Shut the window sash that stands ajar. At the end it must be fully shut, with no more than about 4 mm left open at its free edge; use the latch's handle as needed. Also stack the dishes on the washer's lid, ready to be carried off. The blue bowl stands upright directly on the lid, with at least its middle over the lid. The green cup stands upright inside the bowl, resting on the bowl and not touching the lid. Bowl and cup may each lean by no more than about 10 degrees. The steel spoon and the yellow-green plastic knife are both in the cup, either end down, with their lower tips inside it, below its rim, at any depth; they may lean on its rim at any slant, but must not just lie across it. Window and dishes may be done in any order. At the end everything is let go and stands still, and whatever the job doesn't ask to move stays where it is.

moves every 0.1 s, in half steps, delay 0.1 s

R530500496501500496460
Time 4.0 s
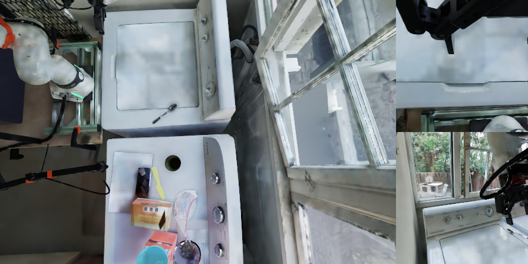C582 R405701392473594481494518598088e319606354

R561498491502500489460
R567498487502500489460
R583496482502500487460
R592496478502498487460
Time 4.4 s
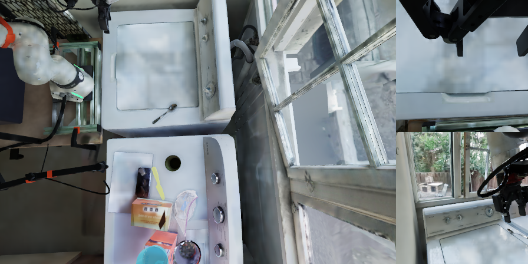C582 R412701392479596483496516599059e321605355

R602496477503496484460
R581498478502496489460
R581498478502496489460
R588498478502496487469
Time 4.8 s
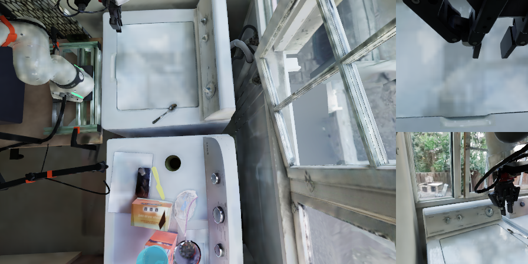C582 R423701390485598485497515599027e325604357

R598496476501496485478
R579496479500496489487
R582496480502496489500
R588496480502496487500
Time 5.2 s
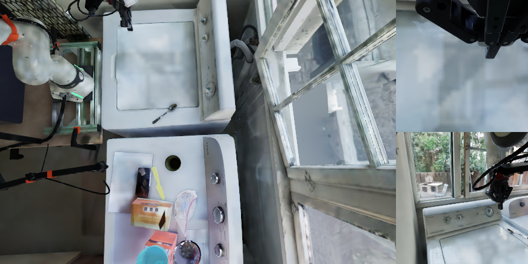C582 R435701389493599486498514599000e330602358

R600496476501496485500
R579498477500496487500
R581500478500496487500
R588498478502494487500
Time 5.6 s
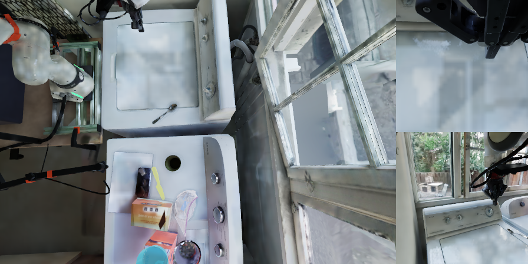C582 R448700387501599488499512599000e337601359

R598496476501494485500
R579498479500496489500
R583500477500496487500
R588500478502496487500
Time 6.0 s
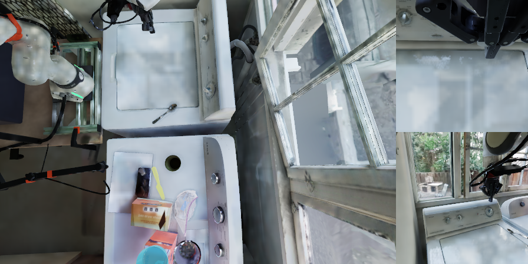C582 R460700385509599489499511599000e343600360

R600498476500494483500
R579498477500496487500
R581500478500496487500
R588500478502496487500
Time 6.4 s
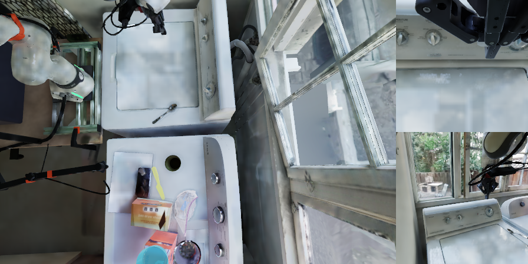C582 R471700383516598491500509600000e350600360

R600498476501494485500
R579500479500494487500
R583500477500496487500
R588500480499496485500
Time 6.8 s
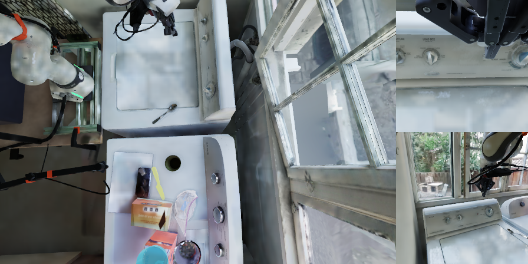C582 R482699382523597493500507600000e356600360

R600498476500496483500
R579500479500496487500
R583502477500496487500
R588502480499496485500
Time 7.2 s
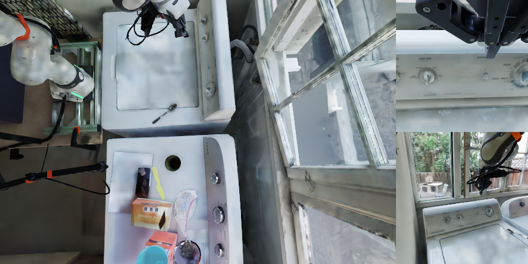C582 R495699380531595495500506600000e364601359

R600500478498496484500
R579502479498496488500
R584502479500496487500
R590500479499496485500
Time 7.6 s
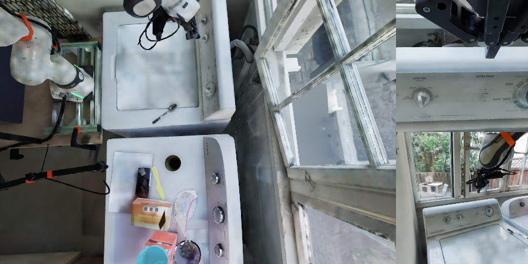C582 R507698378538592496499505600000e371603358

R600498478500496483500
R582502480500496487500
R584504479500498487500
R590502479499496485500
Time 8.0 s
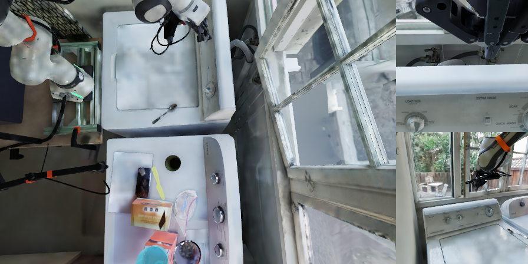C582 R518698377545589498500503600000e379606357

R600500478498496484500
R582502480497496486500
R586504480499496485500
R591502481499496485500
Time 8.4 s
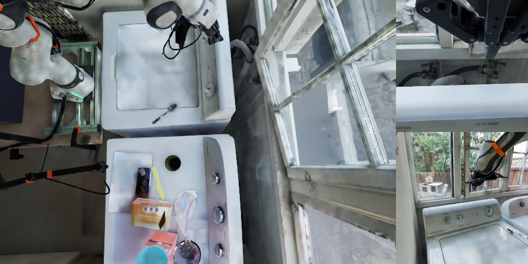C582 R530698375551586499499501600000e387609357

R596500479498496484500
R582502480497496486500
R576504482498496488500
R567504485498496488500
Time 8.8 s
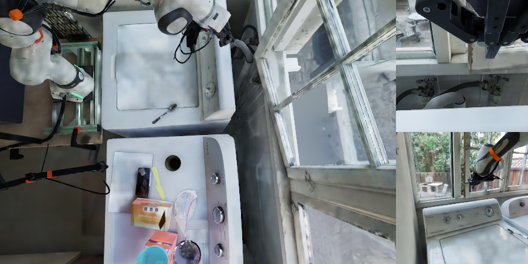C582 R541697374557582501499500600000e394613356

R561502487499496490500
R553502488497496491500
R546502486495498493500
R538502487495498493500
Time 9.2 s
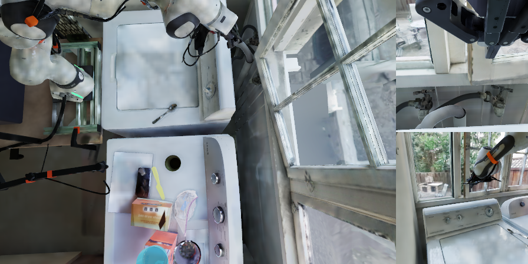C582 R549697373561579502499499600000e399617355

R534502488495498493500
R530502489496498495500
R526502491496498495500
R526502491496498495500
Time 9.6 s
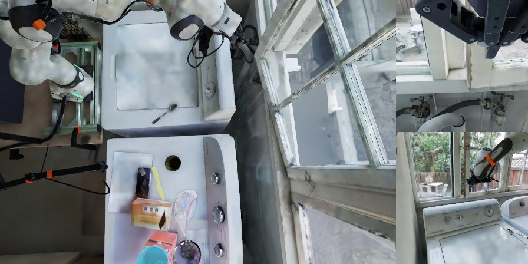C582 R552697372563578502499499600000e401619355

R522502490496498495500
R516504490
R510504492
R506504492
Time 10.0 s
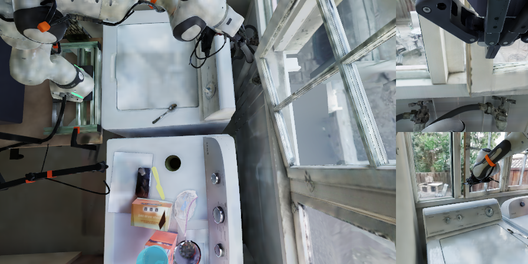C582 R554697372564577502499498600000e403620355

R504504492
R504504492
R504504492
R503502497
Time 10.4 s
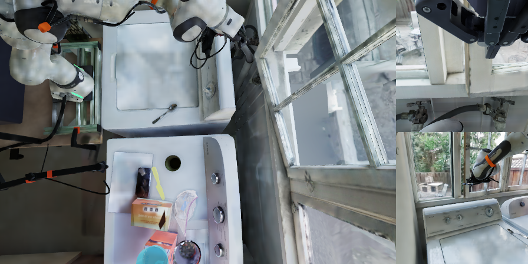C582 R555697372564577502498499600000e403620355

hold
hold
hold
hold
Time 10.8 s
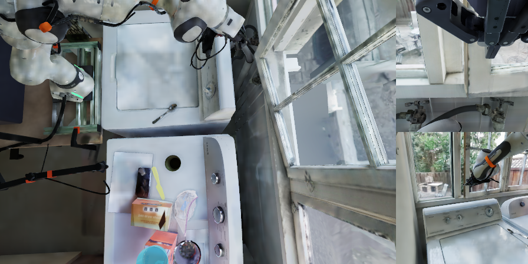C582 R555697371564576501498500600000e404621355

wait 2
R529500503501500496500
R560500507500500489500
R558500507500500489500
R561504506500500489500
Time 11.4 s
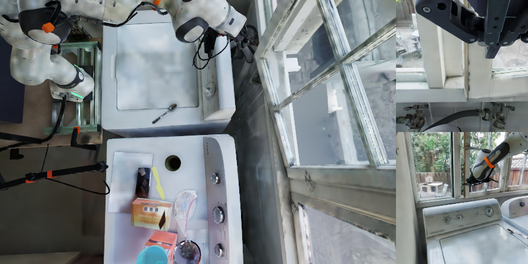C582 R560697372567574501497501600000e406623356

R563506505502500489500
R563502505502502487500
R563500505502502487500
R577500509503502484500
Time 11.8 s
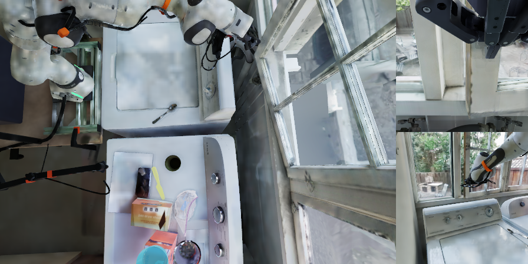C582 R568697372571570502496502600000e412629356

R591498513504502482500
R587498512504504482500
R588498509504504482500
R581498508505504483500
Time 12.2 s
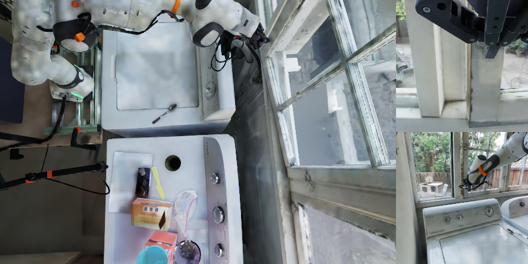C582 R576697374575566502496502600000e417636357

R572496506505504485500
R561496504504504488500
R552496503505504490500
R545496501504504492500
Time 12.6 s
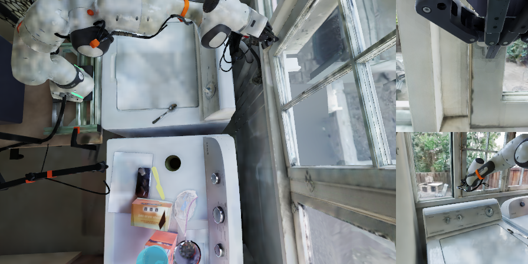C582 R585698375579561502496502600000e422645359

R532496500504504494500
R527498497504504499500
R524498496
R521500495
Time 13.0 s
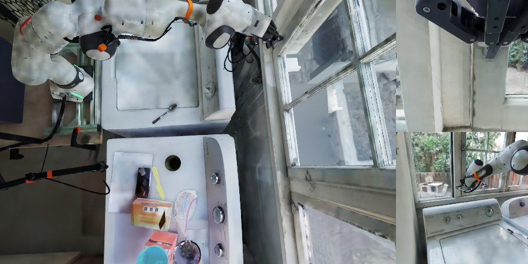C582 R589697376581558502496502600000e425651359

R520500495
R517500494
R517500494
R515502495
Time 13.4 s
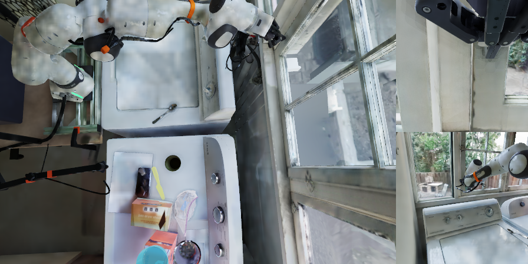C582 R592697376581558502497502600000e426655360

R515502495
R511502494
R506502494
R500500500500500500500
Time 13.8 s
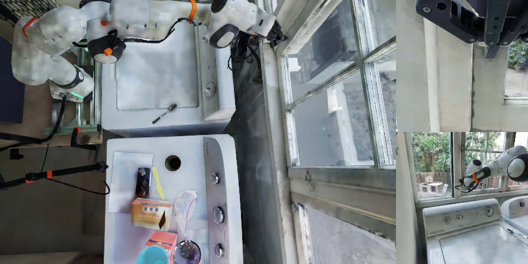C582 R593697376582558501497503600000e427658360

hold
hold
R500500494
R501502491
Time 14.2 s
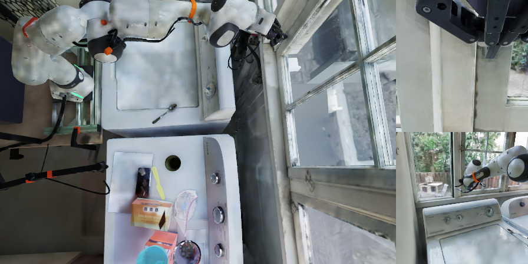C582 R593697377582558501496503600000e427657360

R501502491
R471502491
R440500491
R425500492
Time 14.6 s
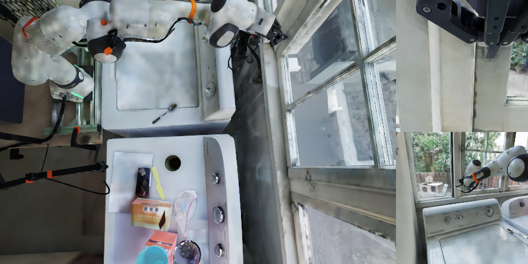C582 R593697377582557502496503600000e427656360

R400500482501504508540
R384498473500504513540
R371496465499504515540
R386498470500504513535
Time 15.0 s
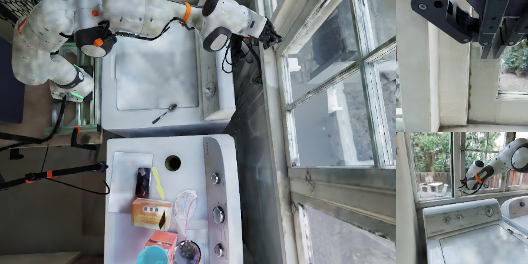C582 R586697374583556501495505600016e423646360

R385500462501506515526
R387504455501506515518
R384504447501504515509
R401502458502504512500
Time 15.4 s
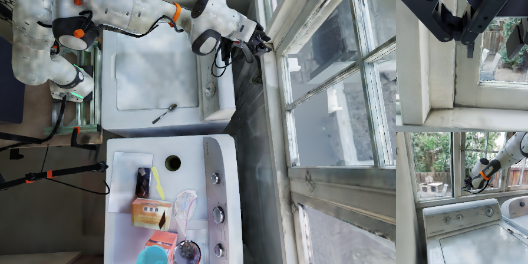C582 R575697368581559499497506600046e416634358

R402500452501502510500
R402498450501502510500
R399498442500500511500
R413498458500498511500
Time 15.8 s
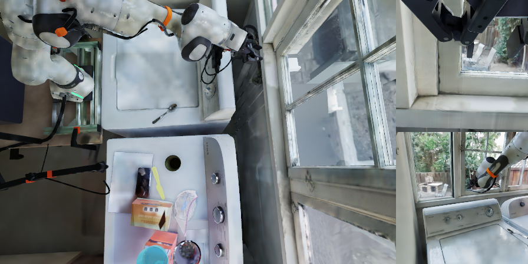C582 R565697356578562496500506600046e409626354

R413496458500498511500
R413494456500498511500
R407496448500498511500
R420496460499498509500
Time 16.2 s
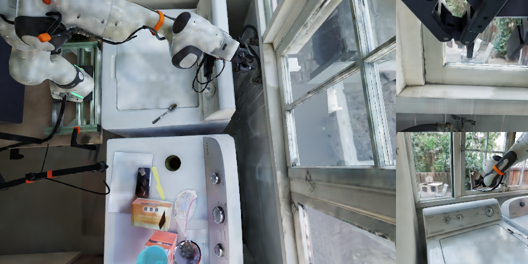C582 R557697347576565495500507600046e404621349

R419494456499498509500
R419494456499498509500
R416496447500498511500
R426496458499498509500
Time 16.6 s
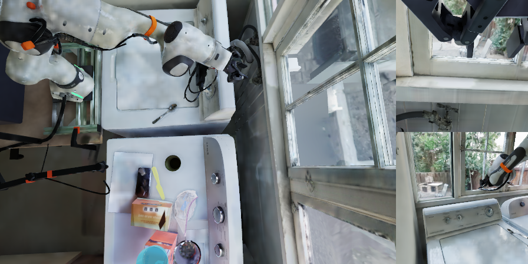C582 R550697337574567495500508600046e398617344

R425496454499500509500
R425496454500500511500
R419496446500500511500
R430496459498500511500
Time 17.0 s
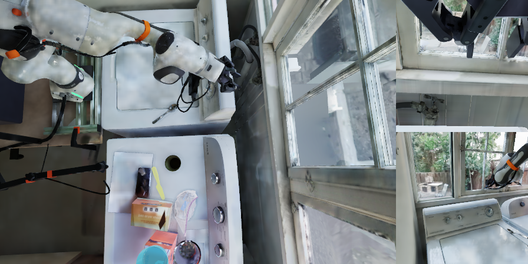C582 R543697327573568494500508600046e393615340

R428498453498500511500
R427498454498500513500
R421498445498500513500
R432498456498500513500
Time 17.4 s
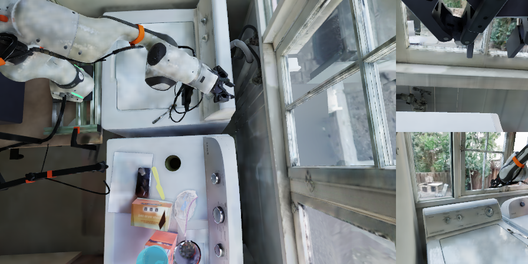C582 R537697317571570493501509600046e388612336

R431498454496500514500
R430500452496500514500
R426498445496500514500
R435498459498500511500
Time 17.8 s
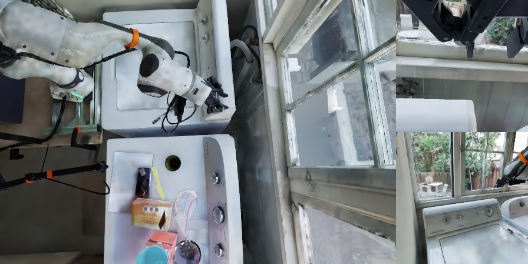C582 R530697306568573492501510599046e384611333

R434498455498502511500
R433498454498502511500
R430498444496500514500
R439498458498500511500
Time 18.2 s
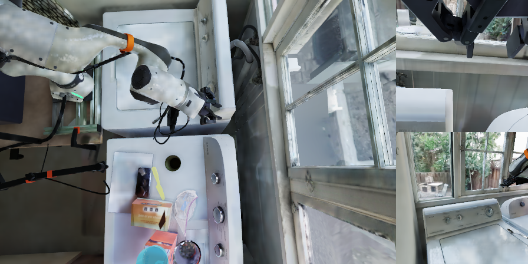C582 R524697298567574491502511599046e380610331

R440498455498500511500
R439498453498500511500
R434498445498500513500
R443496458498500511500
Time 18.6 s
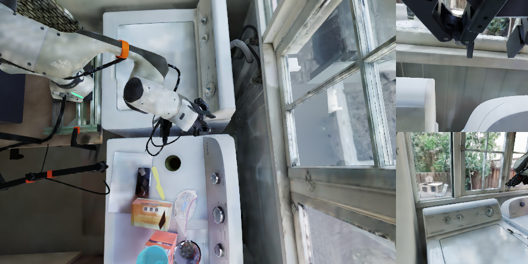C582 R517697285564576489502512599046e377609329

R444496456498500511500
R444494456498500511500
R441494446498500511500
R452492460500500511500
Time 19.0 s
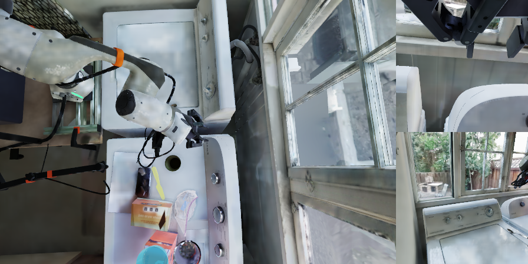C582 R510698275561578487503514599046e374608328

R453490455500500511500
R454488453500500511500
R450488441500500511500
R458488453499500509500
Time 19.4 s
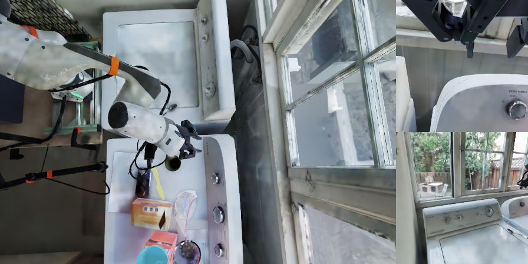C582 R505698267558580486503515599046e373608327

R457490449499500509500
R456492446501500508500
R452492436501500510500
R461492450501498508500
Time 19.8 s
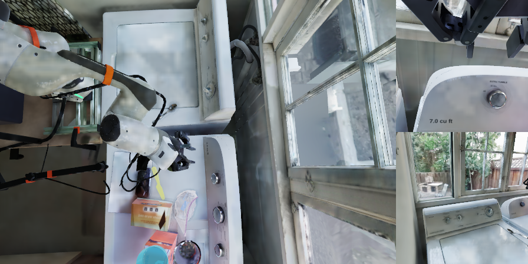C582 R499697256555582484504517598046e371608326

R464494447501498508500
R466496446501498508500
R462498435501498508500
R471498447501498508500
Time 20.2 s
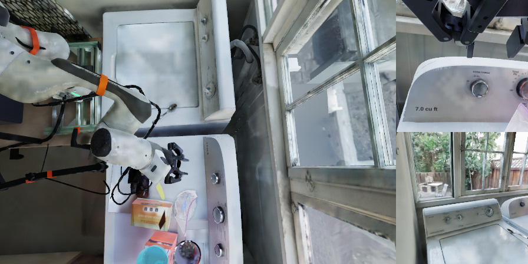C582 R492697245552583482504518598046e370609324

R469498443501498508500
R468500439501498508500
R465498430501498508500
R471498442501496508500
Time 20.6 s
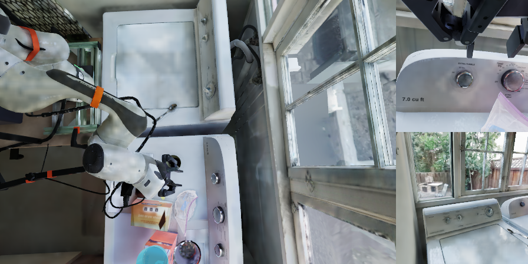C582 R487697236550585481505519598046e369610320

R471498440501496508500
R469500437499498509500
R464500428499498509500
R472500444501498508500
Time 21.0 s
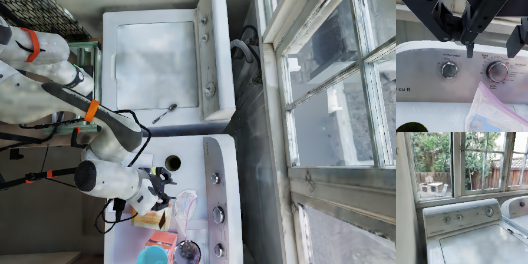C582 R481697223547586480505520598046e369613316

R473500442501498508500
R472498438501498508500
R468498426500498511500
R476498443501496508500
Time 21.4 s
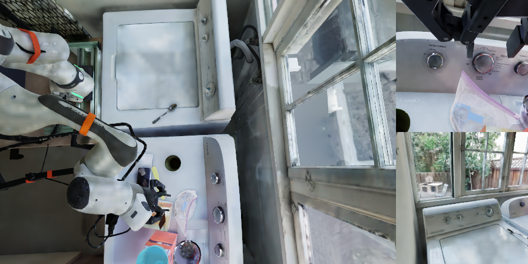C582 R476697214544587479505521598046e368615312

R476500438501496508500
R475500435501498508500
R470500426501498508500
R477500440500498506500
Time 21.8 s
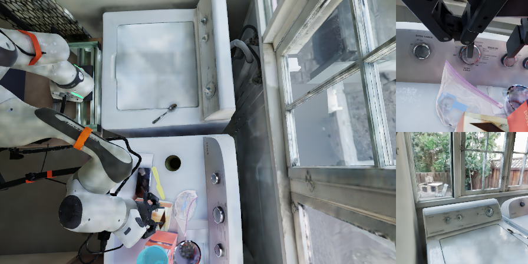C582 R470697202541588478505522597046e368619306

R478502438501498508500
R478502436501498508500
R476500430499498509500
R481500441500498506500
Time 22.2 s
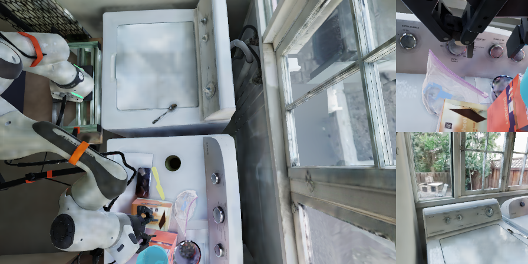C582 R465698193538589477505523597046e369622302

R485502446500498506500
R490504455500498506500
R492504460500498506500
R495504468500496506500
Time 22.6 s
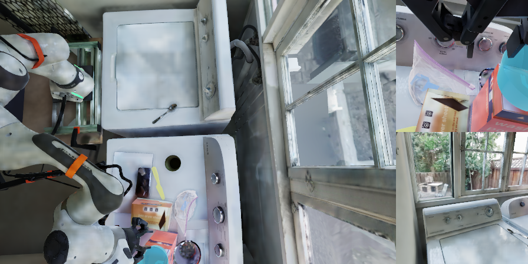C582 R461699183536590475505524597046e369627297

R495502474502496506500
R497502480502498506500
R498500484
R499500485
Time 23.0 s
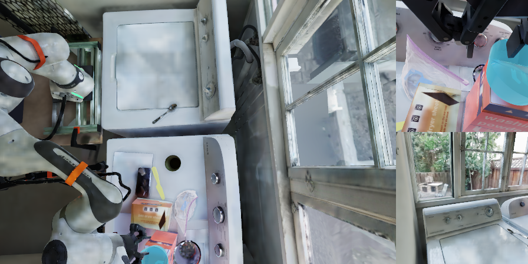C582 R460700179535590475505525597046e370630294

R498500488
R498500488
R497500492500498506500
R501498497500498506500
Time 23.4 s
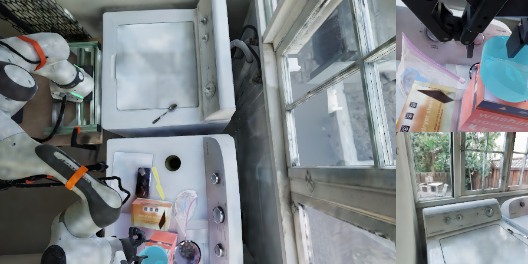C582 R458700176535590475505525597046e371633293

R503498503
R505496507
R503498508
R501498508
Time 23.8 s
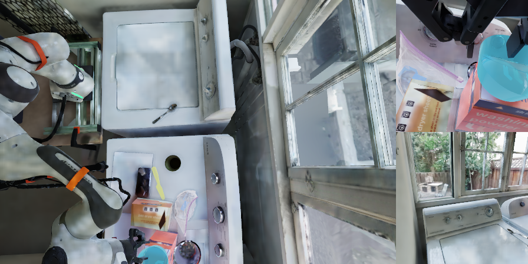C582 R459700176534591475504525597046e371633293

R502498506
R501498504
hold
hold
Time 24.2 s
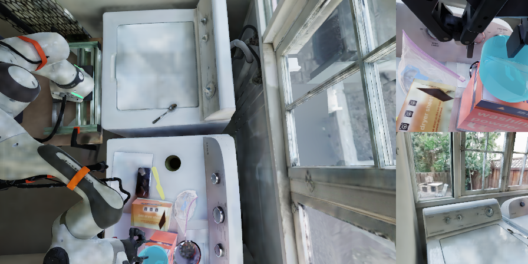C582 R459700176533591476503525597046e372633293

hold
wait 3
R506520500501500497500
R513536500
R516544498
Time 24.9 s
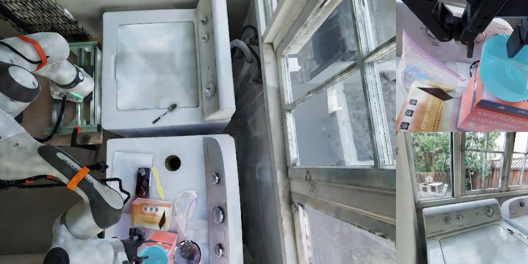C582 R459701177533591476503524597046e372634292

R520544495
R519536489
R516528486
R516520484
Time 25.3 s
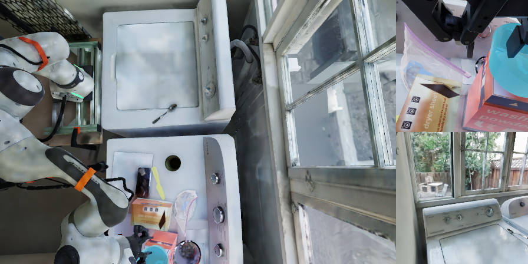C582 R461708177533592478502522597046e373637291

R514516485
R512508485
R512508485
R512508485
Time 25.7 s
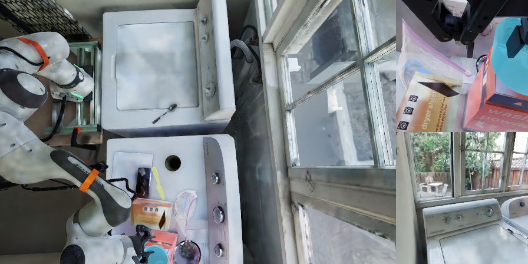C582 R462711177533592478502522597046e374639290

R512512485
R511508488
R509506488
R507500489
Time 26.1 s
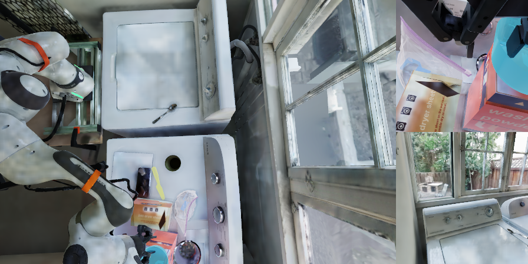C582 R463713176533592478502522597046e375640289

R507498489
R505496490497502497460
R505496490497502497460
R506498492497500497460
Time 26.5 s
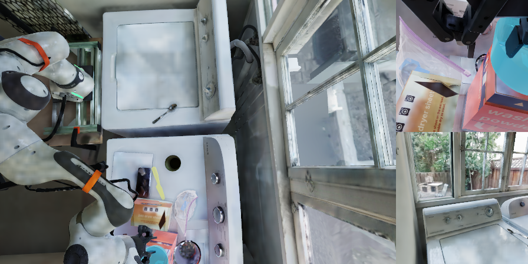C582 R463712175533592477502523597035e375640289

R504500494497500499466
R504502499499500498475
R500500500500500500484
R500500500500500500493
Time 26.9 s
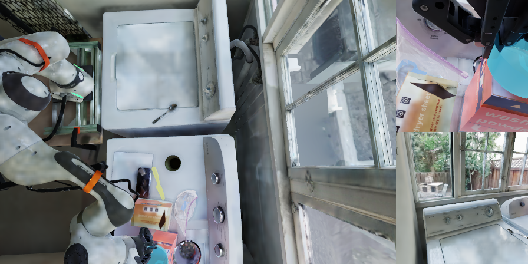C582 R463712175534591476503524597004e375640289

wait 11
R498482501
R498466501
R499440503
R498420507
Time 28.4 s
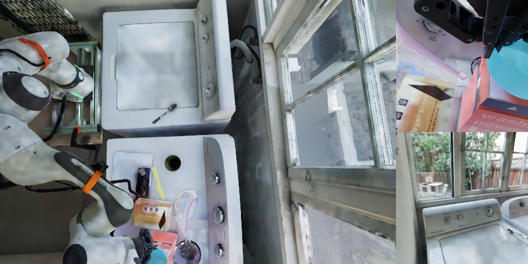C582 R464710174534591475503525597004e375640289

R496434512
R495454515
R495478517505500502497
R493494517507500502497
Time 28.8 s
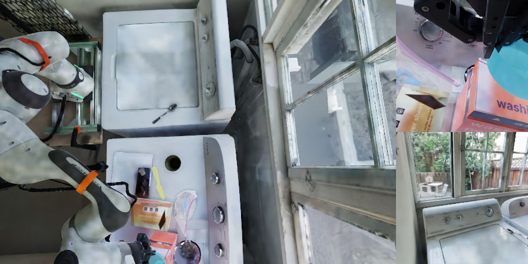C582 R464702173534590474503526596004e376639290

R493498517507500502497
R495498515507500502497
R496494512
R497494510
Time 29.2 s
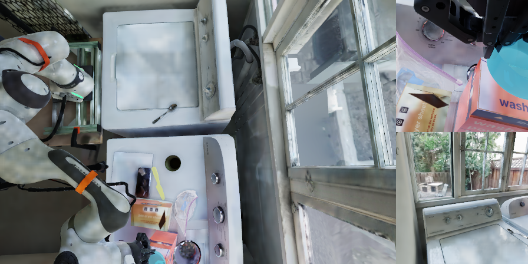C582 R463702174533591476503524597004e376639290

R500494506
R500496506
R501498504
hold
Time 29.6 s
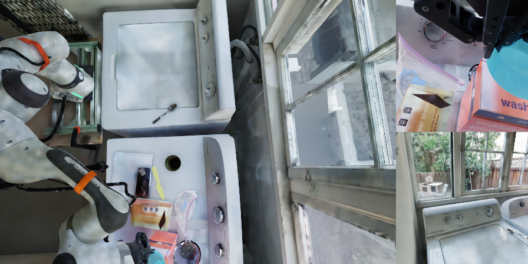C582 R463701174533591477503523597004e376639290

hold
hold
R500504532498502501497
R502504561498506501497
R503504569497506499497
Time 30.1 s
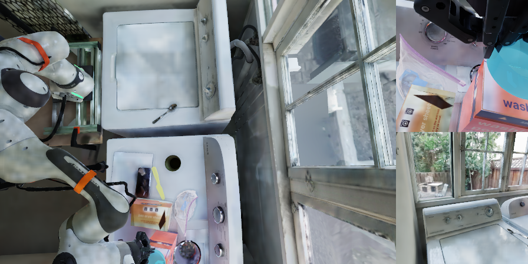C582 R464701177534591477504523597004e375637292

R500506585498508501497
R494510593498510501497
R491514601498512501497
R488512581496510499497
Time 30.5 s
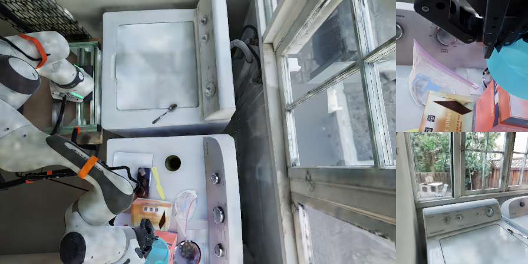C582 R466703188533592477507522597004e374628298

R489512584496510499497
R491514588496510499497
R493516596496510499497
R497510577494508500497
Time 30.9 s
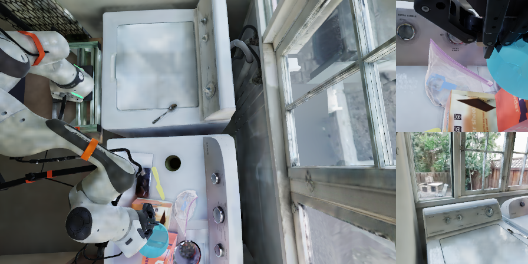C582 R466705200531592476512521597004e372621305

R501510580494508500497
R502510584493508498497
R503514592493508498497
R502508573493506498497
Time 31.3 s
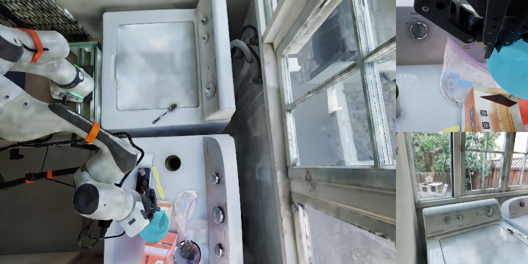C582 R466708212530592475516521596004e371615313

R501508576493506498497
R504508579493508498497
R506510589493508498497
R508506571493506498497
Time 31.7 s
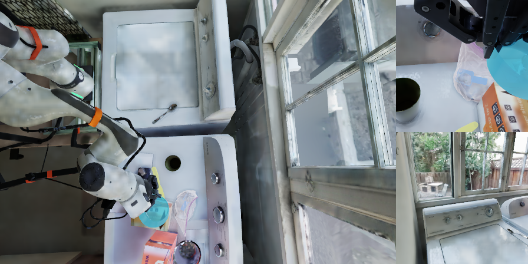C582 R466711222529592474520520596004e371612318

R507506576491506499497
R507506576491506499497
R509512586490506501497
R509506569491504499497
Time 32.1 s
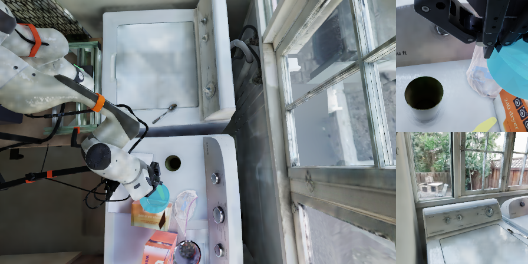C582 R467715235527592473525520595004e371609325

R511506573491504499497
R511506574491504499497
R513510585491504499497
R514504569491502499497
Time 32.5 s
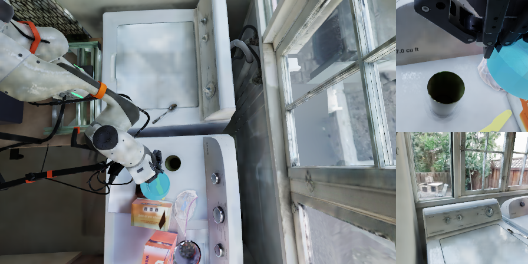C582 R467718246525593472529520593004e371607331

R515506573490502497497
R516506577490502497497
R518510587490504497497
R517506572492502496497
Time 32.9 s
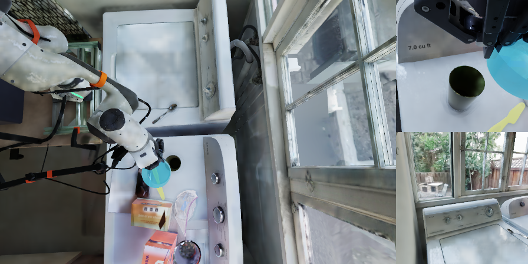C582 R467721255523593470532521592004e370605334

R518506574492502496497
R518506576492502496497
R520510586492502496497
R521504571494500494497
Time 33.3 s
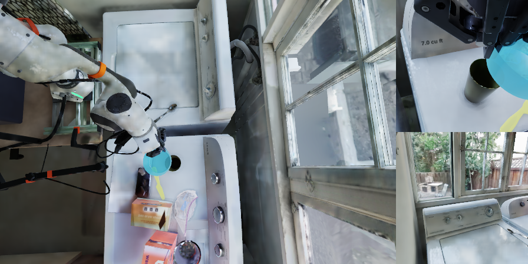C582 R468724267521593469536522590004e370604338

R520506576494500494497
R521506577494500494497
R523512589494502496497
R522506575494500496497
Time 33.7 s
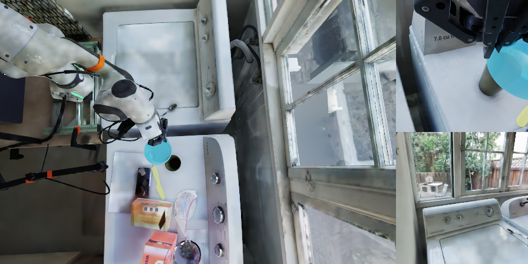C582 R468728279520592467541523588004e370604341

R523508579494500496497
R523508583494500496497
R522512594494502496497
R521506577
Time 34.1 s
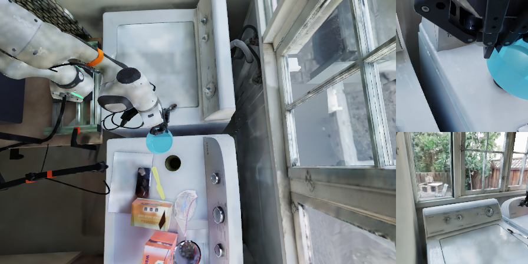C582 R470732290520592466544522587004e370604343

R520508580495500498497
R518508583493500498497
R520512593494502500497
R521508577
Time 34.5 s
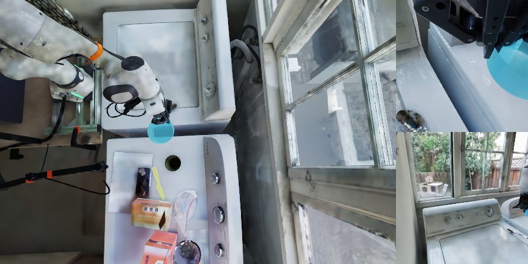C582 R470735301518592465548522585004e371604345

R521510579495500498497
R522514581495500498497
R524520591495502498497
R523516579
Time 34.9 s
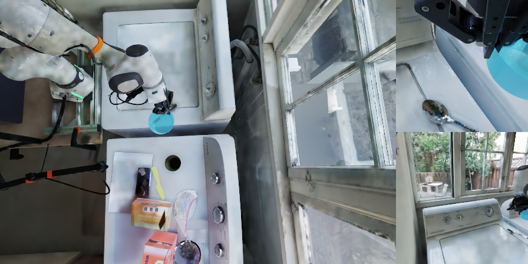C582 R470738311517592464551523583004e372604347

R527520584497500499497
R530524585497500499497
R531530595497502499497
R532524580
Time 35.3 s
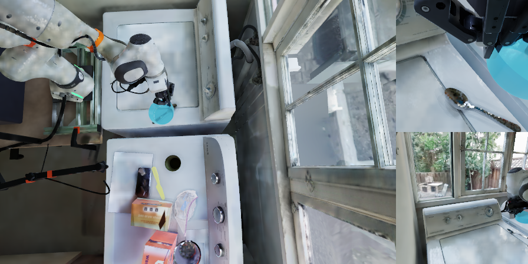C582 R470741322514592463555524580004e374604348

R537524582499498496497
R541526585499500496497
R540530596499502496497
R539526582
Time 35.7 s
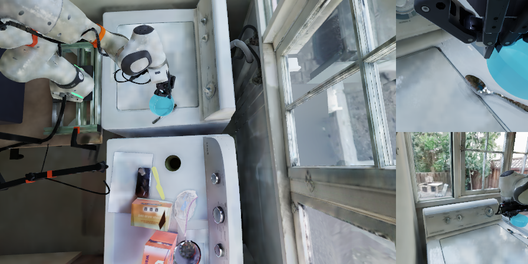C582 R470745333513592462558524578004e377605349

R541528585499498496497
R542530589499500496497
R541536600499500496497
R541530585
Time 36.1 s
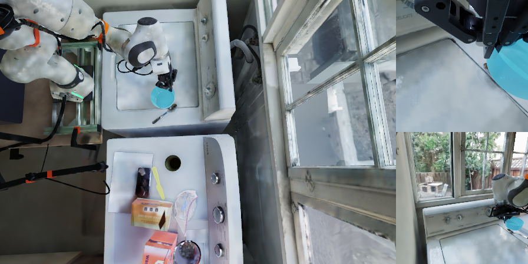C582 R471749343511591461561525575004e382607349

R541534587499500496497
R540536590501500496497
R541540594501502496497
R539536586
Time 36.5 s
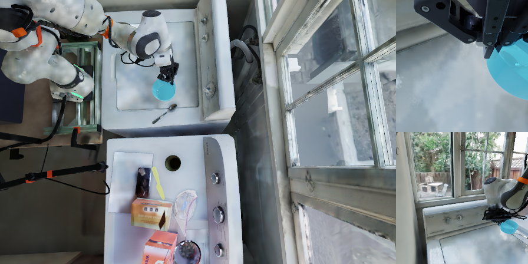C582 R471753352510591460563525573004e387610350

R537536576501498497497
R538534565501498497497
R537534557
R536530553
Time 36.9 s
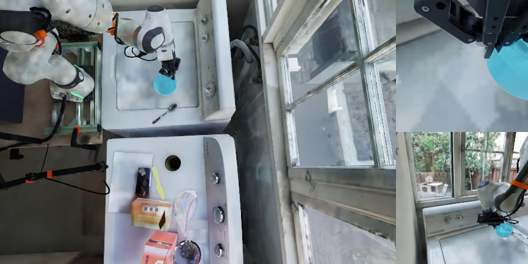C582 R472758360508591460565525571004e393613350

R534526548501496496497
R533524539501496496497
R530522532501494496497
R531522527501494496497
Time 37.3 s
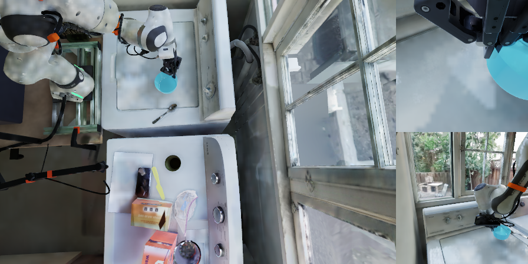C582 R473761363508591460566525570004e397615350

R529524524501492496497
R529524524501492496497
R529520524501492496497
R530516525501494496497
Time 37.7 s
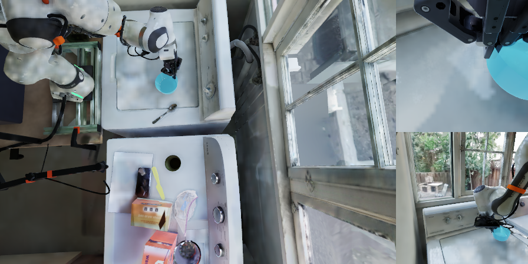C582 R473764363507591460566526570004e399617350

R530510525501494496497
R530508525500492494497
R528506524500492494497
R528506524501492496534
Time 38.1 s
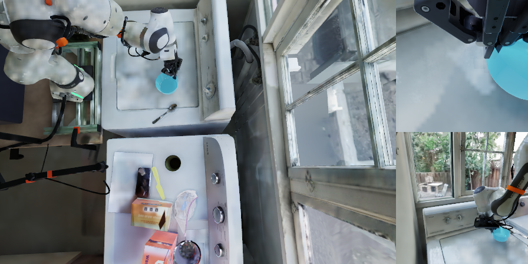C582 R473765363508591460566525570004e400618350

R522506522501494497534
R516504516501496497532
R509504507499498498523
R503502501500500500514
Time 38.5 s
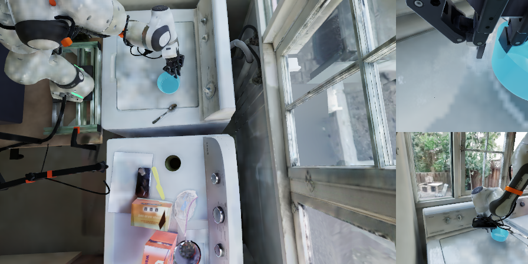C582 R477765366511591460565524572027e401619350

R497500499500500500506
R497498497
R497498497
R497498497
R497498497
R497498497
R497498497
R497498499
R497498499
R497498499
R497498499
R497498499
R497498499
R497496499
R497496499
R499496498
R499496498
R499496498
hold
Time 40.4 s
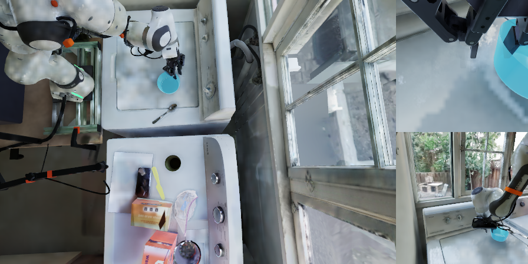C582 R477766366511591460565524572037e402619350

hold
hold
hold
hold
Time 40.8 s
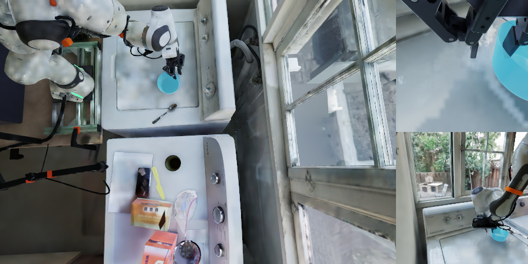C582 R476765366511591460565524572037e401619350

hold
R497470516
R493438530
R489404506506494504505
R483380474507488508505
R483394434508486510500
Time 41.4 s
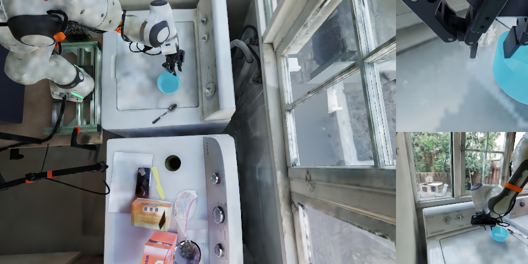C582 R477756368511592462564523574043e395614351

R484418412507486508500
R485446410509486507500
R486472443511490507500
R492482446511490507500
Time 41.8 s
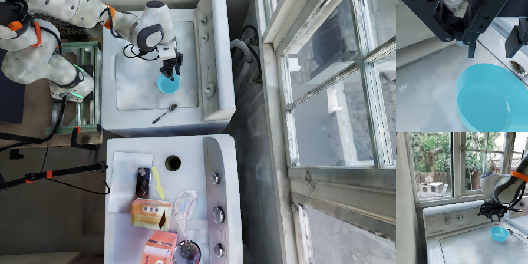C582 R476746354510592463560524576043e384608351

R497484442513488506500
R501482430513486506500
R504484444510488505500
R504484439510488503500
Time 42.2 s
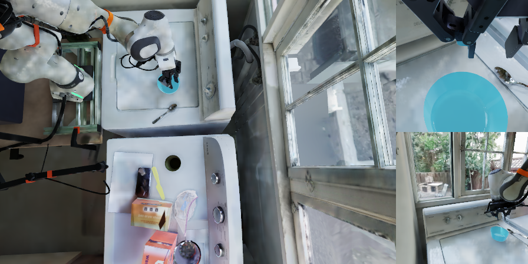C582 R474743342508594467555524580043e380606349

R503486437512488504500
R504484427512488504500
R507488442510490503500
R508488438510488503500
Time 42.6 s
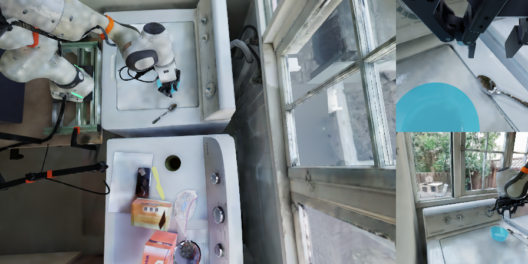C582 R474742332507595470552523582043e378606348

R510490437511488502500
R511490424512486504500
R515490440510490503500
R518490436510490503500
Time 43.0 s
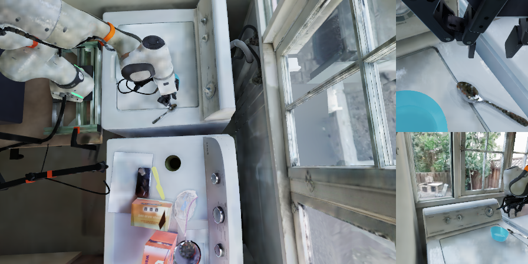C582 R473740319505596473548521585043e377605345

R521492433511488502500
R522494423512486504500
R522498437511488502500
R524504434511490502500
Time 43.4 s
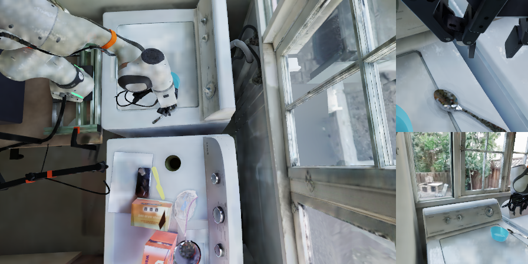C582 R473738310504597475544520587043e377606343

R525510432512488504500
R527510421515488505500
R526512436512490504500
R524514430513490506500
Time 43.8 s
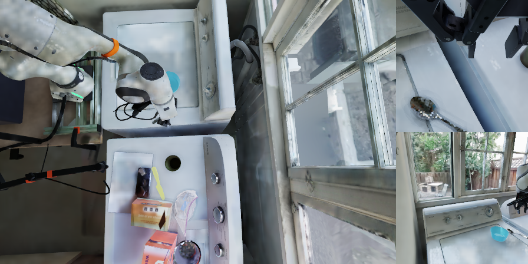C582 R473737297504598478540518590043e377607339

R524514428513488506500
R524514417513488508500
R524512434513490506500
R524516430513490506500
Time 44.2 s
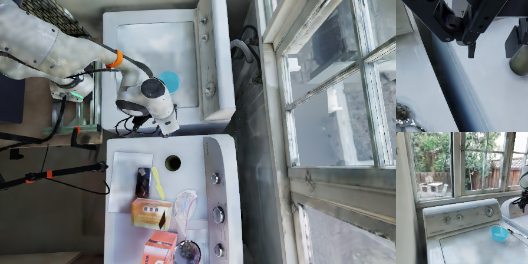C582 R473737287503598480536517592043e379608335

R523518426515488507500
R523518420515488507500
R523518433513490506500
R524522441513492506500
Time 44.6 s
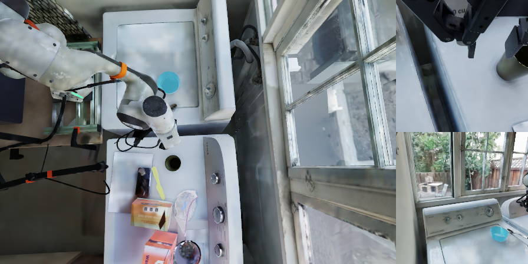C582 R473737276501599484532515594043e381611329

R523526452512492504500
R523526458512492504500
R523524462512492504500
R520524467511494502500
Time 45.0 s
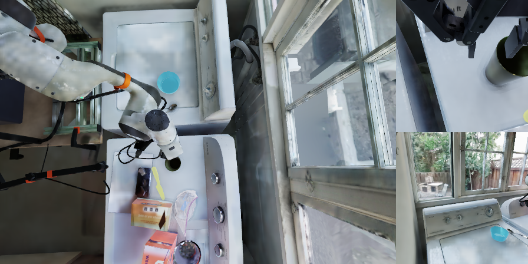C582 R474739267499599486529514595043e383614324

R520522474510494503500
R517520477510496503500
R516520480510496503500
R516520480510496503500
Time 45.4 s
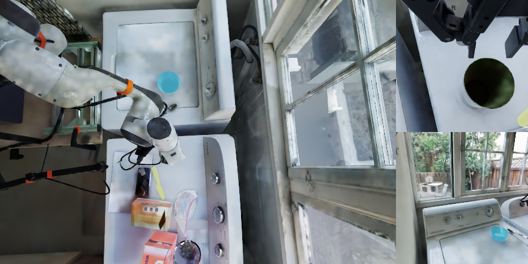C582 R475740264499599487527513595043e384616321

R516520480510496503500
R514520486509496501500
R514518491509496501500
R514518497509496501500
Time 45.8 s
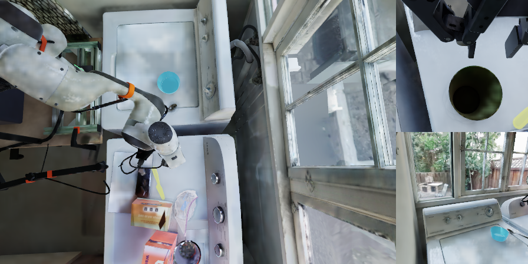C582 R475740261498599487527513596043e385617320

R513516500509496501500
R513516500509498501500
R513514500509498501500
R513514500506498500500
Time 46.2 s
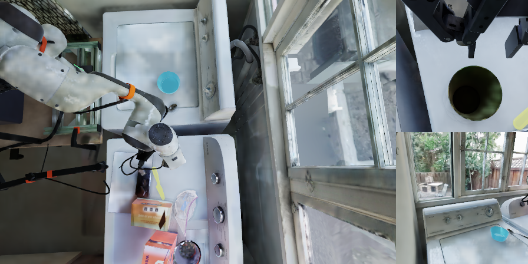C582 R475741261498599489526511596043e386618319

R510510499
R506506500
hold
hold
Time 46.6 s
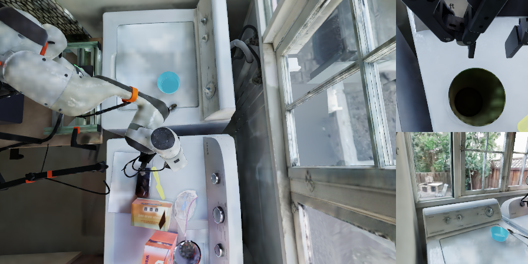C582 R477743261498600491525509596043e387619318

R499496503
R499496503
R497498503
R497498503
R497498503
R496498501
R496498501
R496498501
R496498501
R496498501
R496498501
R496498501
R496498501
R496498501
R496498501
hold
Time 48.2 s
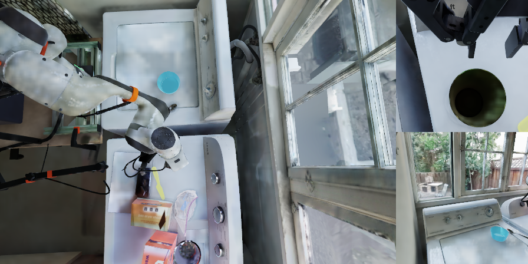C582 R477742261498600491525509596043e387619318

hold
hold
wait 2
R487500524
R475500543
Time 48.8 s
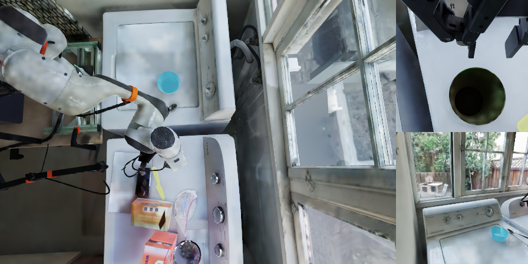C582 R476742262498600491525509596043e386618319

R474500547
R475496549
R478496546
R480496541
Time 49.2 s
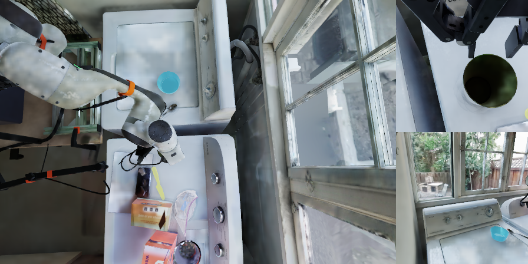C582 R472742268496600491525509596043e384615322

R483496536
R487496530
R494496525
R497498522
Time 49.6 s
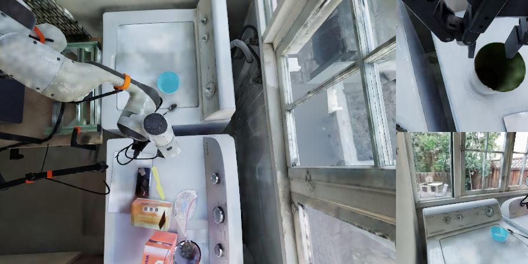C582 R468742273496600491525510596043e382613325

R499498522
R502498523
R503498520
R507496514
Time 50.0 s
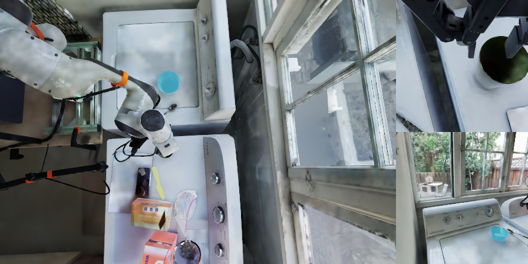C582 R466742275496600491525510596043e381612327

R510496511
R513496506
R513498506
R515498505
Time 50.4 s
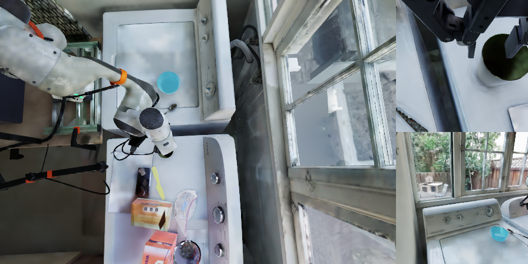C582 R466742276496599491525510596043e381611328

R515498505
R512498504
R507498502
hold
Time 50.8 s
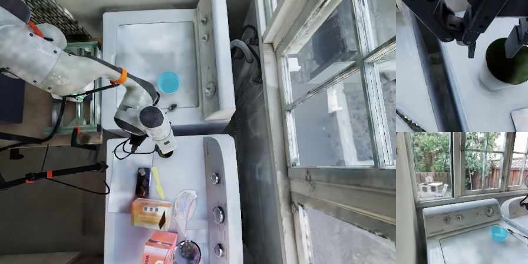C582 R467742277498600491525510596043e381611328

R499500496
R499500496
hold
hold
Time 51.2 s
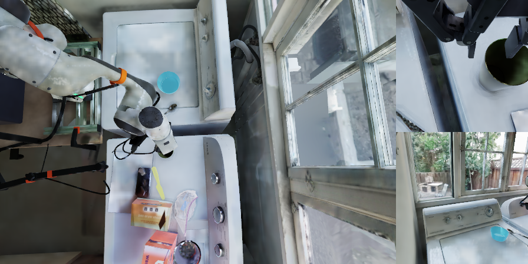C582 R467742276498600491526509596043e380611327

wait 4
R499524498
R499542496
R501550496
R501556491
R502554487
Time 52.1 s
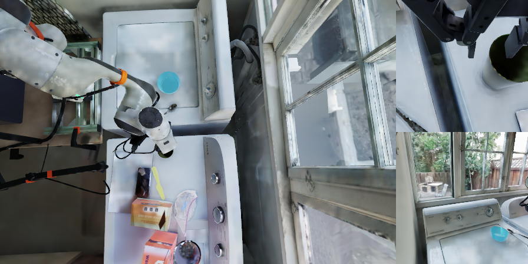C582 R467746278499600492525508596043e381612326

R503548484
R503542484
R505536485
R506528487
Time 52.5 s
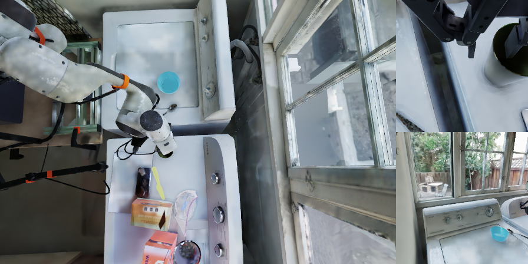C582 R466751277499600493525507596043e383614324

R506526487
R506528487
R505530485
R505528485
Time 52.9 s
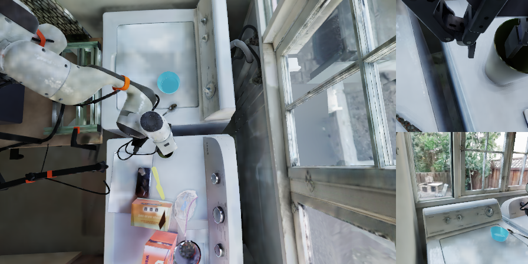C582 R466752277499600493526507596043e384615323

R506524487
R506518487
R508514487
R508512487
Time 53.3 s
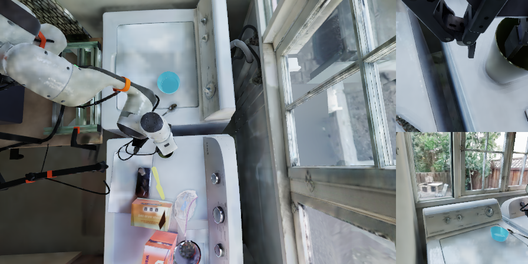C582 R466754277499600493526507596043e384615322

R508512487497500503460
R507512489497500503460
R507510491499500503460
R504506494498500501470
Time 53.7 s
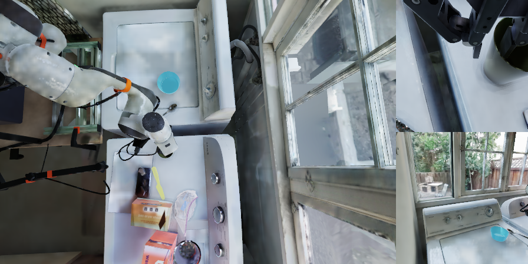C582 R467755276498600491525509596022e385616322

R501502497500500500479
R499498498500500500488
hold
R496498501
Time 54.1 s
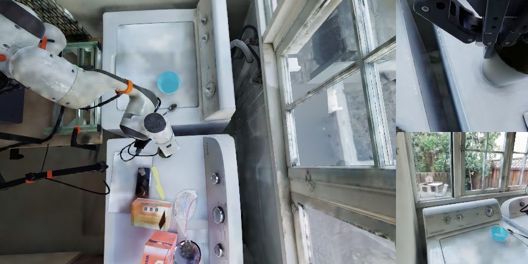C582 R467756275498600491525509596004e386617321

R497498503
R497498503
R497498503
R497498503
R497498503
R497498503
R497498503
R497498503
R497498503
R497498503
R496498501
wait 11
R501480502
R503458501
R501426502
R499402503
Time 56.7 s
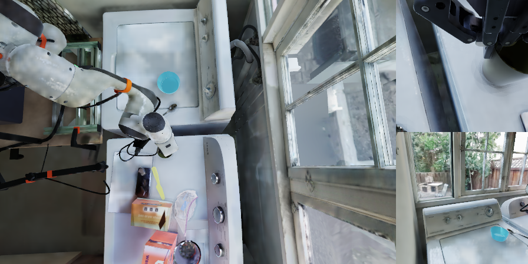C582 R467753275498600490526510596004e385615323

R497420503
R498448505
R498478505
R498500507
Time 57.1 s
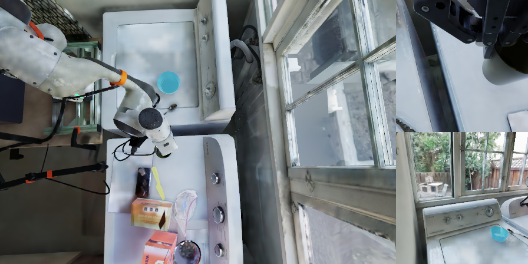C582 R467741275499599489526511596004e381611327

R499506504
R501506504
R503504501
R504502501
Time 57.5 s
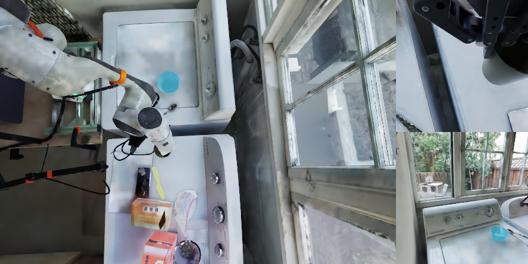C582 R467742275498599490525510596004e380611328

R504502501
R504502501
R506502498
R506502498
R503502497
R505502496
R503500497
R504500499
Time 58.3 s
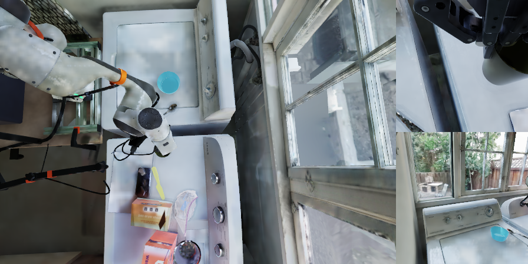C582 R467742276498600491525509596004e380611328

hold
hold
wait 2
R499488528500494500496
R496476556500488500496
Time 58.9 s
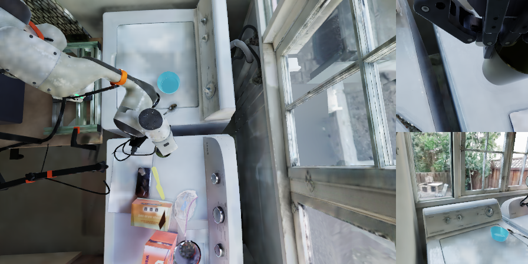C582 R467742276498600491525509596004e380611328

R495472563500488500496
R487462577498486501496
R477456584496484501496
R474454594496482501496
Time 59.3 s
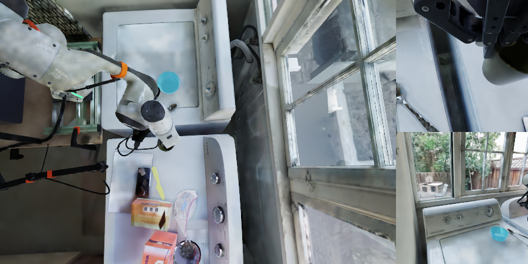C582 R470739286499600493518507598004e379609331

R471460576496486501496
R470462576496486499496
R470464578496484499496
R469464587496482499496
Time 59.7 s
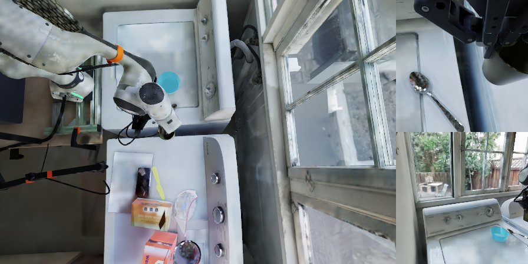C582 R469735298499600493509507599004e376606339

R472468571494486500496
R471468574494486500496
R472470578496486499496
R473470588496484499496
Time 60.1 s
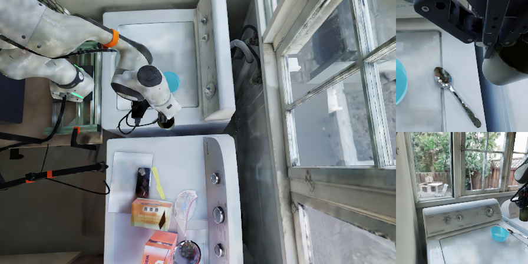C582 R468732310499600493501507600004e372604345

R474474571495486498496
R474476571495486498496
R473478573495486498496
R474480583495484498496
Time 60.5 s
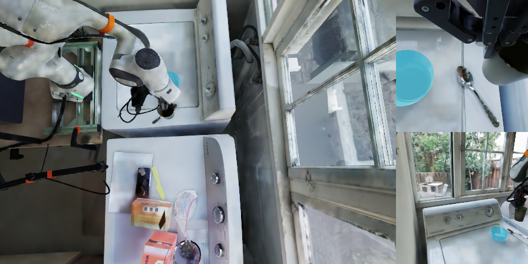C582 R468730322500600493493507600004e369602351

R477482567495486498496
R476484570495486498496
R476486572495486498496
R476490583495484498496
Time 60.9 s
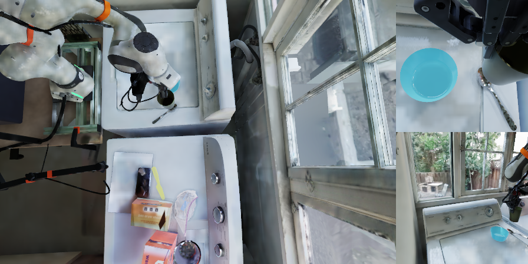C582 R467729333501600493486507599004e366602355

R478490565495486498496
R479496567495486498496
R480500569495486498496
R482504574497486497496
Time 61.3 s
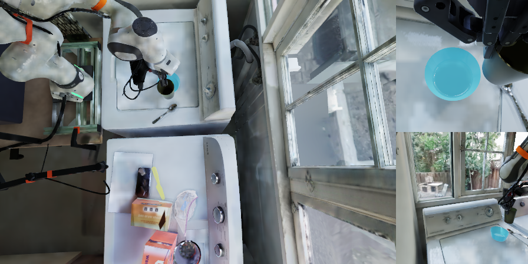C582 R466729346501600493476507597004e364601359

R484504563496488495496
R486510551496490495496
R490514539495492493496
R494516532495494493496
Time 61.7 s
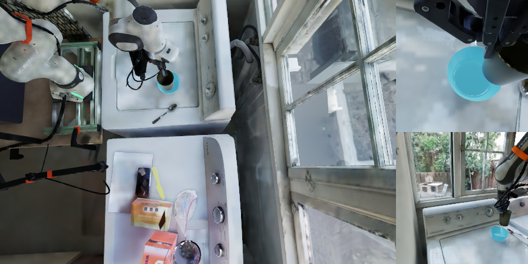C582 R464731357500600493468506595004e364601360

R497518527495496491496
R499518522495498491496
R502516518495498493496
R503516514495498493496
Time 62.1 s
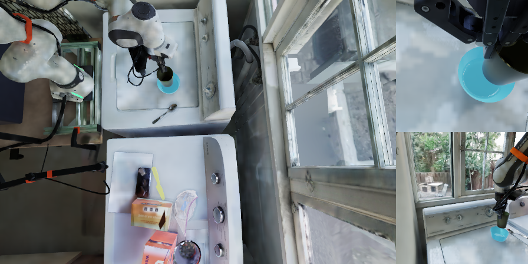C582 R463733361500600493465506594004e364602361

R504514511495498493496
R504514511495500491496
R504514511495500491496
R503512508495500491496
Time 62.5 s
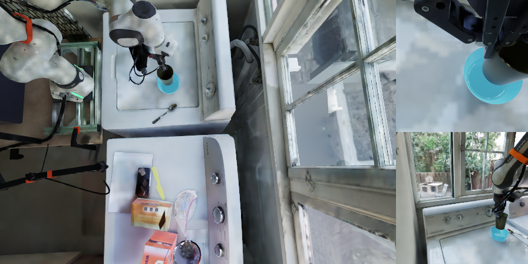C582 R463735363500600494463506593004e365602361

R503508503495502493496
R504504499495502493496
R505502496495502493496
R505502496495502491496
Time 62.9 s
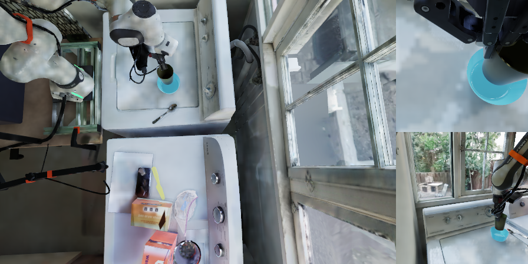C582 R462736365500600494463506593004e366602361

R505502496495502491496
R503502497495502493496
hold
R501498496
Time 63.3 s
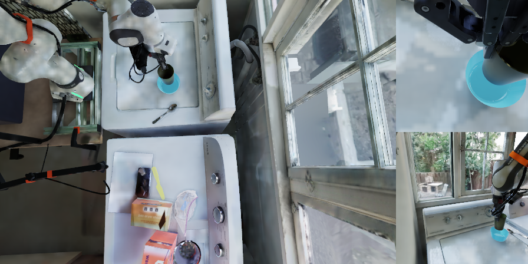C582 R463736365503600492463508593004e365602361

R500498494
R500496494
R498496494
R499496496
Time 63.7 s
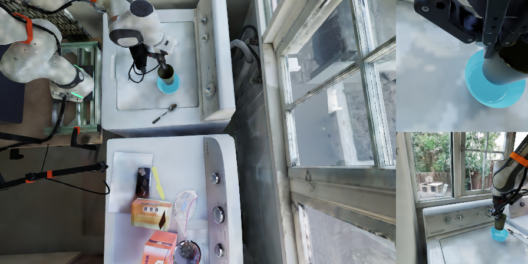C582 R463736364504600492464509593004e365602361

R499496498
hold
hold
hold
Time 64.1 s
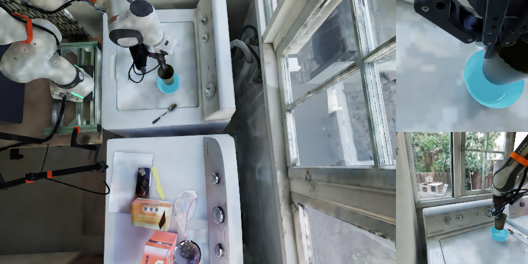C582 R463736364504600491464509593004e365602361

hold
hold
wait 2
R498526501
R496550501
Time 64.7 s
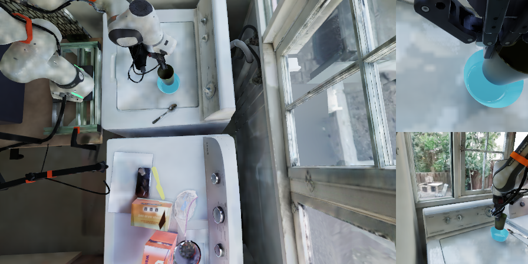C582 R463736364504599491463510593004e365602360

R499550503
R502560506
R508560506505502502496
R510558505504504501496
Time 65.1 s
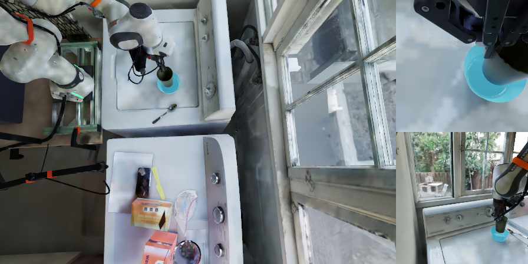C582 R461742363504599489463512592004e369602358

R511554507506504500496
R512542509506504500496
R511536507506502500496
R511530507
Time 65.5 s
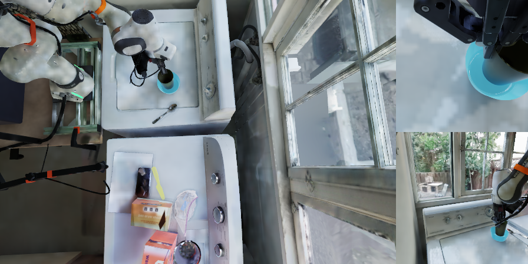C582 R461748363504599489463511592004e374604355

R513530506
R513526506
R512528509
R512528509504502501496
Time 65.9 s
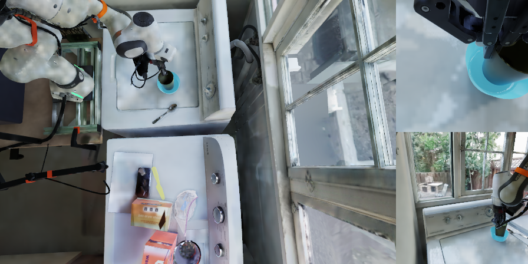C582 R461750363504599489463512592004e376605353

R512524511
R514520510506504500496
R515514512506504500496
R516512509
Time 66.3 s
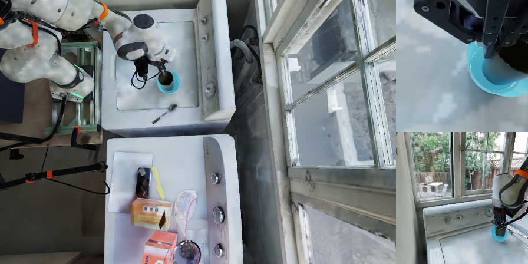C582 R461752363504599489463511592004e378605352

R516510509
R517510511504502501528
R514510510504502501528
R509508507503500501526
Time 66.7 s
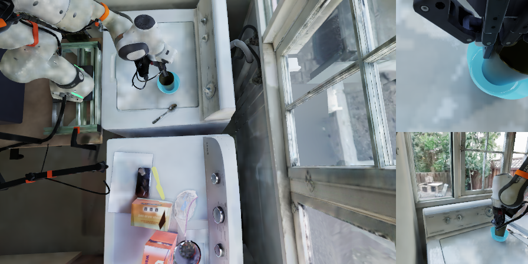C582 R462753363504599490464510593010e379606352

R503506503502500499517
R501502502500500500509
hold
R497496499
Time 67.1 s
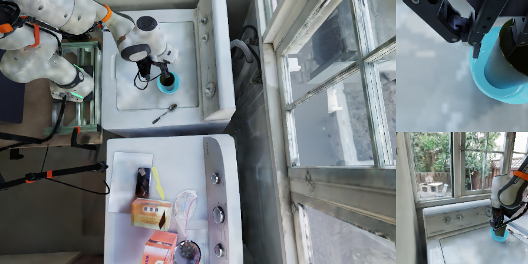C582 R463754364504600492464509593032e381606350

R497496499
R497496497
R497496497
R497496497
R497496497
R497496497
R497496497
R497496497
R497496497
R497498497
R495500498
R495500498
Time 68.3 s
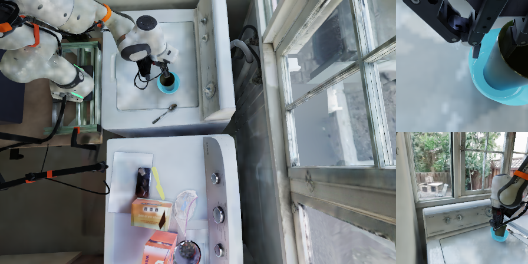C582 R463753364504600492464509593032e380606351

R496502499
hold
hold
hold
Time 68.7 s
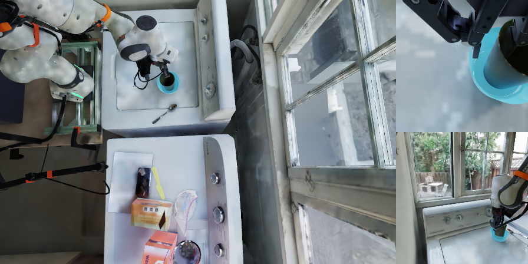C582 R463753364504600491464509593032e380606351

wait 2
R499464503
R498428505
R493386492503494501514
R488358479503486501514
R483386446503482501512
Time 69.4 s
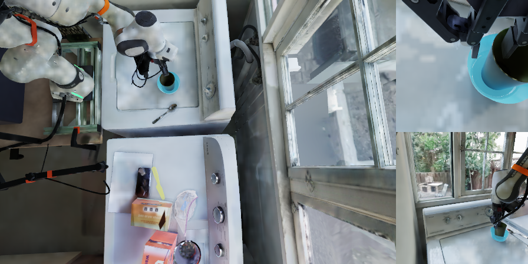C582 R463745364502600492465508593039e373604355

R481426426504482499500
R475470411506484500500
R477500429507488502500
R480522431508488504500
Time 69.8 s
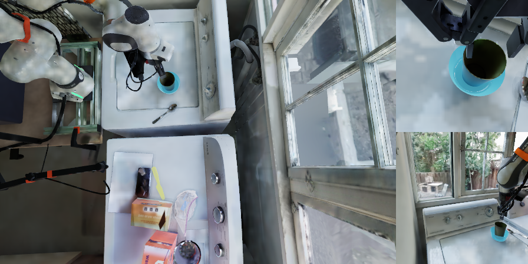C582 R460732353504600491459509591047e360601362

R487534433510486503500
R491542425509486501500
R498538439510488499500
R502548438510488499500
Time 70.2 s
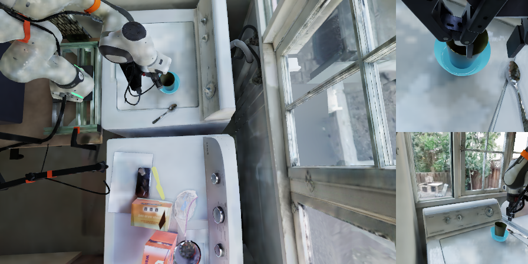C582 R456735342501600492455507589047e360601360

R503556437510486499500
R504564427508484499500
R506558439508486499500
R505562437508486499500
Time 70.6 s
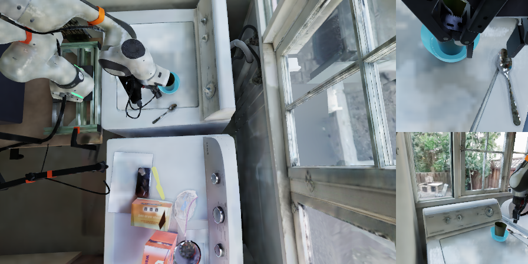C582 R454741331501600495450504587047e365602355

R507566434508486499500
R509570429506484500500
R510562437506486498500
R515562446506488498500
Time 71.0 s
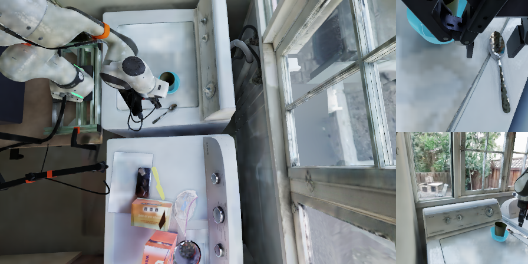C582 R452748322500600497446503584047e370603349

R516558456506488498500
R518554460506488498500
R517548464506490498500
R517544469506490498500
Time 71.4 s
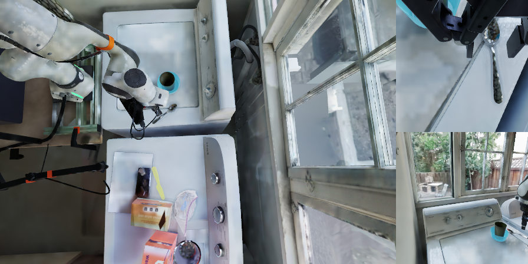C582 R452754317499600498444501583047e375605344

R517538471505492496500
R517536475505492496500
R515534476505492496500
R515534476503492497500
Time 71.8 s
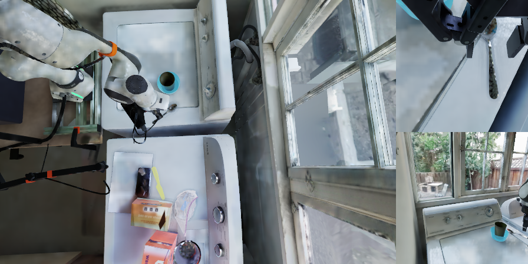C582 R452757315499600499443500582047e377606340

R515532476503492497500
R514530480503494497500
R516526484505494496500
R515522488503494497500
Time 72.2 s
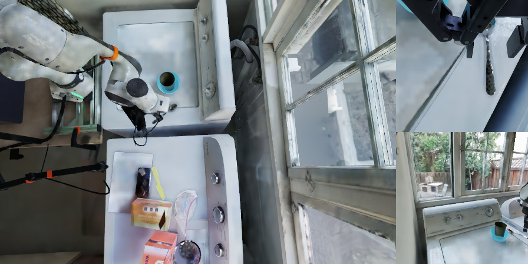C582 R451758313498600499442500581047e379607339

R515518488503496497500
R516518490503496497500
R516518490503496497500
R512516492503496497500
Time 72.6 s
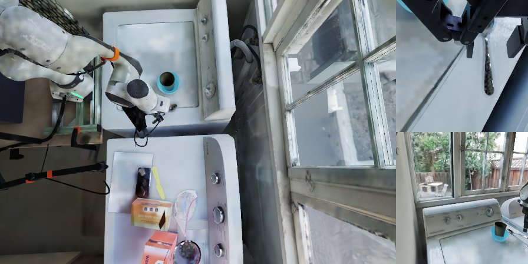C582 R452759313499600499441500581047e379608338

R509514495
R506508498
R503502503
R501496504
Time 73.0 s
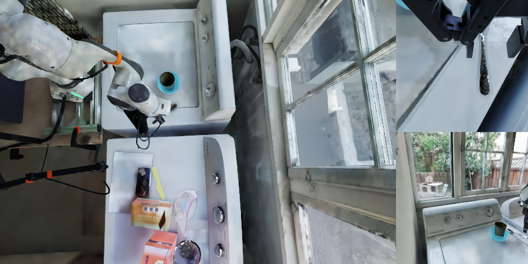C582 R453761311500600500440500580047e381609335

R499494504
R499494504
R497494503
R496494501
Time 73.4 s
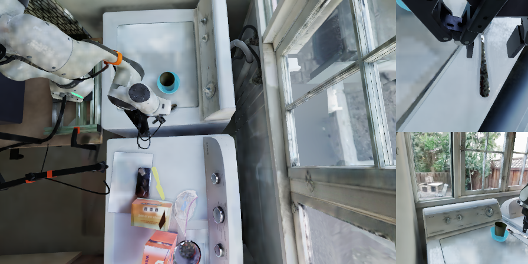C582 R454761312500600501439500580047e382609335

R496494499
R496496499
R496496499
R496496501
R496496501
R494498502
R495498504
R495500504
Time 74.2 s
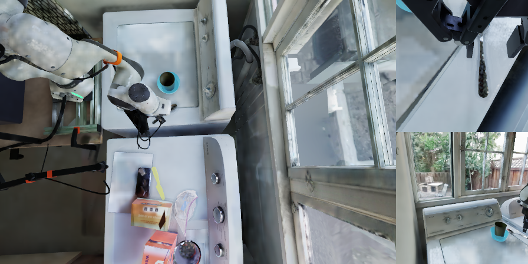C582 R454761311500600500440500580047e381609336

R497500503
hold
hold
hold
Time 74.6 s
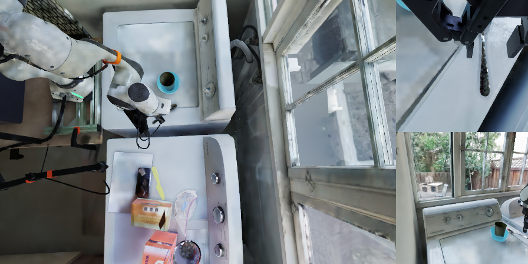C582 R453761311500600500440500580047e381609336

hold
R501518502
R498534501500502500500
R498546501
R502544499
R505546496
R508544493
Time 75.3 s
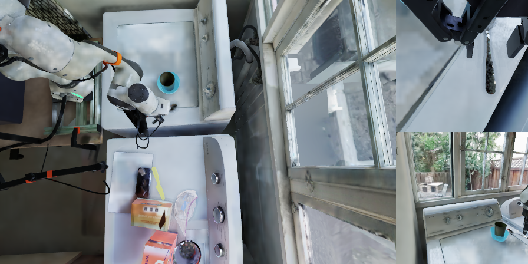C582 R452764313500600501440499580047e382610335

R510544492
R510542492
R512540492
R511540490
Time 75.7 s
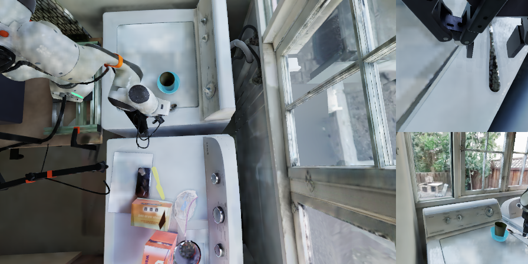C582 R451767313500600501441499580047e385611333

R513534489
R515532488
R515530488
R515526488
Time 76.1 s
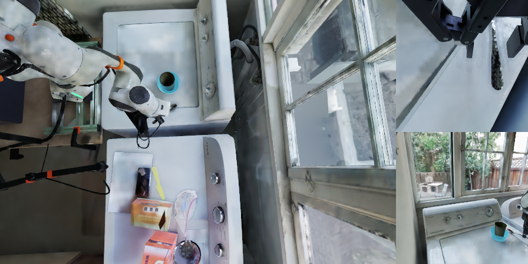C582 R451770313500600501441499580047e386613332

R513524489
R513522489
R513520489
R513520489
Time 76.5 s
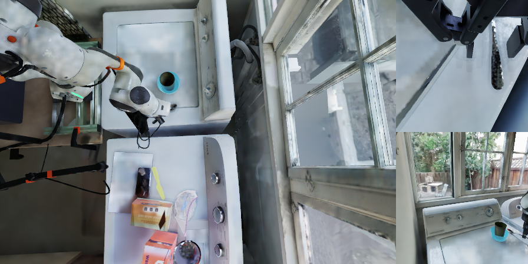C582 R451770313500600501441499580047e387613331

R513520489
R512518492
R509514495
R506508498
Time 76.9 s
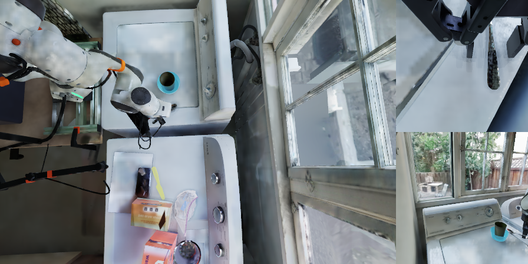C582 R452772312500600500440500580047e389614330

hold
hold
R498494501
R498494501
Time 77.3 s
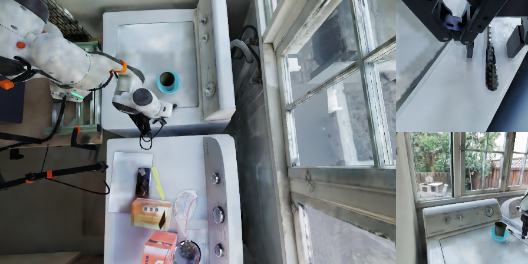C582 R453773312500600500440500580047e390615330

R498494501
R498494501
R498494501
R498494501
R498494501
R498496501
R496496501
R496498501
R494498502
R494500502
R494500502
R494500502
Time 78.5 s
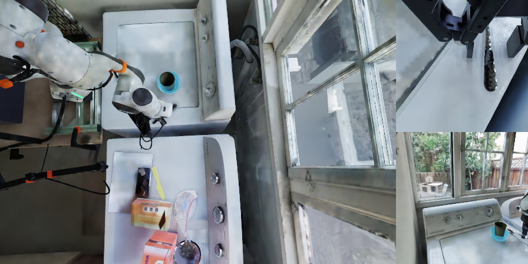C582 R453773311500600500440500580047e390615330

hold
hold
hold
hold
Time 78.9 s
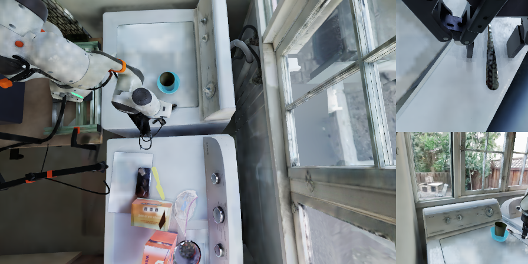C582 R453773312500600500440500580047e390615330

hold
R500500500500502500460
R500500500500502500460
R500500500500502500460
R500500500500500500466
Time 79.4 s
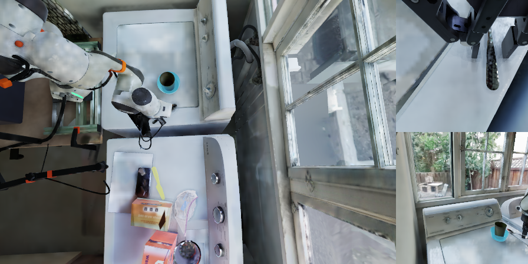C582 R453773312500600500441500581030e389615330

R500500500500500500475
R500500500500500500484
R500500500500500500490
R500500500500500500490
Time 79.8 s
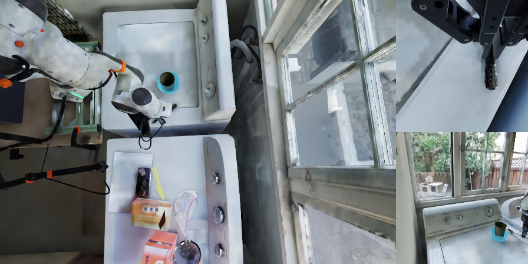C582 R453773312500600500441500581010e389615330

R500500500500500500490
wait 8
R500466500
R500432500
R499406504503508508490
R496390508505514515490
R495398517507520525490
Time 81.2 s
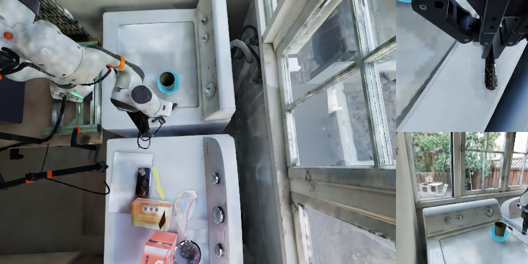C582 R453766312498600500444499583010e385612333

R500412525509526531490
R507428533509534533490
R515440542510536535490
R518448547511538537490
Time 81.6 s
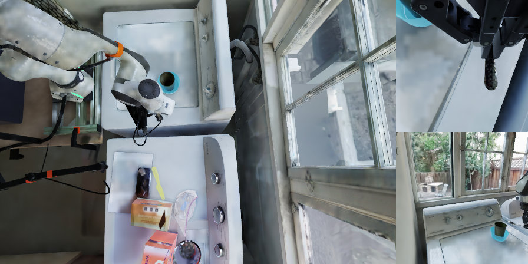C582 R451751315481598504458488590010e379607340

R521450548513538536490
R524454549513540536490
R526460550513540538490
R529464551513540538490
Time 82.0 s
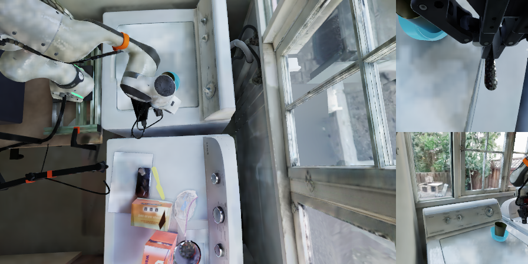C582 R450741322465593511479480596010e381608341

R531468553515540537490
R532468555515540537490
R531468553516540539490
R531468553516540539490
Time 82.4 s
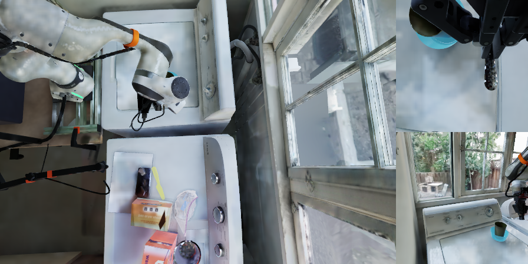C582 R451733329452584523503475597010e386610338

R533468552516540539490
R533468552514540540490
R533468552514540540490
R533470552514540540490
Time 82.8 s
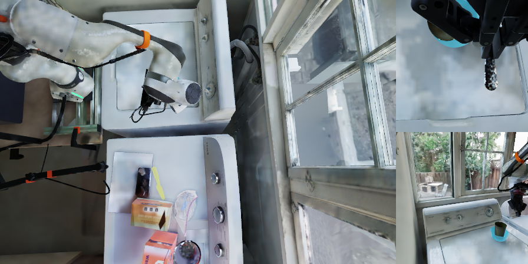C582 R452727336443574535523474594010e391614336

R531470553514542540490
R531470553514542540490
R530470551514542540490
R530470551513540538490
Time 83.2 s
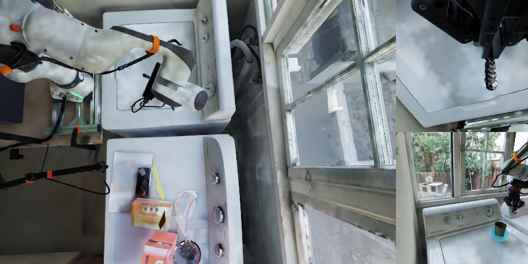C582 R453721344439561550546477586010e395618333

R529470553513540538490
R529472553514540540490
R528474556514540540490
R527480554513538538490
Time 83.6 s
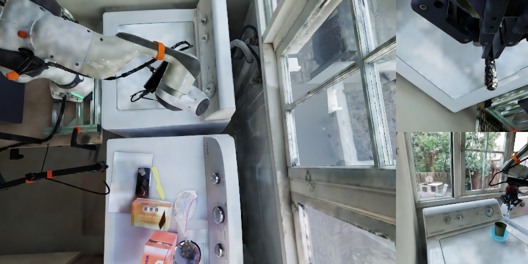C582 R455714353440548564566485574010e398620331

R525486548512536534490
R523492541511530530490
R518506532510524524490
R515516524508520518490
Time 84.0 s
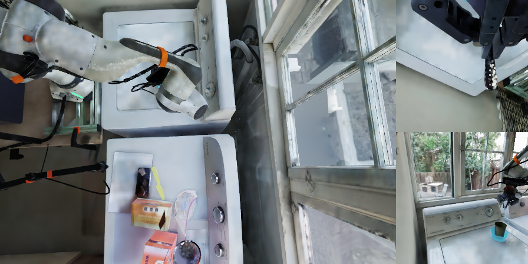C582 R457711360444537574578494562010e399622330

R513522519510516516490
R514524516508516512490
R516526516506514511490
R516528516506514511490
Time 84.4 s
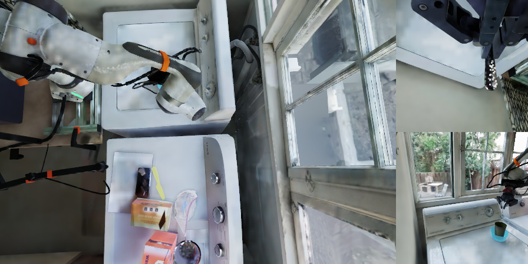C582 R457712364446531578582499557010e400623329

R518528515505514509490
R519526510505514507490
R517522507503512503490
R518520502503510501490
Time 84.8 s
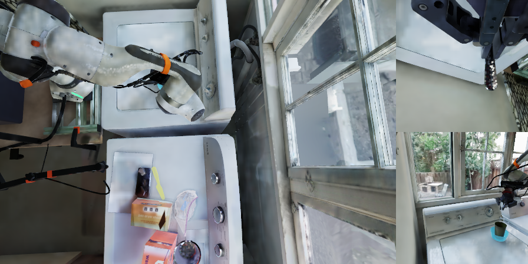C582 R457713365447528580583501555010e401624329

R518518502503508501490
R518516502503508501490
R518516502504508501490
R515514501504506501490
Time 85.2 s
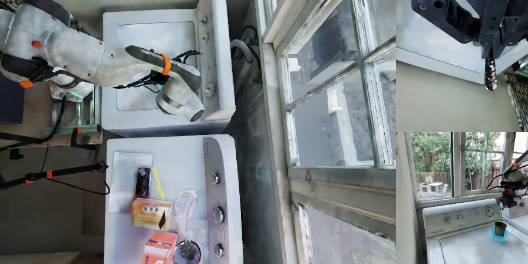C582 R458714365448528581585501553010e401624329

R510512499
R506508498
R506502498
R506496498
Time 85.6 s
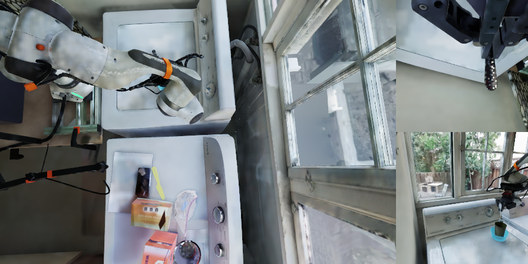C582 R458716366450526583586502552010e402625328

R503494497
R501496497
hold
R496498501
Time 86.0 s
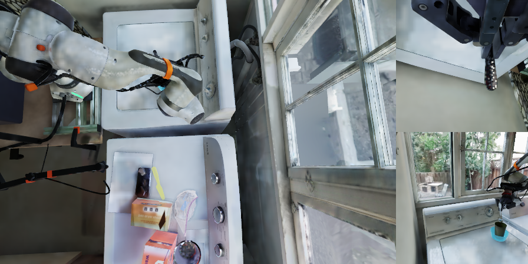C582 R459716365450527583586501551010e403626328

R496498501
R496498501
R497522497
R500548494
R502576489
R507596483
R505580483
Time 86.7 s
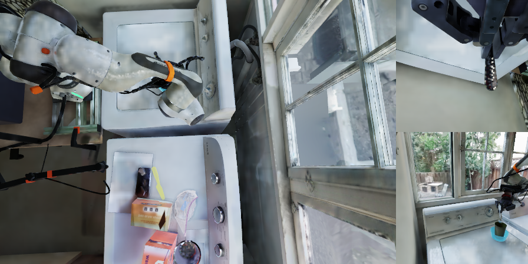C582 R459721365451525583586501551010e404628327

R504576482
R506570481495496498490
R506566481494496496490
R505552483494496496490
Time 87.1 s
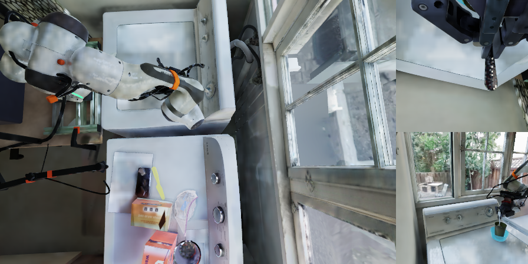C582 R460732364451524584586501550010e409635324

R503546484495496498490
R501542485495496498490
R501540485495496498490
R500538487495496498490
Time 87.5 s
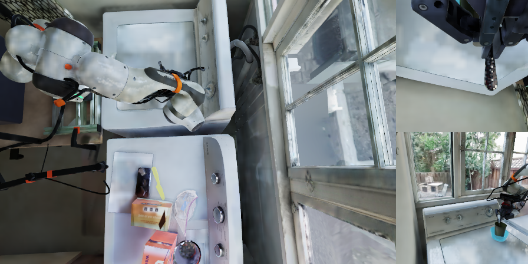C582 R461736363451524584587501550010e411638323

R498532488495494498490
R498532488495494498490
R498532488494496496490
R498534488494496496490
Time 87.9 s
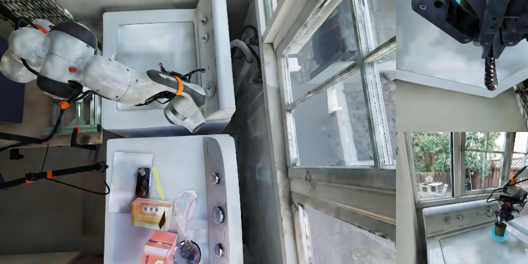C582 R461739363451524584586501550010e412640322

R498530488495496498490
R496524489495496498516
R497520491495496498516
R497518491495496498516
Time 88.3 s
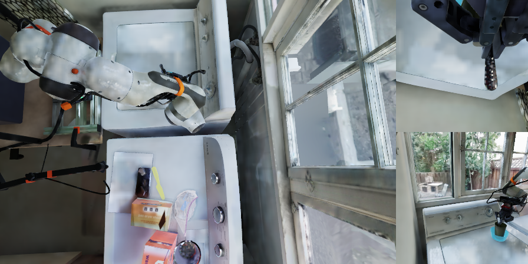C582 R462741362451524584587501550018e412641322

R497516491495496498507
R497516491495496498500
R497514492495496498500
R498510494
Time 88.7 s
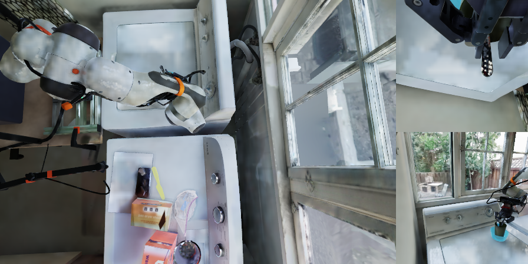C582 R461742362451525583586501551026e413641322

R499504498
R499502498
hold
hold
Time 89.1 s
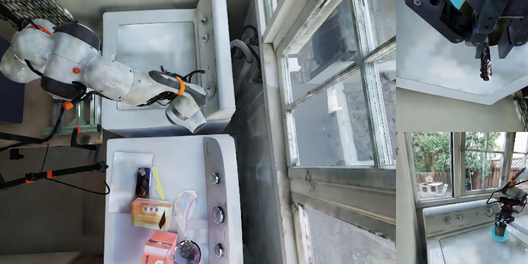C582 R461743361450527582586501552026e413642323

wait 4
R515482476
R530464451
R529462424492502496513
R523464407485502495513
R512472402481504494511
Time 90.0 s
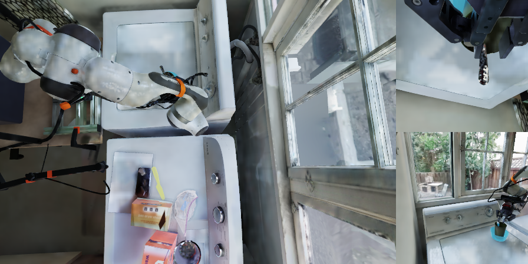C582 R466741353451532581586499551036e412641322

R500476403479504495500
R492478405476504493500
R488482405474504492500
R487490407473506488500
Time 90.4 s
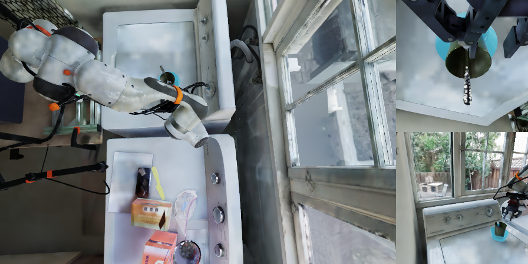C582 R466740337454543578587502550039e410639320

R485494408472506487500
R483496409472506487500
R477498411473506488500
R473500412473506488500
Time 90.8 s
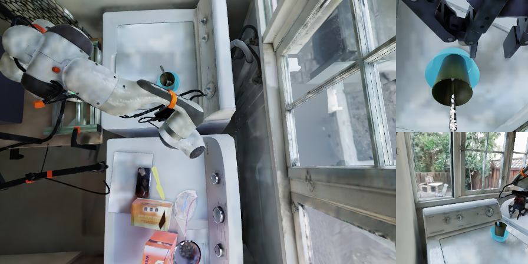C582 R466741323459556572588504547039e407636319

R472502414475506488500
R472502414474506486500
R470504415474506486500
R470502415474506486500
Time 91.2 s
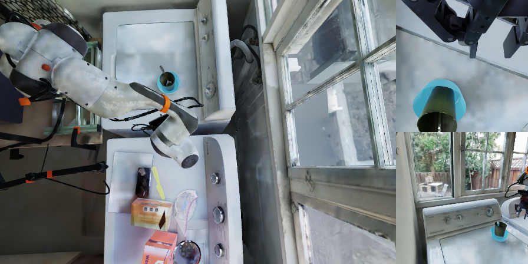C582 R465743308465568564589504545039e404633319

R469502418475506488500
R469504418475506488500
R470504419475506488500
R470506419474506486500
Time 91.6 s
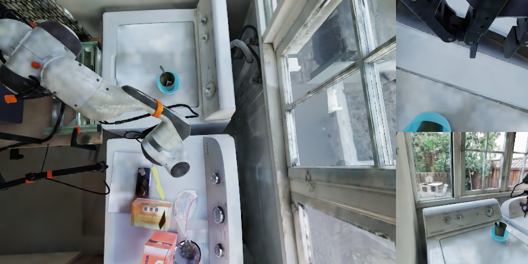C582 R463745293471579554591505542039e401630318

R470506419474504486500
R470506419474504486500
R470506419475506488500
R470508421475506488500
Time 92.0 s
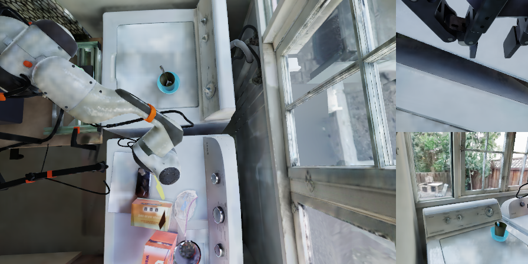C582 R461747278478588543592504539039e398627318

R470508421475506488500
R468510422475506488500
R468510422474506486500
R468510422474504486500
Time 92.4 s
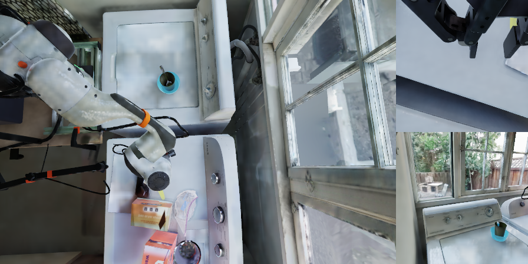C582 R459750261485595528593504536039e396626317

R468512422475504488500
R469512424476506487500
R471512430477506489500
R475508452484504491500
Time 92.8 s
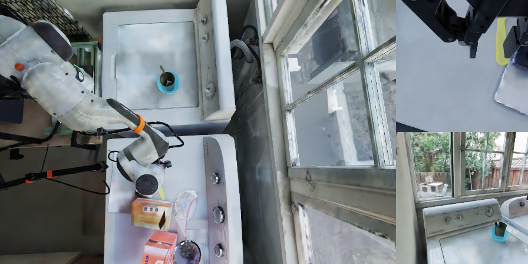C582 R456753246492599514594502533039e395626316

R479512463487504492500
R481514471489502493500
R482514472489502493500
R483516474490502495500
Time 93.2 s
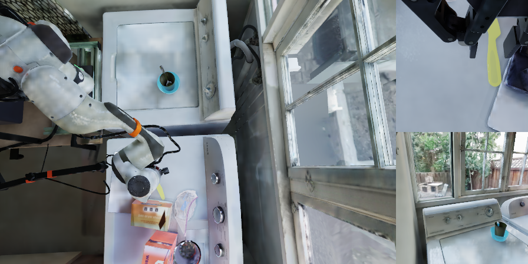C582 R454754239496600507595501532039e394626315

R484516478492502496500
R484516484494502496500
R487516488495502498500
R485514488495502498500
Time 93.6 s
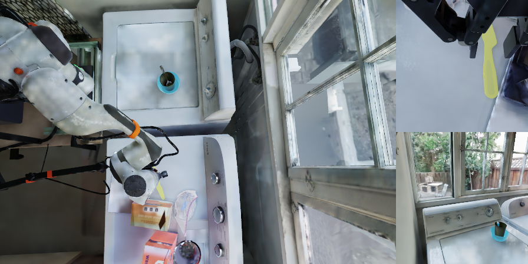C582 R454755236498600503595501532039e394626315

R487514488
R486514490497502497500
R487512494
R489510500
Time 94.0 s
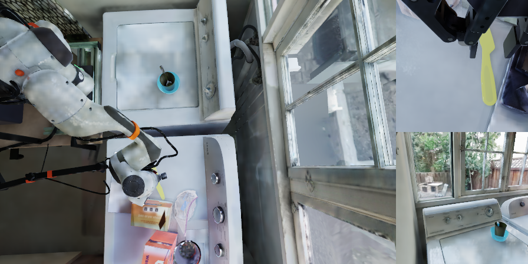C582 R453756233500600500595500531039e394627314

R489508504
R489508506
R489508506
R492506507
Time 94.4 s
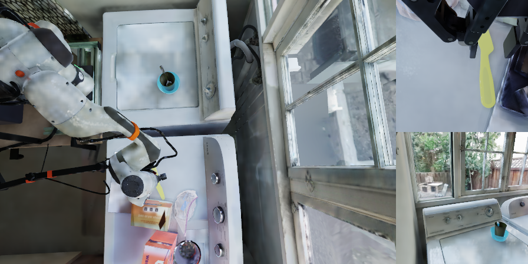C582 R453757232500600499595500531039e394627314

R496504506
R500500506
R504498505
R504496505
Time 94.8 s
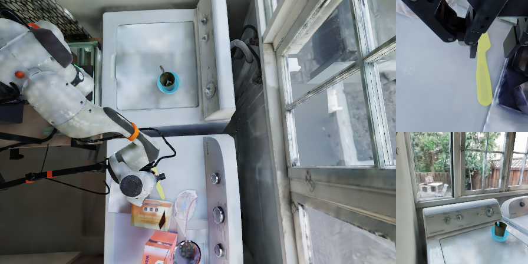C582 R451758233500600500595500531039e394627314

R503496503
R501496502
R501494502
R501494502
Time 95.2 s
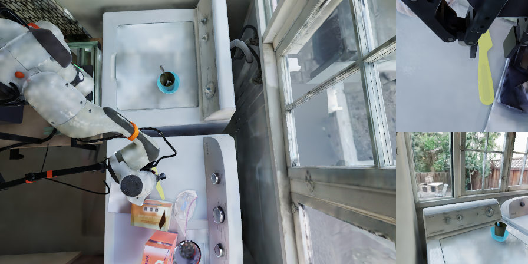C582 R452758233500600500595500531039e394627314

R501496502
R499496503
hold
hold
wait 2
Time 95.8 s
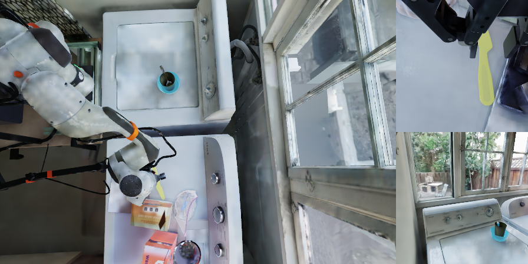C582 R452757233500600500595500531039e394626314

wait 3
R499518498
R499534498
R501550496
R504562492
R507556489
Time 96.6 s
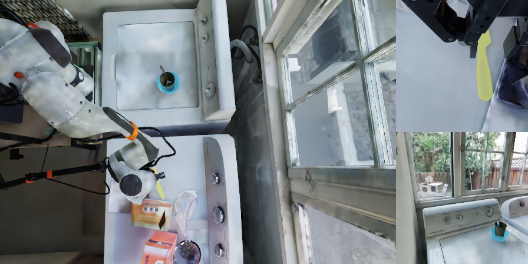C582 R451760234500600501595500531039e394627313

R509554488
R511548488
R512542487
R512538485
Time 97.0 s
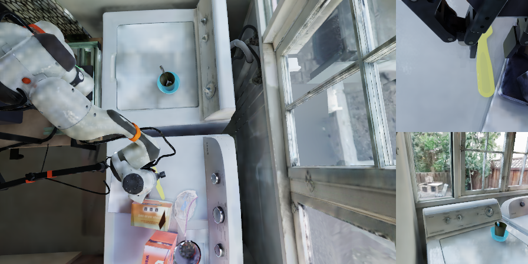C582 R450766235499600501595501531039e395630312

R512536485
R512536485
R514534485
R513532483
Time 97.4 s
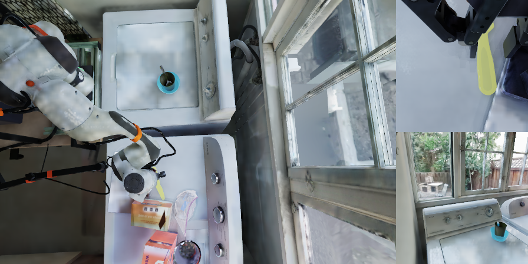C582 R450769235499600501595500531039e396631311

R513532483
R511528483
R511526483
R511524483
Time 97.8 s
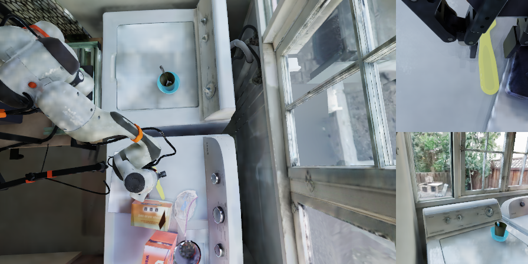C582 R450770235500600500595500531039e397632311

R509522484
R509522484
R509520484
R509518484
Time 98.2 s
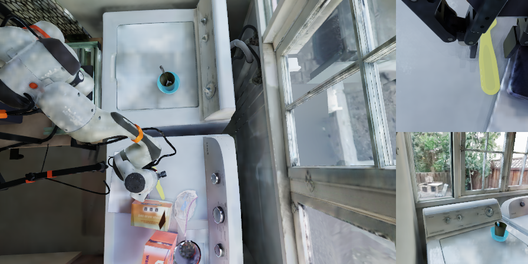C582 R451771235500600500595500531039e397632310

R508514487
R506506492
R505500496
R503496501
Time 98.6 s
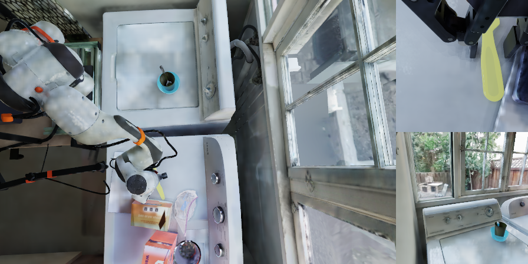C582 R451774233500600500595500531039e398635309

R501494502
R499494504
R498496505
R498496505
R498496505
R498496505
R498496505
R498496505
R498496505
R498496505
R498496505
R498496505
R498498505
R497498503
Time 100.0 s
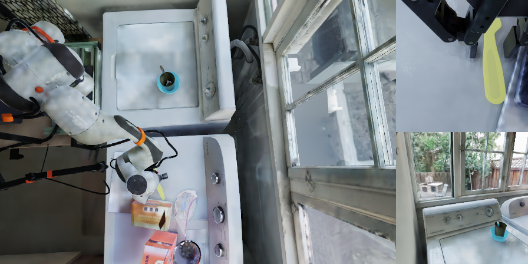C582 R452773232500600500595500531039e398635309

R497500503
hold
hold
hold
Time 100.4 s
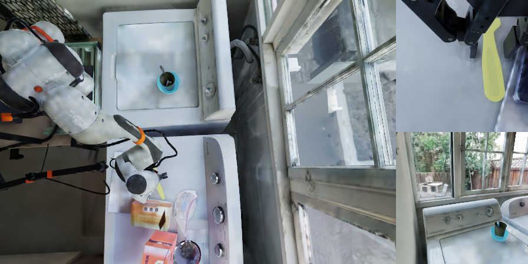C582 R452773233500600500595500531039e398635309

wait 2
R499504498
R499506498
R499508498
R501510497
R501510497
R501512497
R501514497
R503512497498502501461
R502512495498502501461
R504512494498502501464
R504512492498502501474
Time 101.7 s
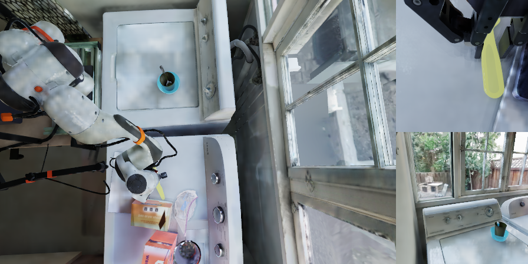C582 R451773234500600500595500531019e398634309

R502512493498502501481
R502512493498502501481
R502512493498502501481
R502512493
R502512493
R500500500500500500490
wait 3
R500466500
R500432500
R500392513505500502490
R498356526510498505490
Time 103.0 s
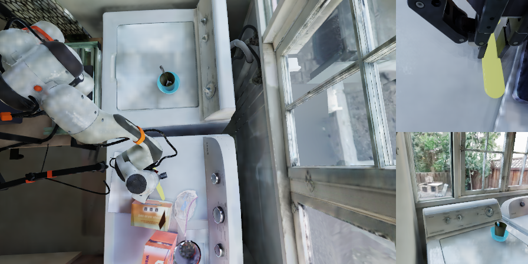C582 R452770233500600500595500531019e397632311

R498352566518496509490
R496362599525496512490
R492390611527494516490
R488416610525494517490
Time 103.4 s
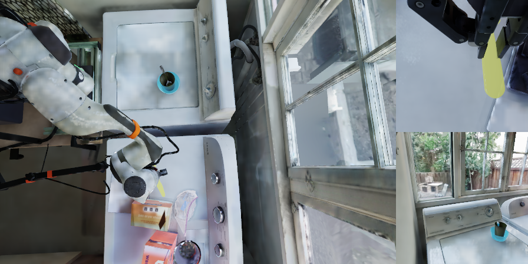C582 R455752244497599511595499532019e393625316

R485432603522494515490
R483452572515496512490
R482454570515496512490
R484450576517496511490
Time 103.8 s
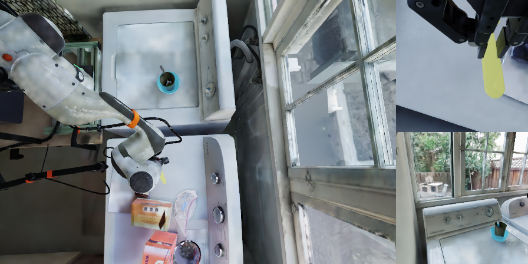C582 R455746256491597521594501535019e392621320

R487442589519496512490
R488448570514498510490
R492446573514498510490
R492444579516498509490
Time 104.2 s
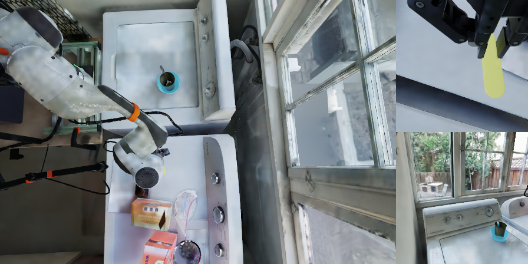C582 R455742265487595528593502537019e391619322

R491442590520496510490
R493450570515498507490
R494448572515498507490
R493446577518500509490
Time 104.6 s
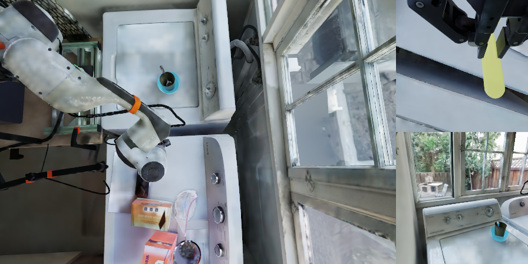C582 R455738276482592535592503539019e391618325

R493442589520498510490
R494450568515500507490
R497448571515498507490
R497448575516498509490
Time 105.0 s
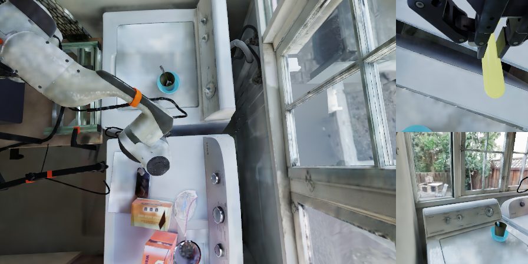C582 R456734287478587543591503541019e390617326

R497444588519498510490
R497452565513500508490
R498450566513498508490
R498448573516498509490
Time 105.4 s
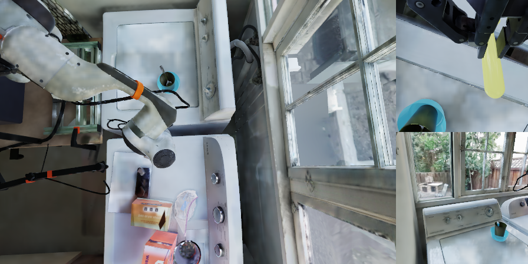C582 R456730298474583550591503542019e390616328

R498444585520498510490
R499450564513500508490
R497452565514498510490
R497450571516498509490
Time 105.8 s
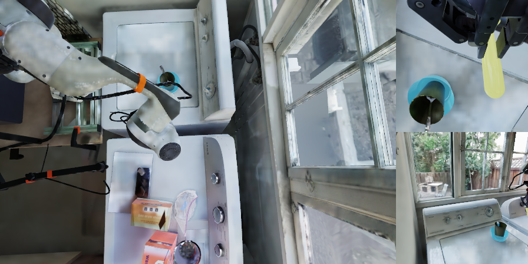C582 R457726310469576557590503544019e391616330

R497446584519498510490
R498454562513500508490
R497454565514498510490
R497452571517498511490
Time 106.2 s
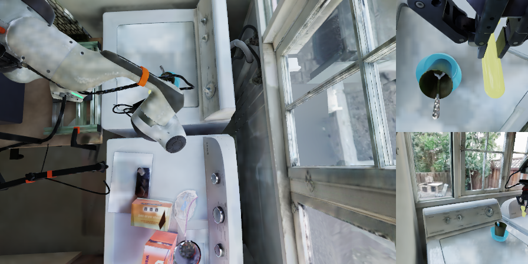C582 R458723320466571562589503546019e391616331

R499448583519498512490
R500456561513498508490
R501460563513498508490
R499460570516498509490
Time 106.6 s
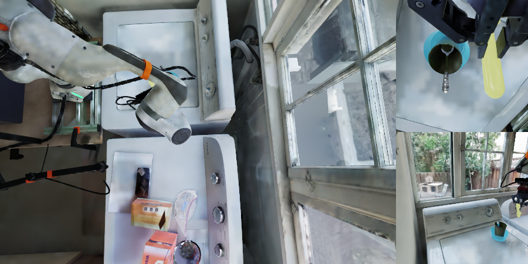C582 R458718333462563568588502548019e392616333

R499458583519498512490
R498466562514498510490
R497472565515498512490
R497476569517498511490
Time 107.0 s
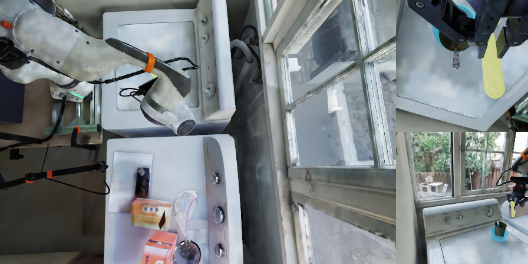C582 R459715344459556572587501549019e393616334

R497476575517498513490
R497478563515498512490
R496488554512498511490
R496494544510498509490
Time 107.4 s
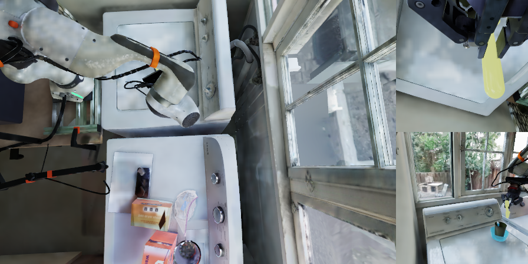C582 R460714354456549575586500550019e396617335

R495498535510498509490
R493498530509498507490
R494496525507500508490
R495494521506500506490
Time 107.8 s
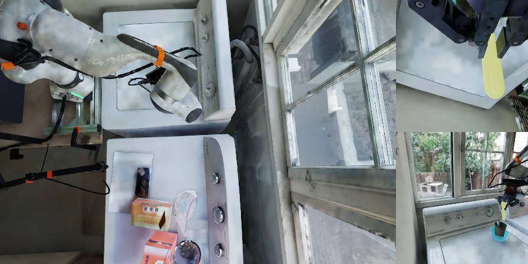C582 R460716360454544577586500551019e398619335

R496492518506500504490
R495490517504500505490
R495492517504500505490
R495490515504500505490
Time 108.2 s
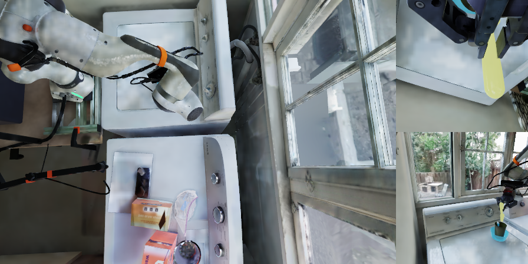C582 R460717362453542578586500551019e399620335

R495490510
R496488506
R494486502
R496484499
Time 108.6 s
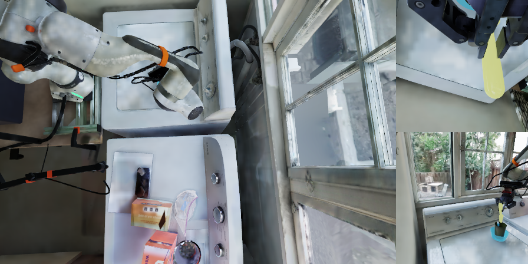C582 R460718364453541578586500551019e400620335

R496484499
R496484499
R496486499
R497488497
R499490496
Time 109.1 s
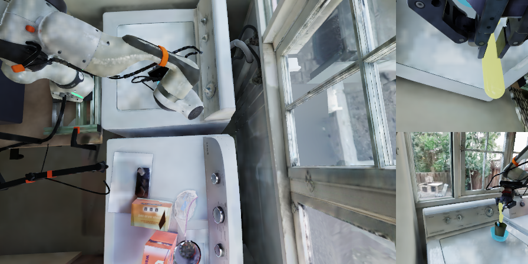C582 R460717364452540578586501551019e399620335

R499492496
R499496498
hold
hold
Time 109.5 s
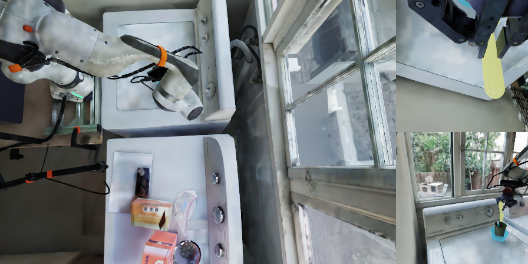C582 R460715364453540579586501551019e399620335

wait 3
R501532496
R502562493
R505588490
R508602487
R509600484
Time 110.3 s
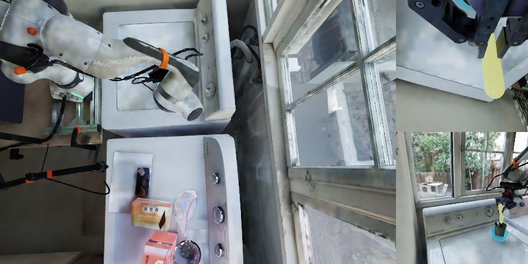C582 R460722364453539579587503550019e401622334

R509588482501496496490
R510574481500494494490
R512562479498494494490
R512552479497494492490
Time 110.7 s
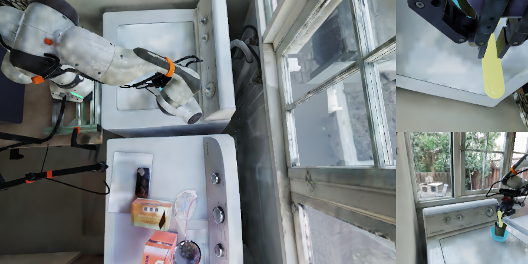C582 R460731364453538580587503549019e405627332

R510546480497494492490
R510544480497494492490
R508544480496494495490
R508544480496494495490
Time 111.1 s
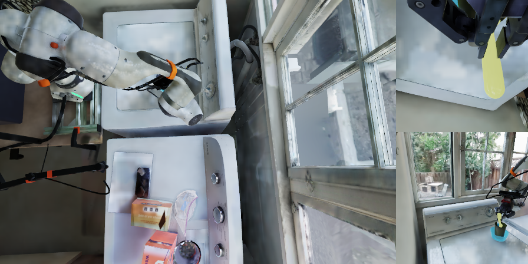C582 R461734363454538580587503549019e407629331

R508544480498494494490
R506540481498494494515
R506534481497494492515
R506530481497494492515
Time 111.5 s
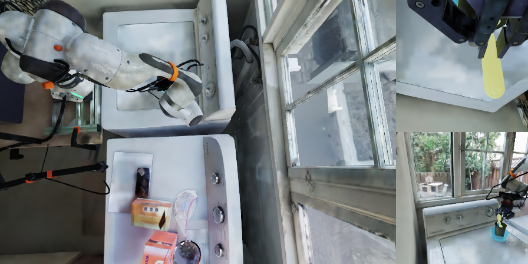C582 R461737363453538580587503549026e408630330

R505526483495494493508
R505526483496494495500
R505526483496494495500
R504522486498494494500
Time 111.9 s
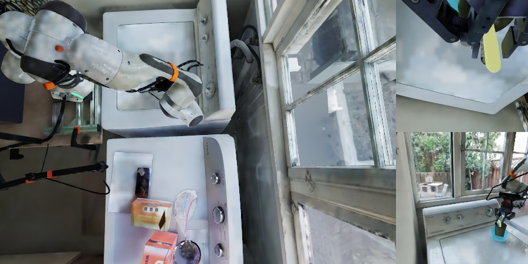C582 R461738362453539579587502550034e408631330

R504518492
R501510497
R501504502
hold
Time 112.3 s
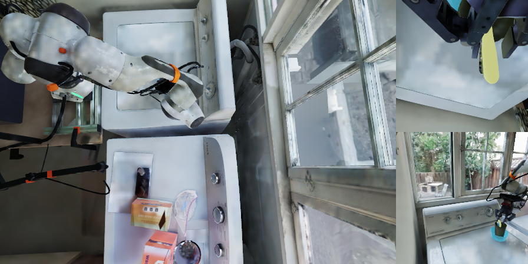C582 R462740361452540578586501552034e409632330

hold
hold
hold
hold
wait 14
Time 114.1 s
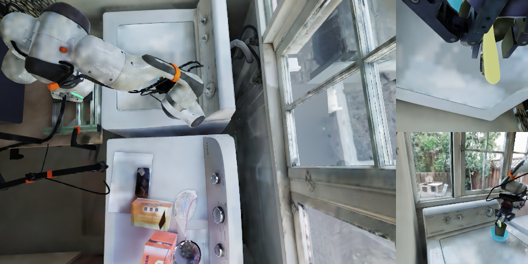C582 R462740361452541578585501552034e409632330

hold
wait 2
R511486483
R522470467
R536444445501502502540
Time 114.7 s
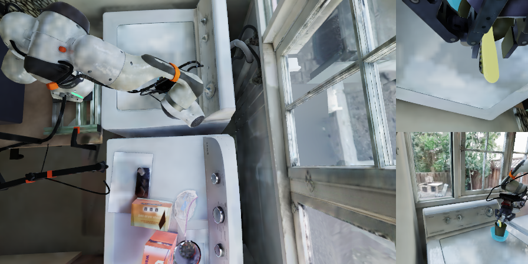C582 R462740360453541578586500552034e409632330

R545424429501500502540
R548408424499500503540
R548402426497498503540
R535432449498498505535
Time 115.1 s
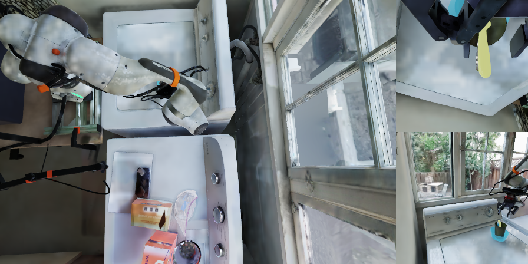C582 R467727350454541579586499551062e408631328

R524462471498498505527
R511490488498498507518
R505504496500498506510
R503508497500498506500
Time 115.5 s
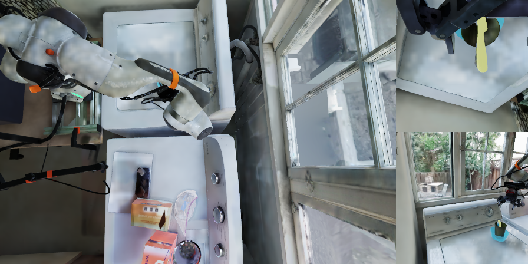C582 R470721347454541579586499550088e407631327

R504508499500498506500
R506508498
R508508497
R506506498
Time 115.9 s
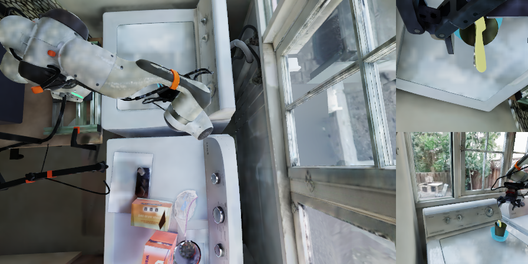C582 R470722347453540579586501551089e408632326

R504502499
hold
hold
hold
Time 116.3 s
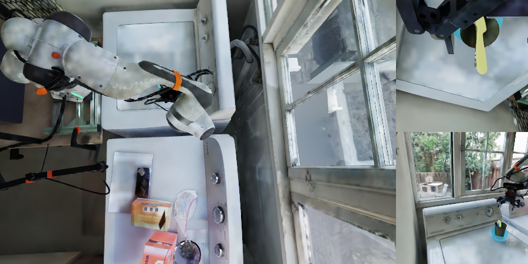C582 R470722346452540578586501551089e409634326

hold
hold
hold
hold
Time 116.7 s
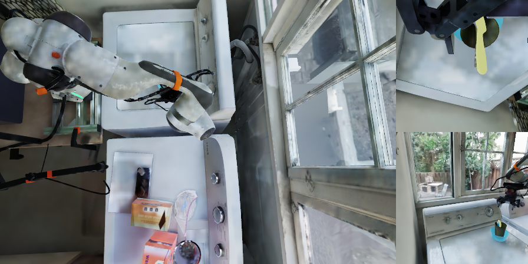C582 R471722346452540578586501551089e409634326

hold
hold
hold
hold
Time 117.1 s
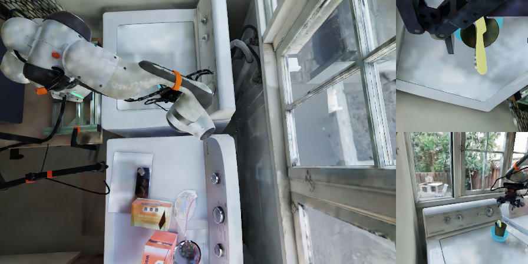C582 R471722346452540578586501551089e409634326

hold
hold
hold
hold
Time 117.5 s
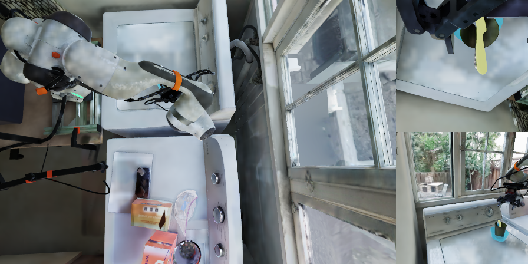C582 R471722346452540578586501551089e409634326

done
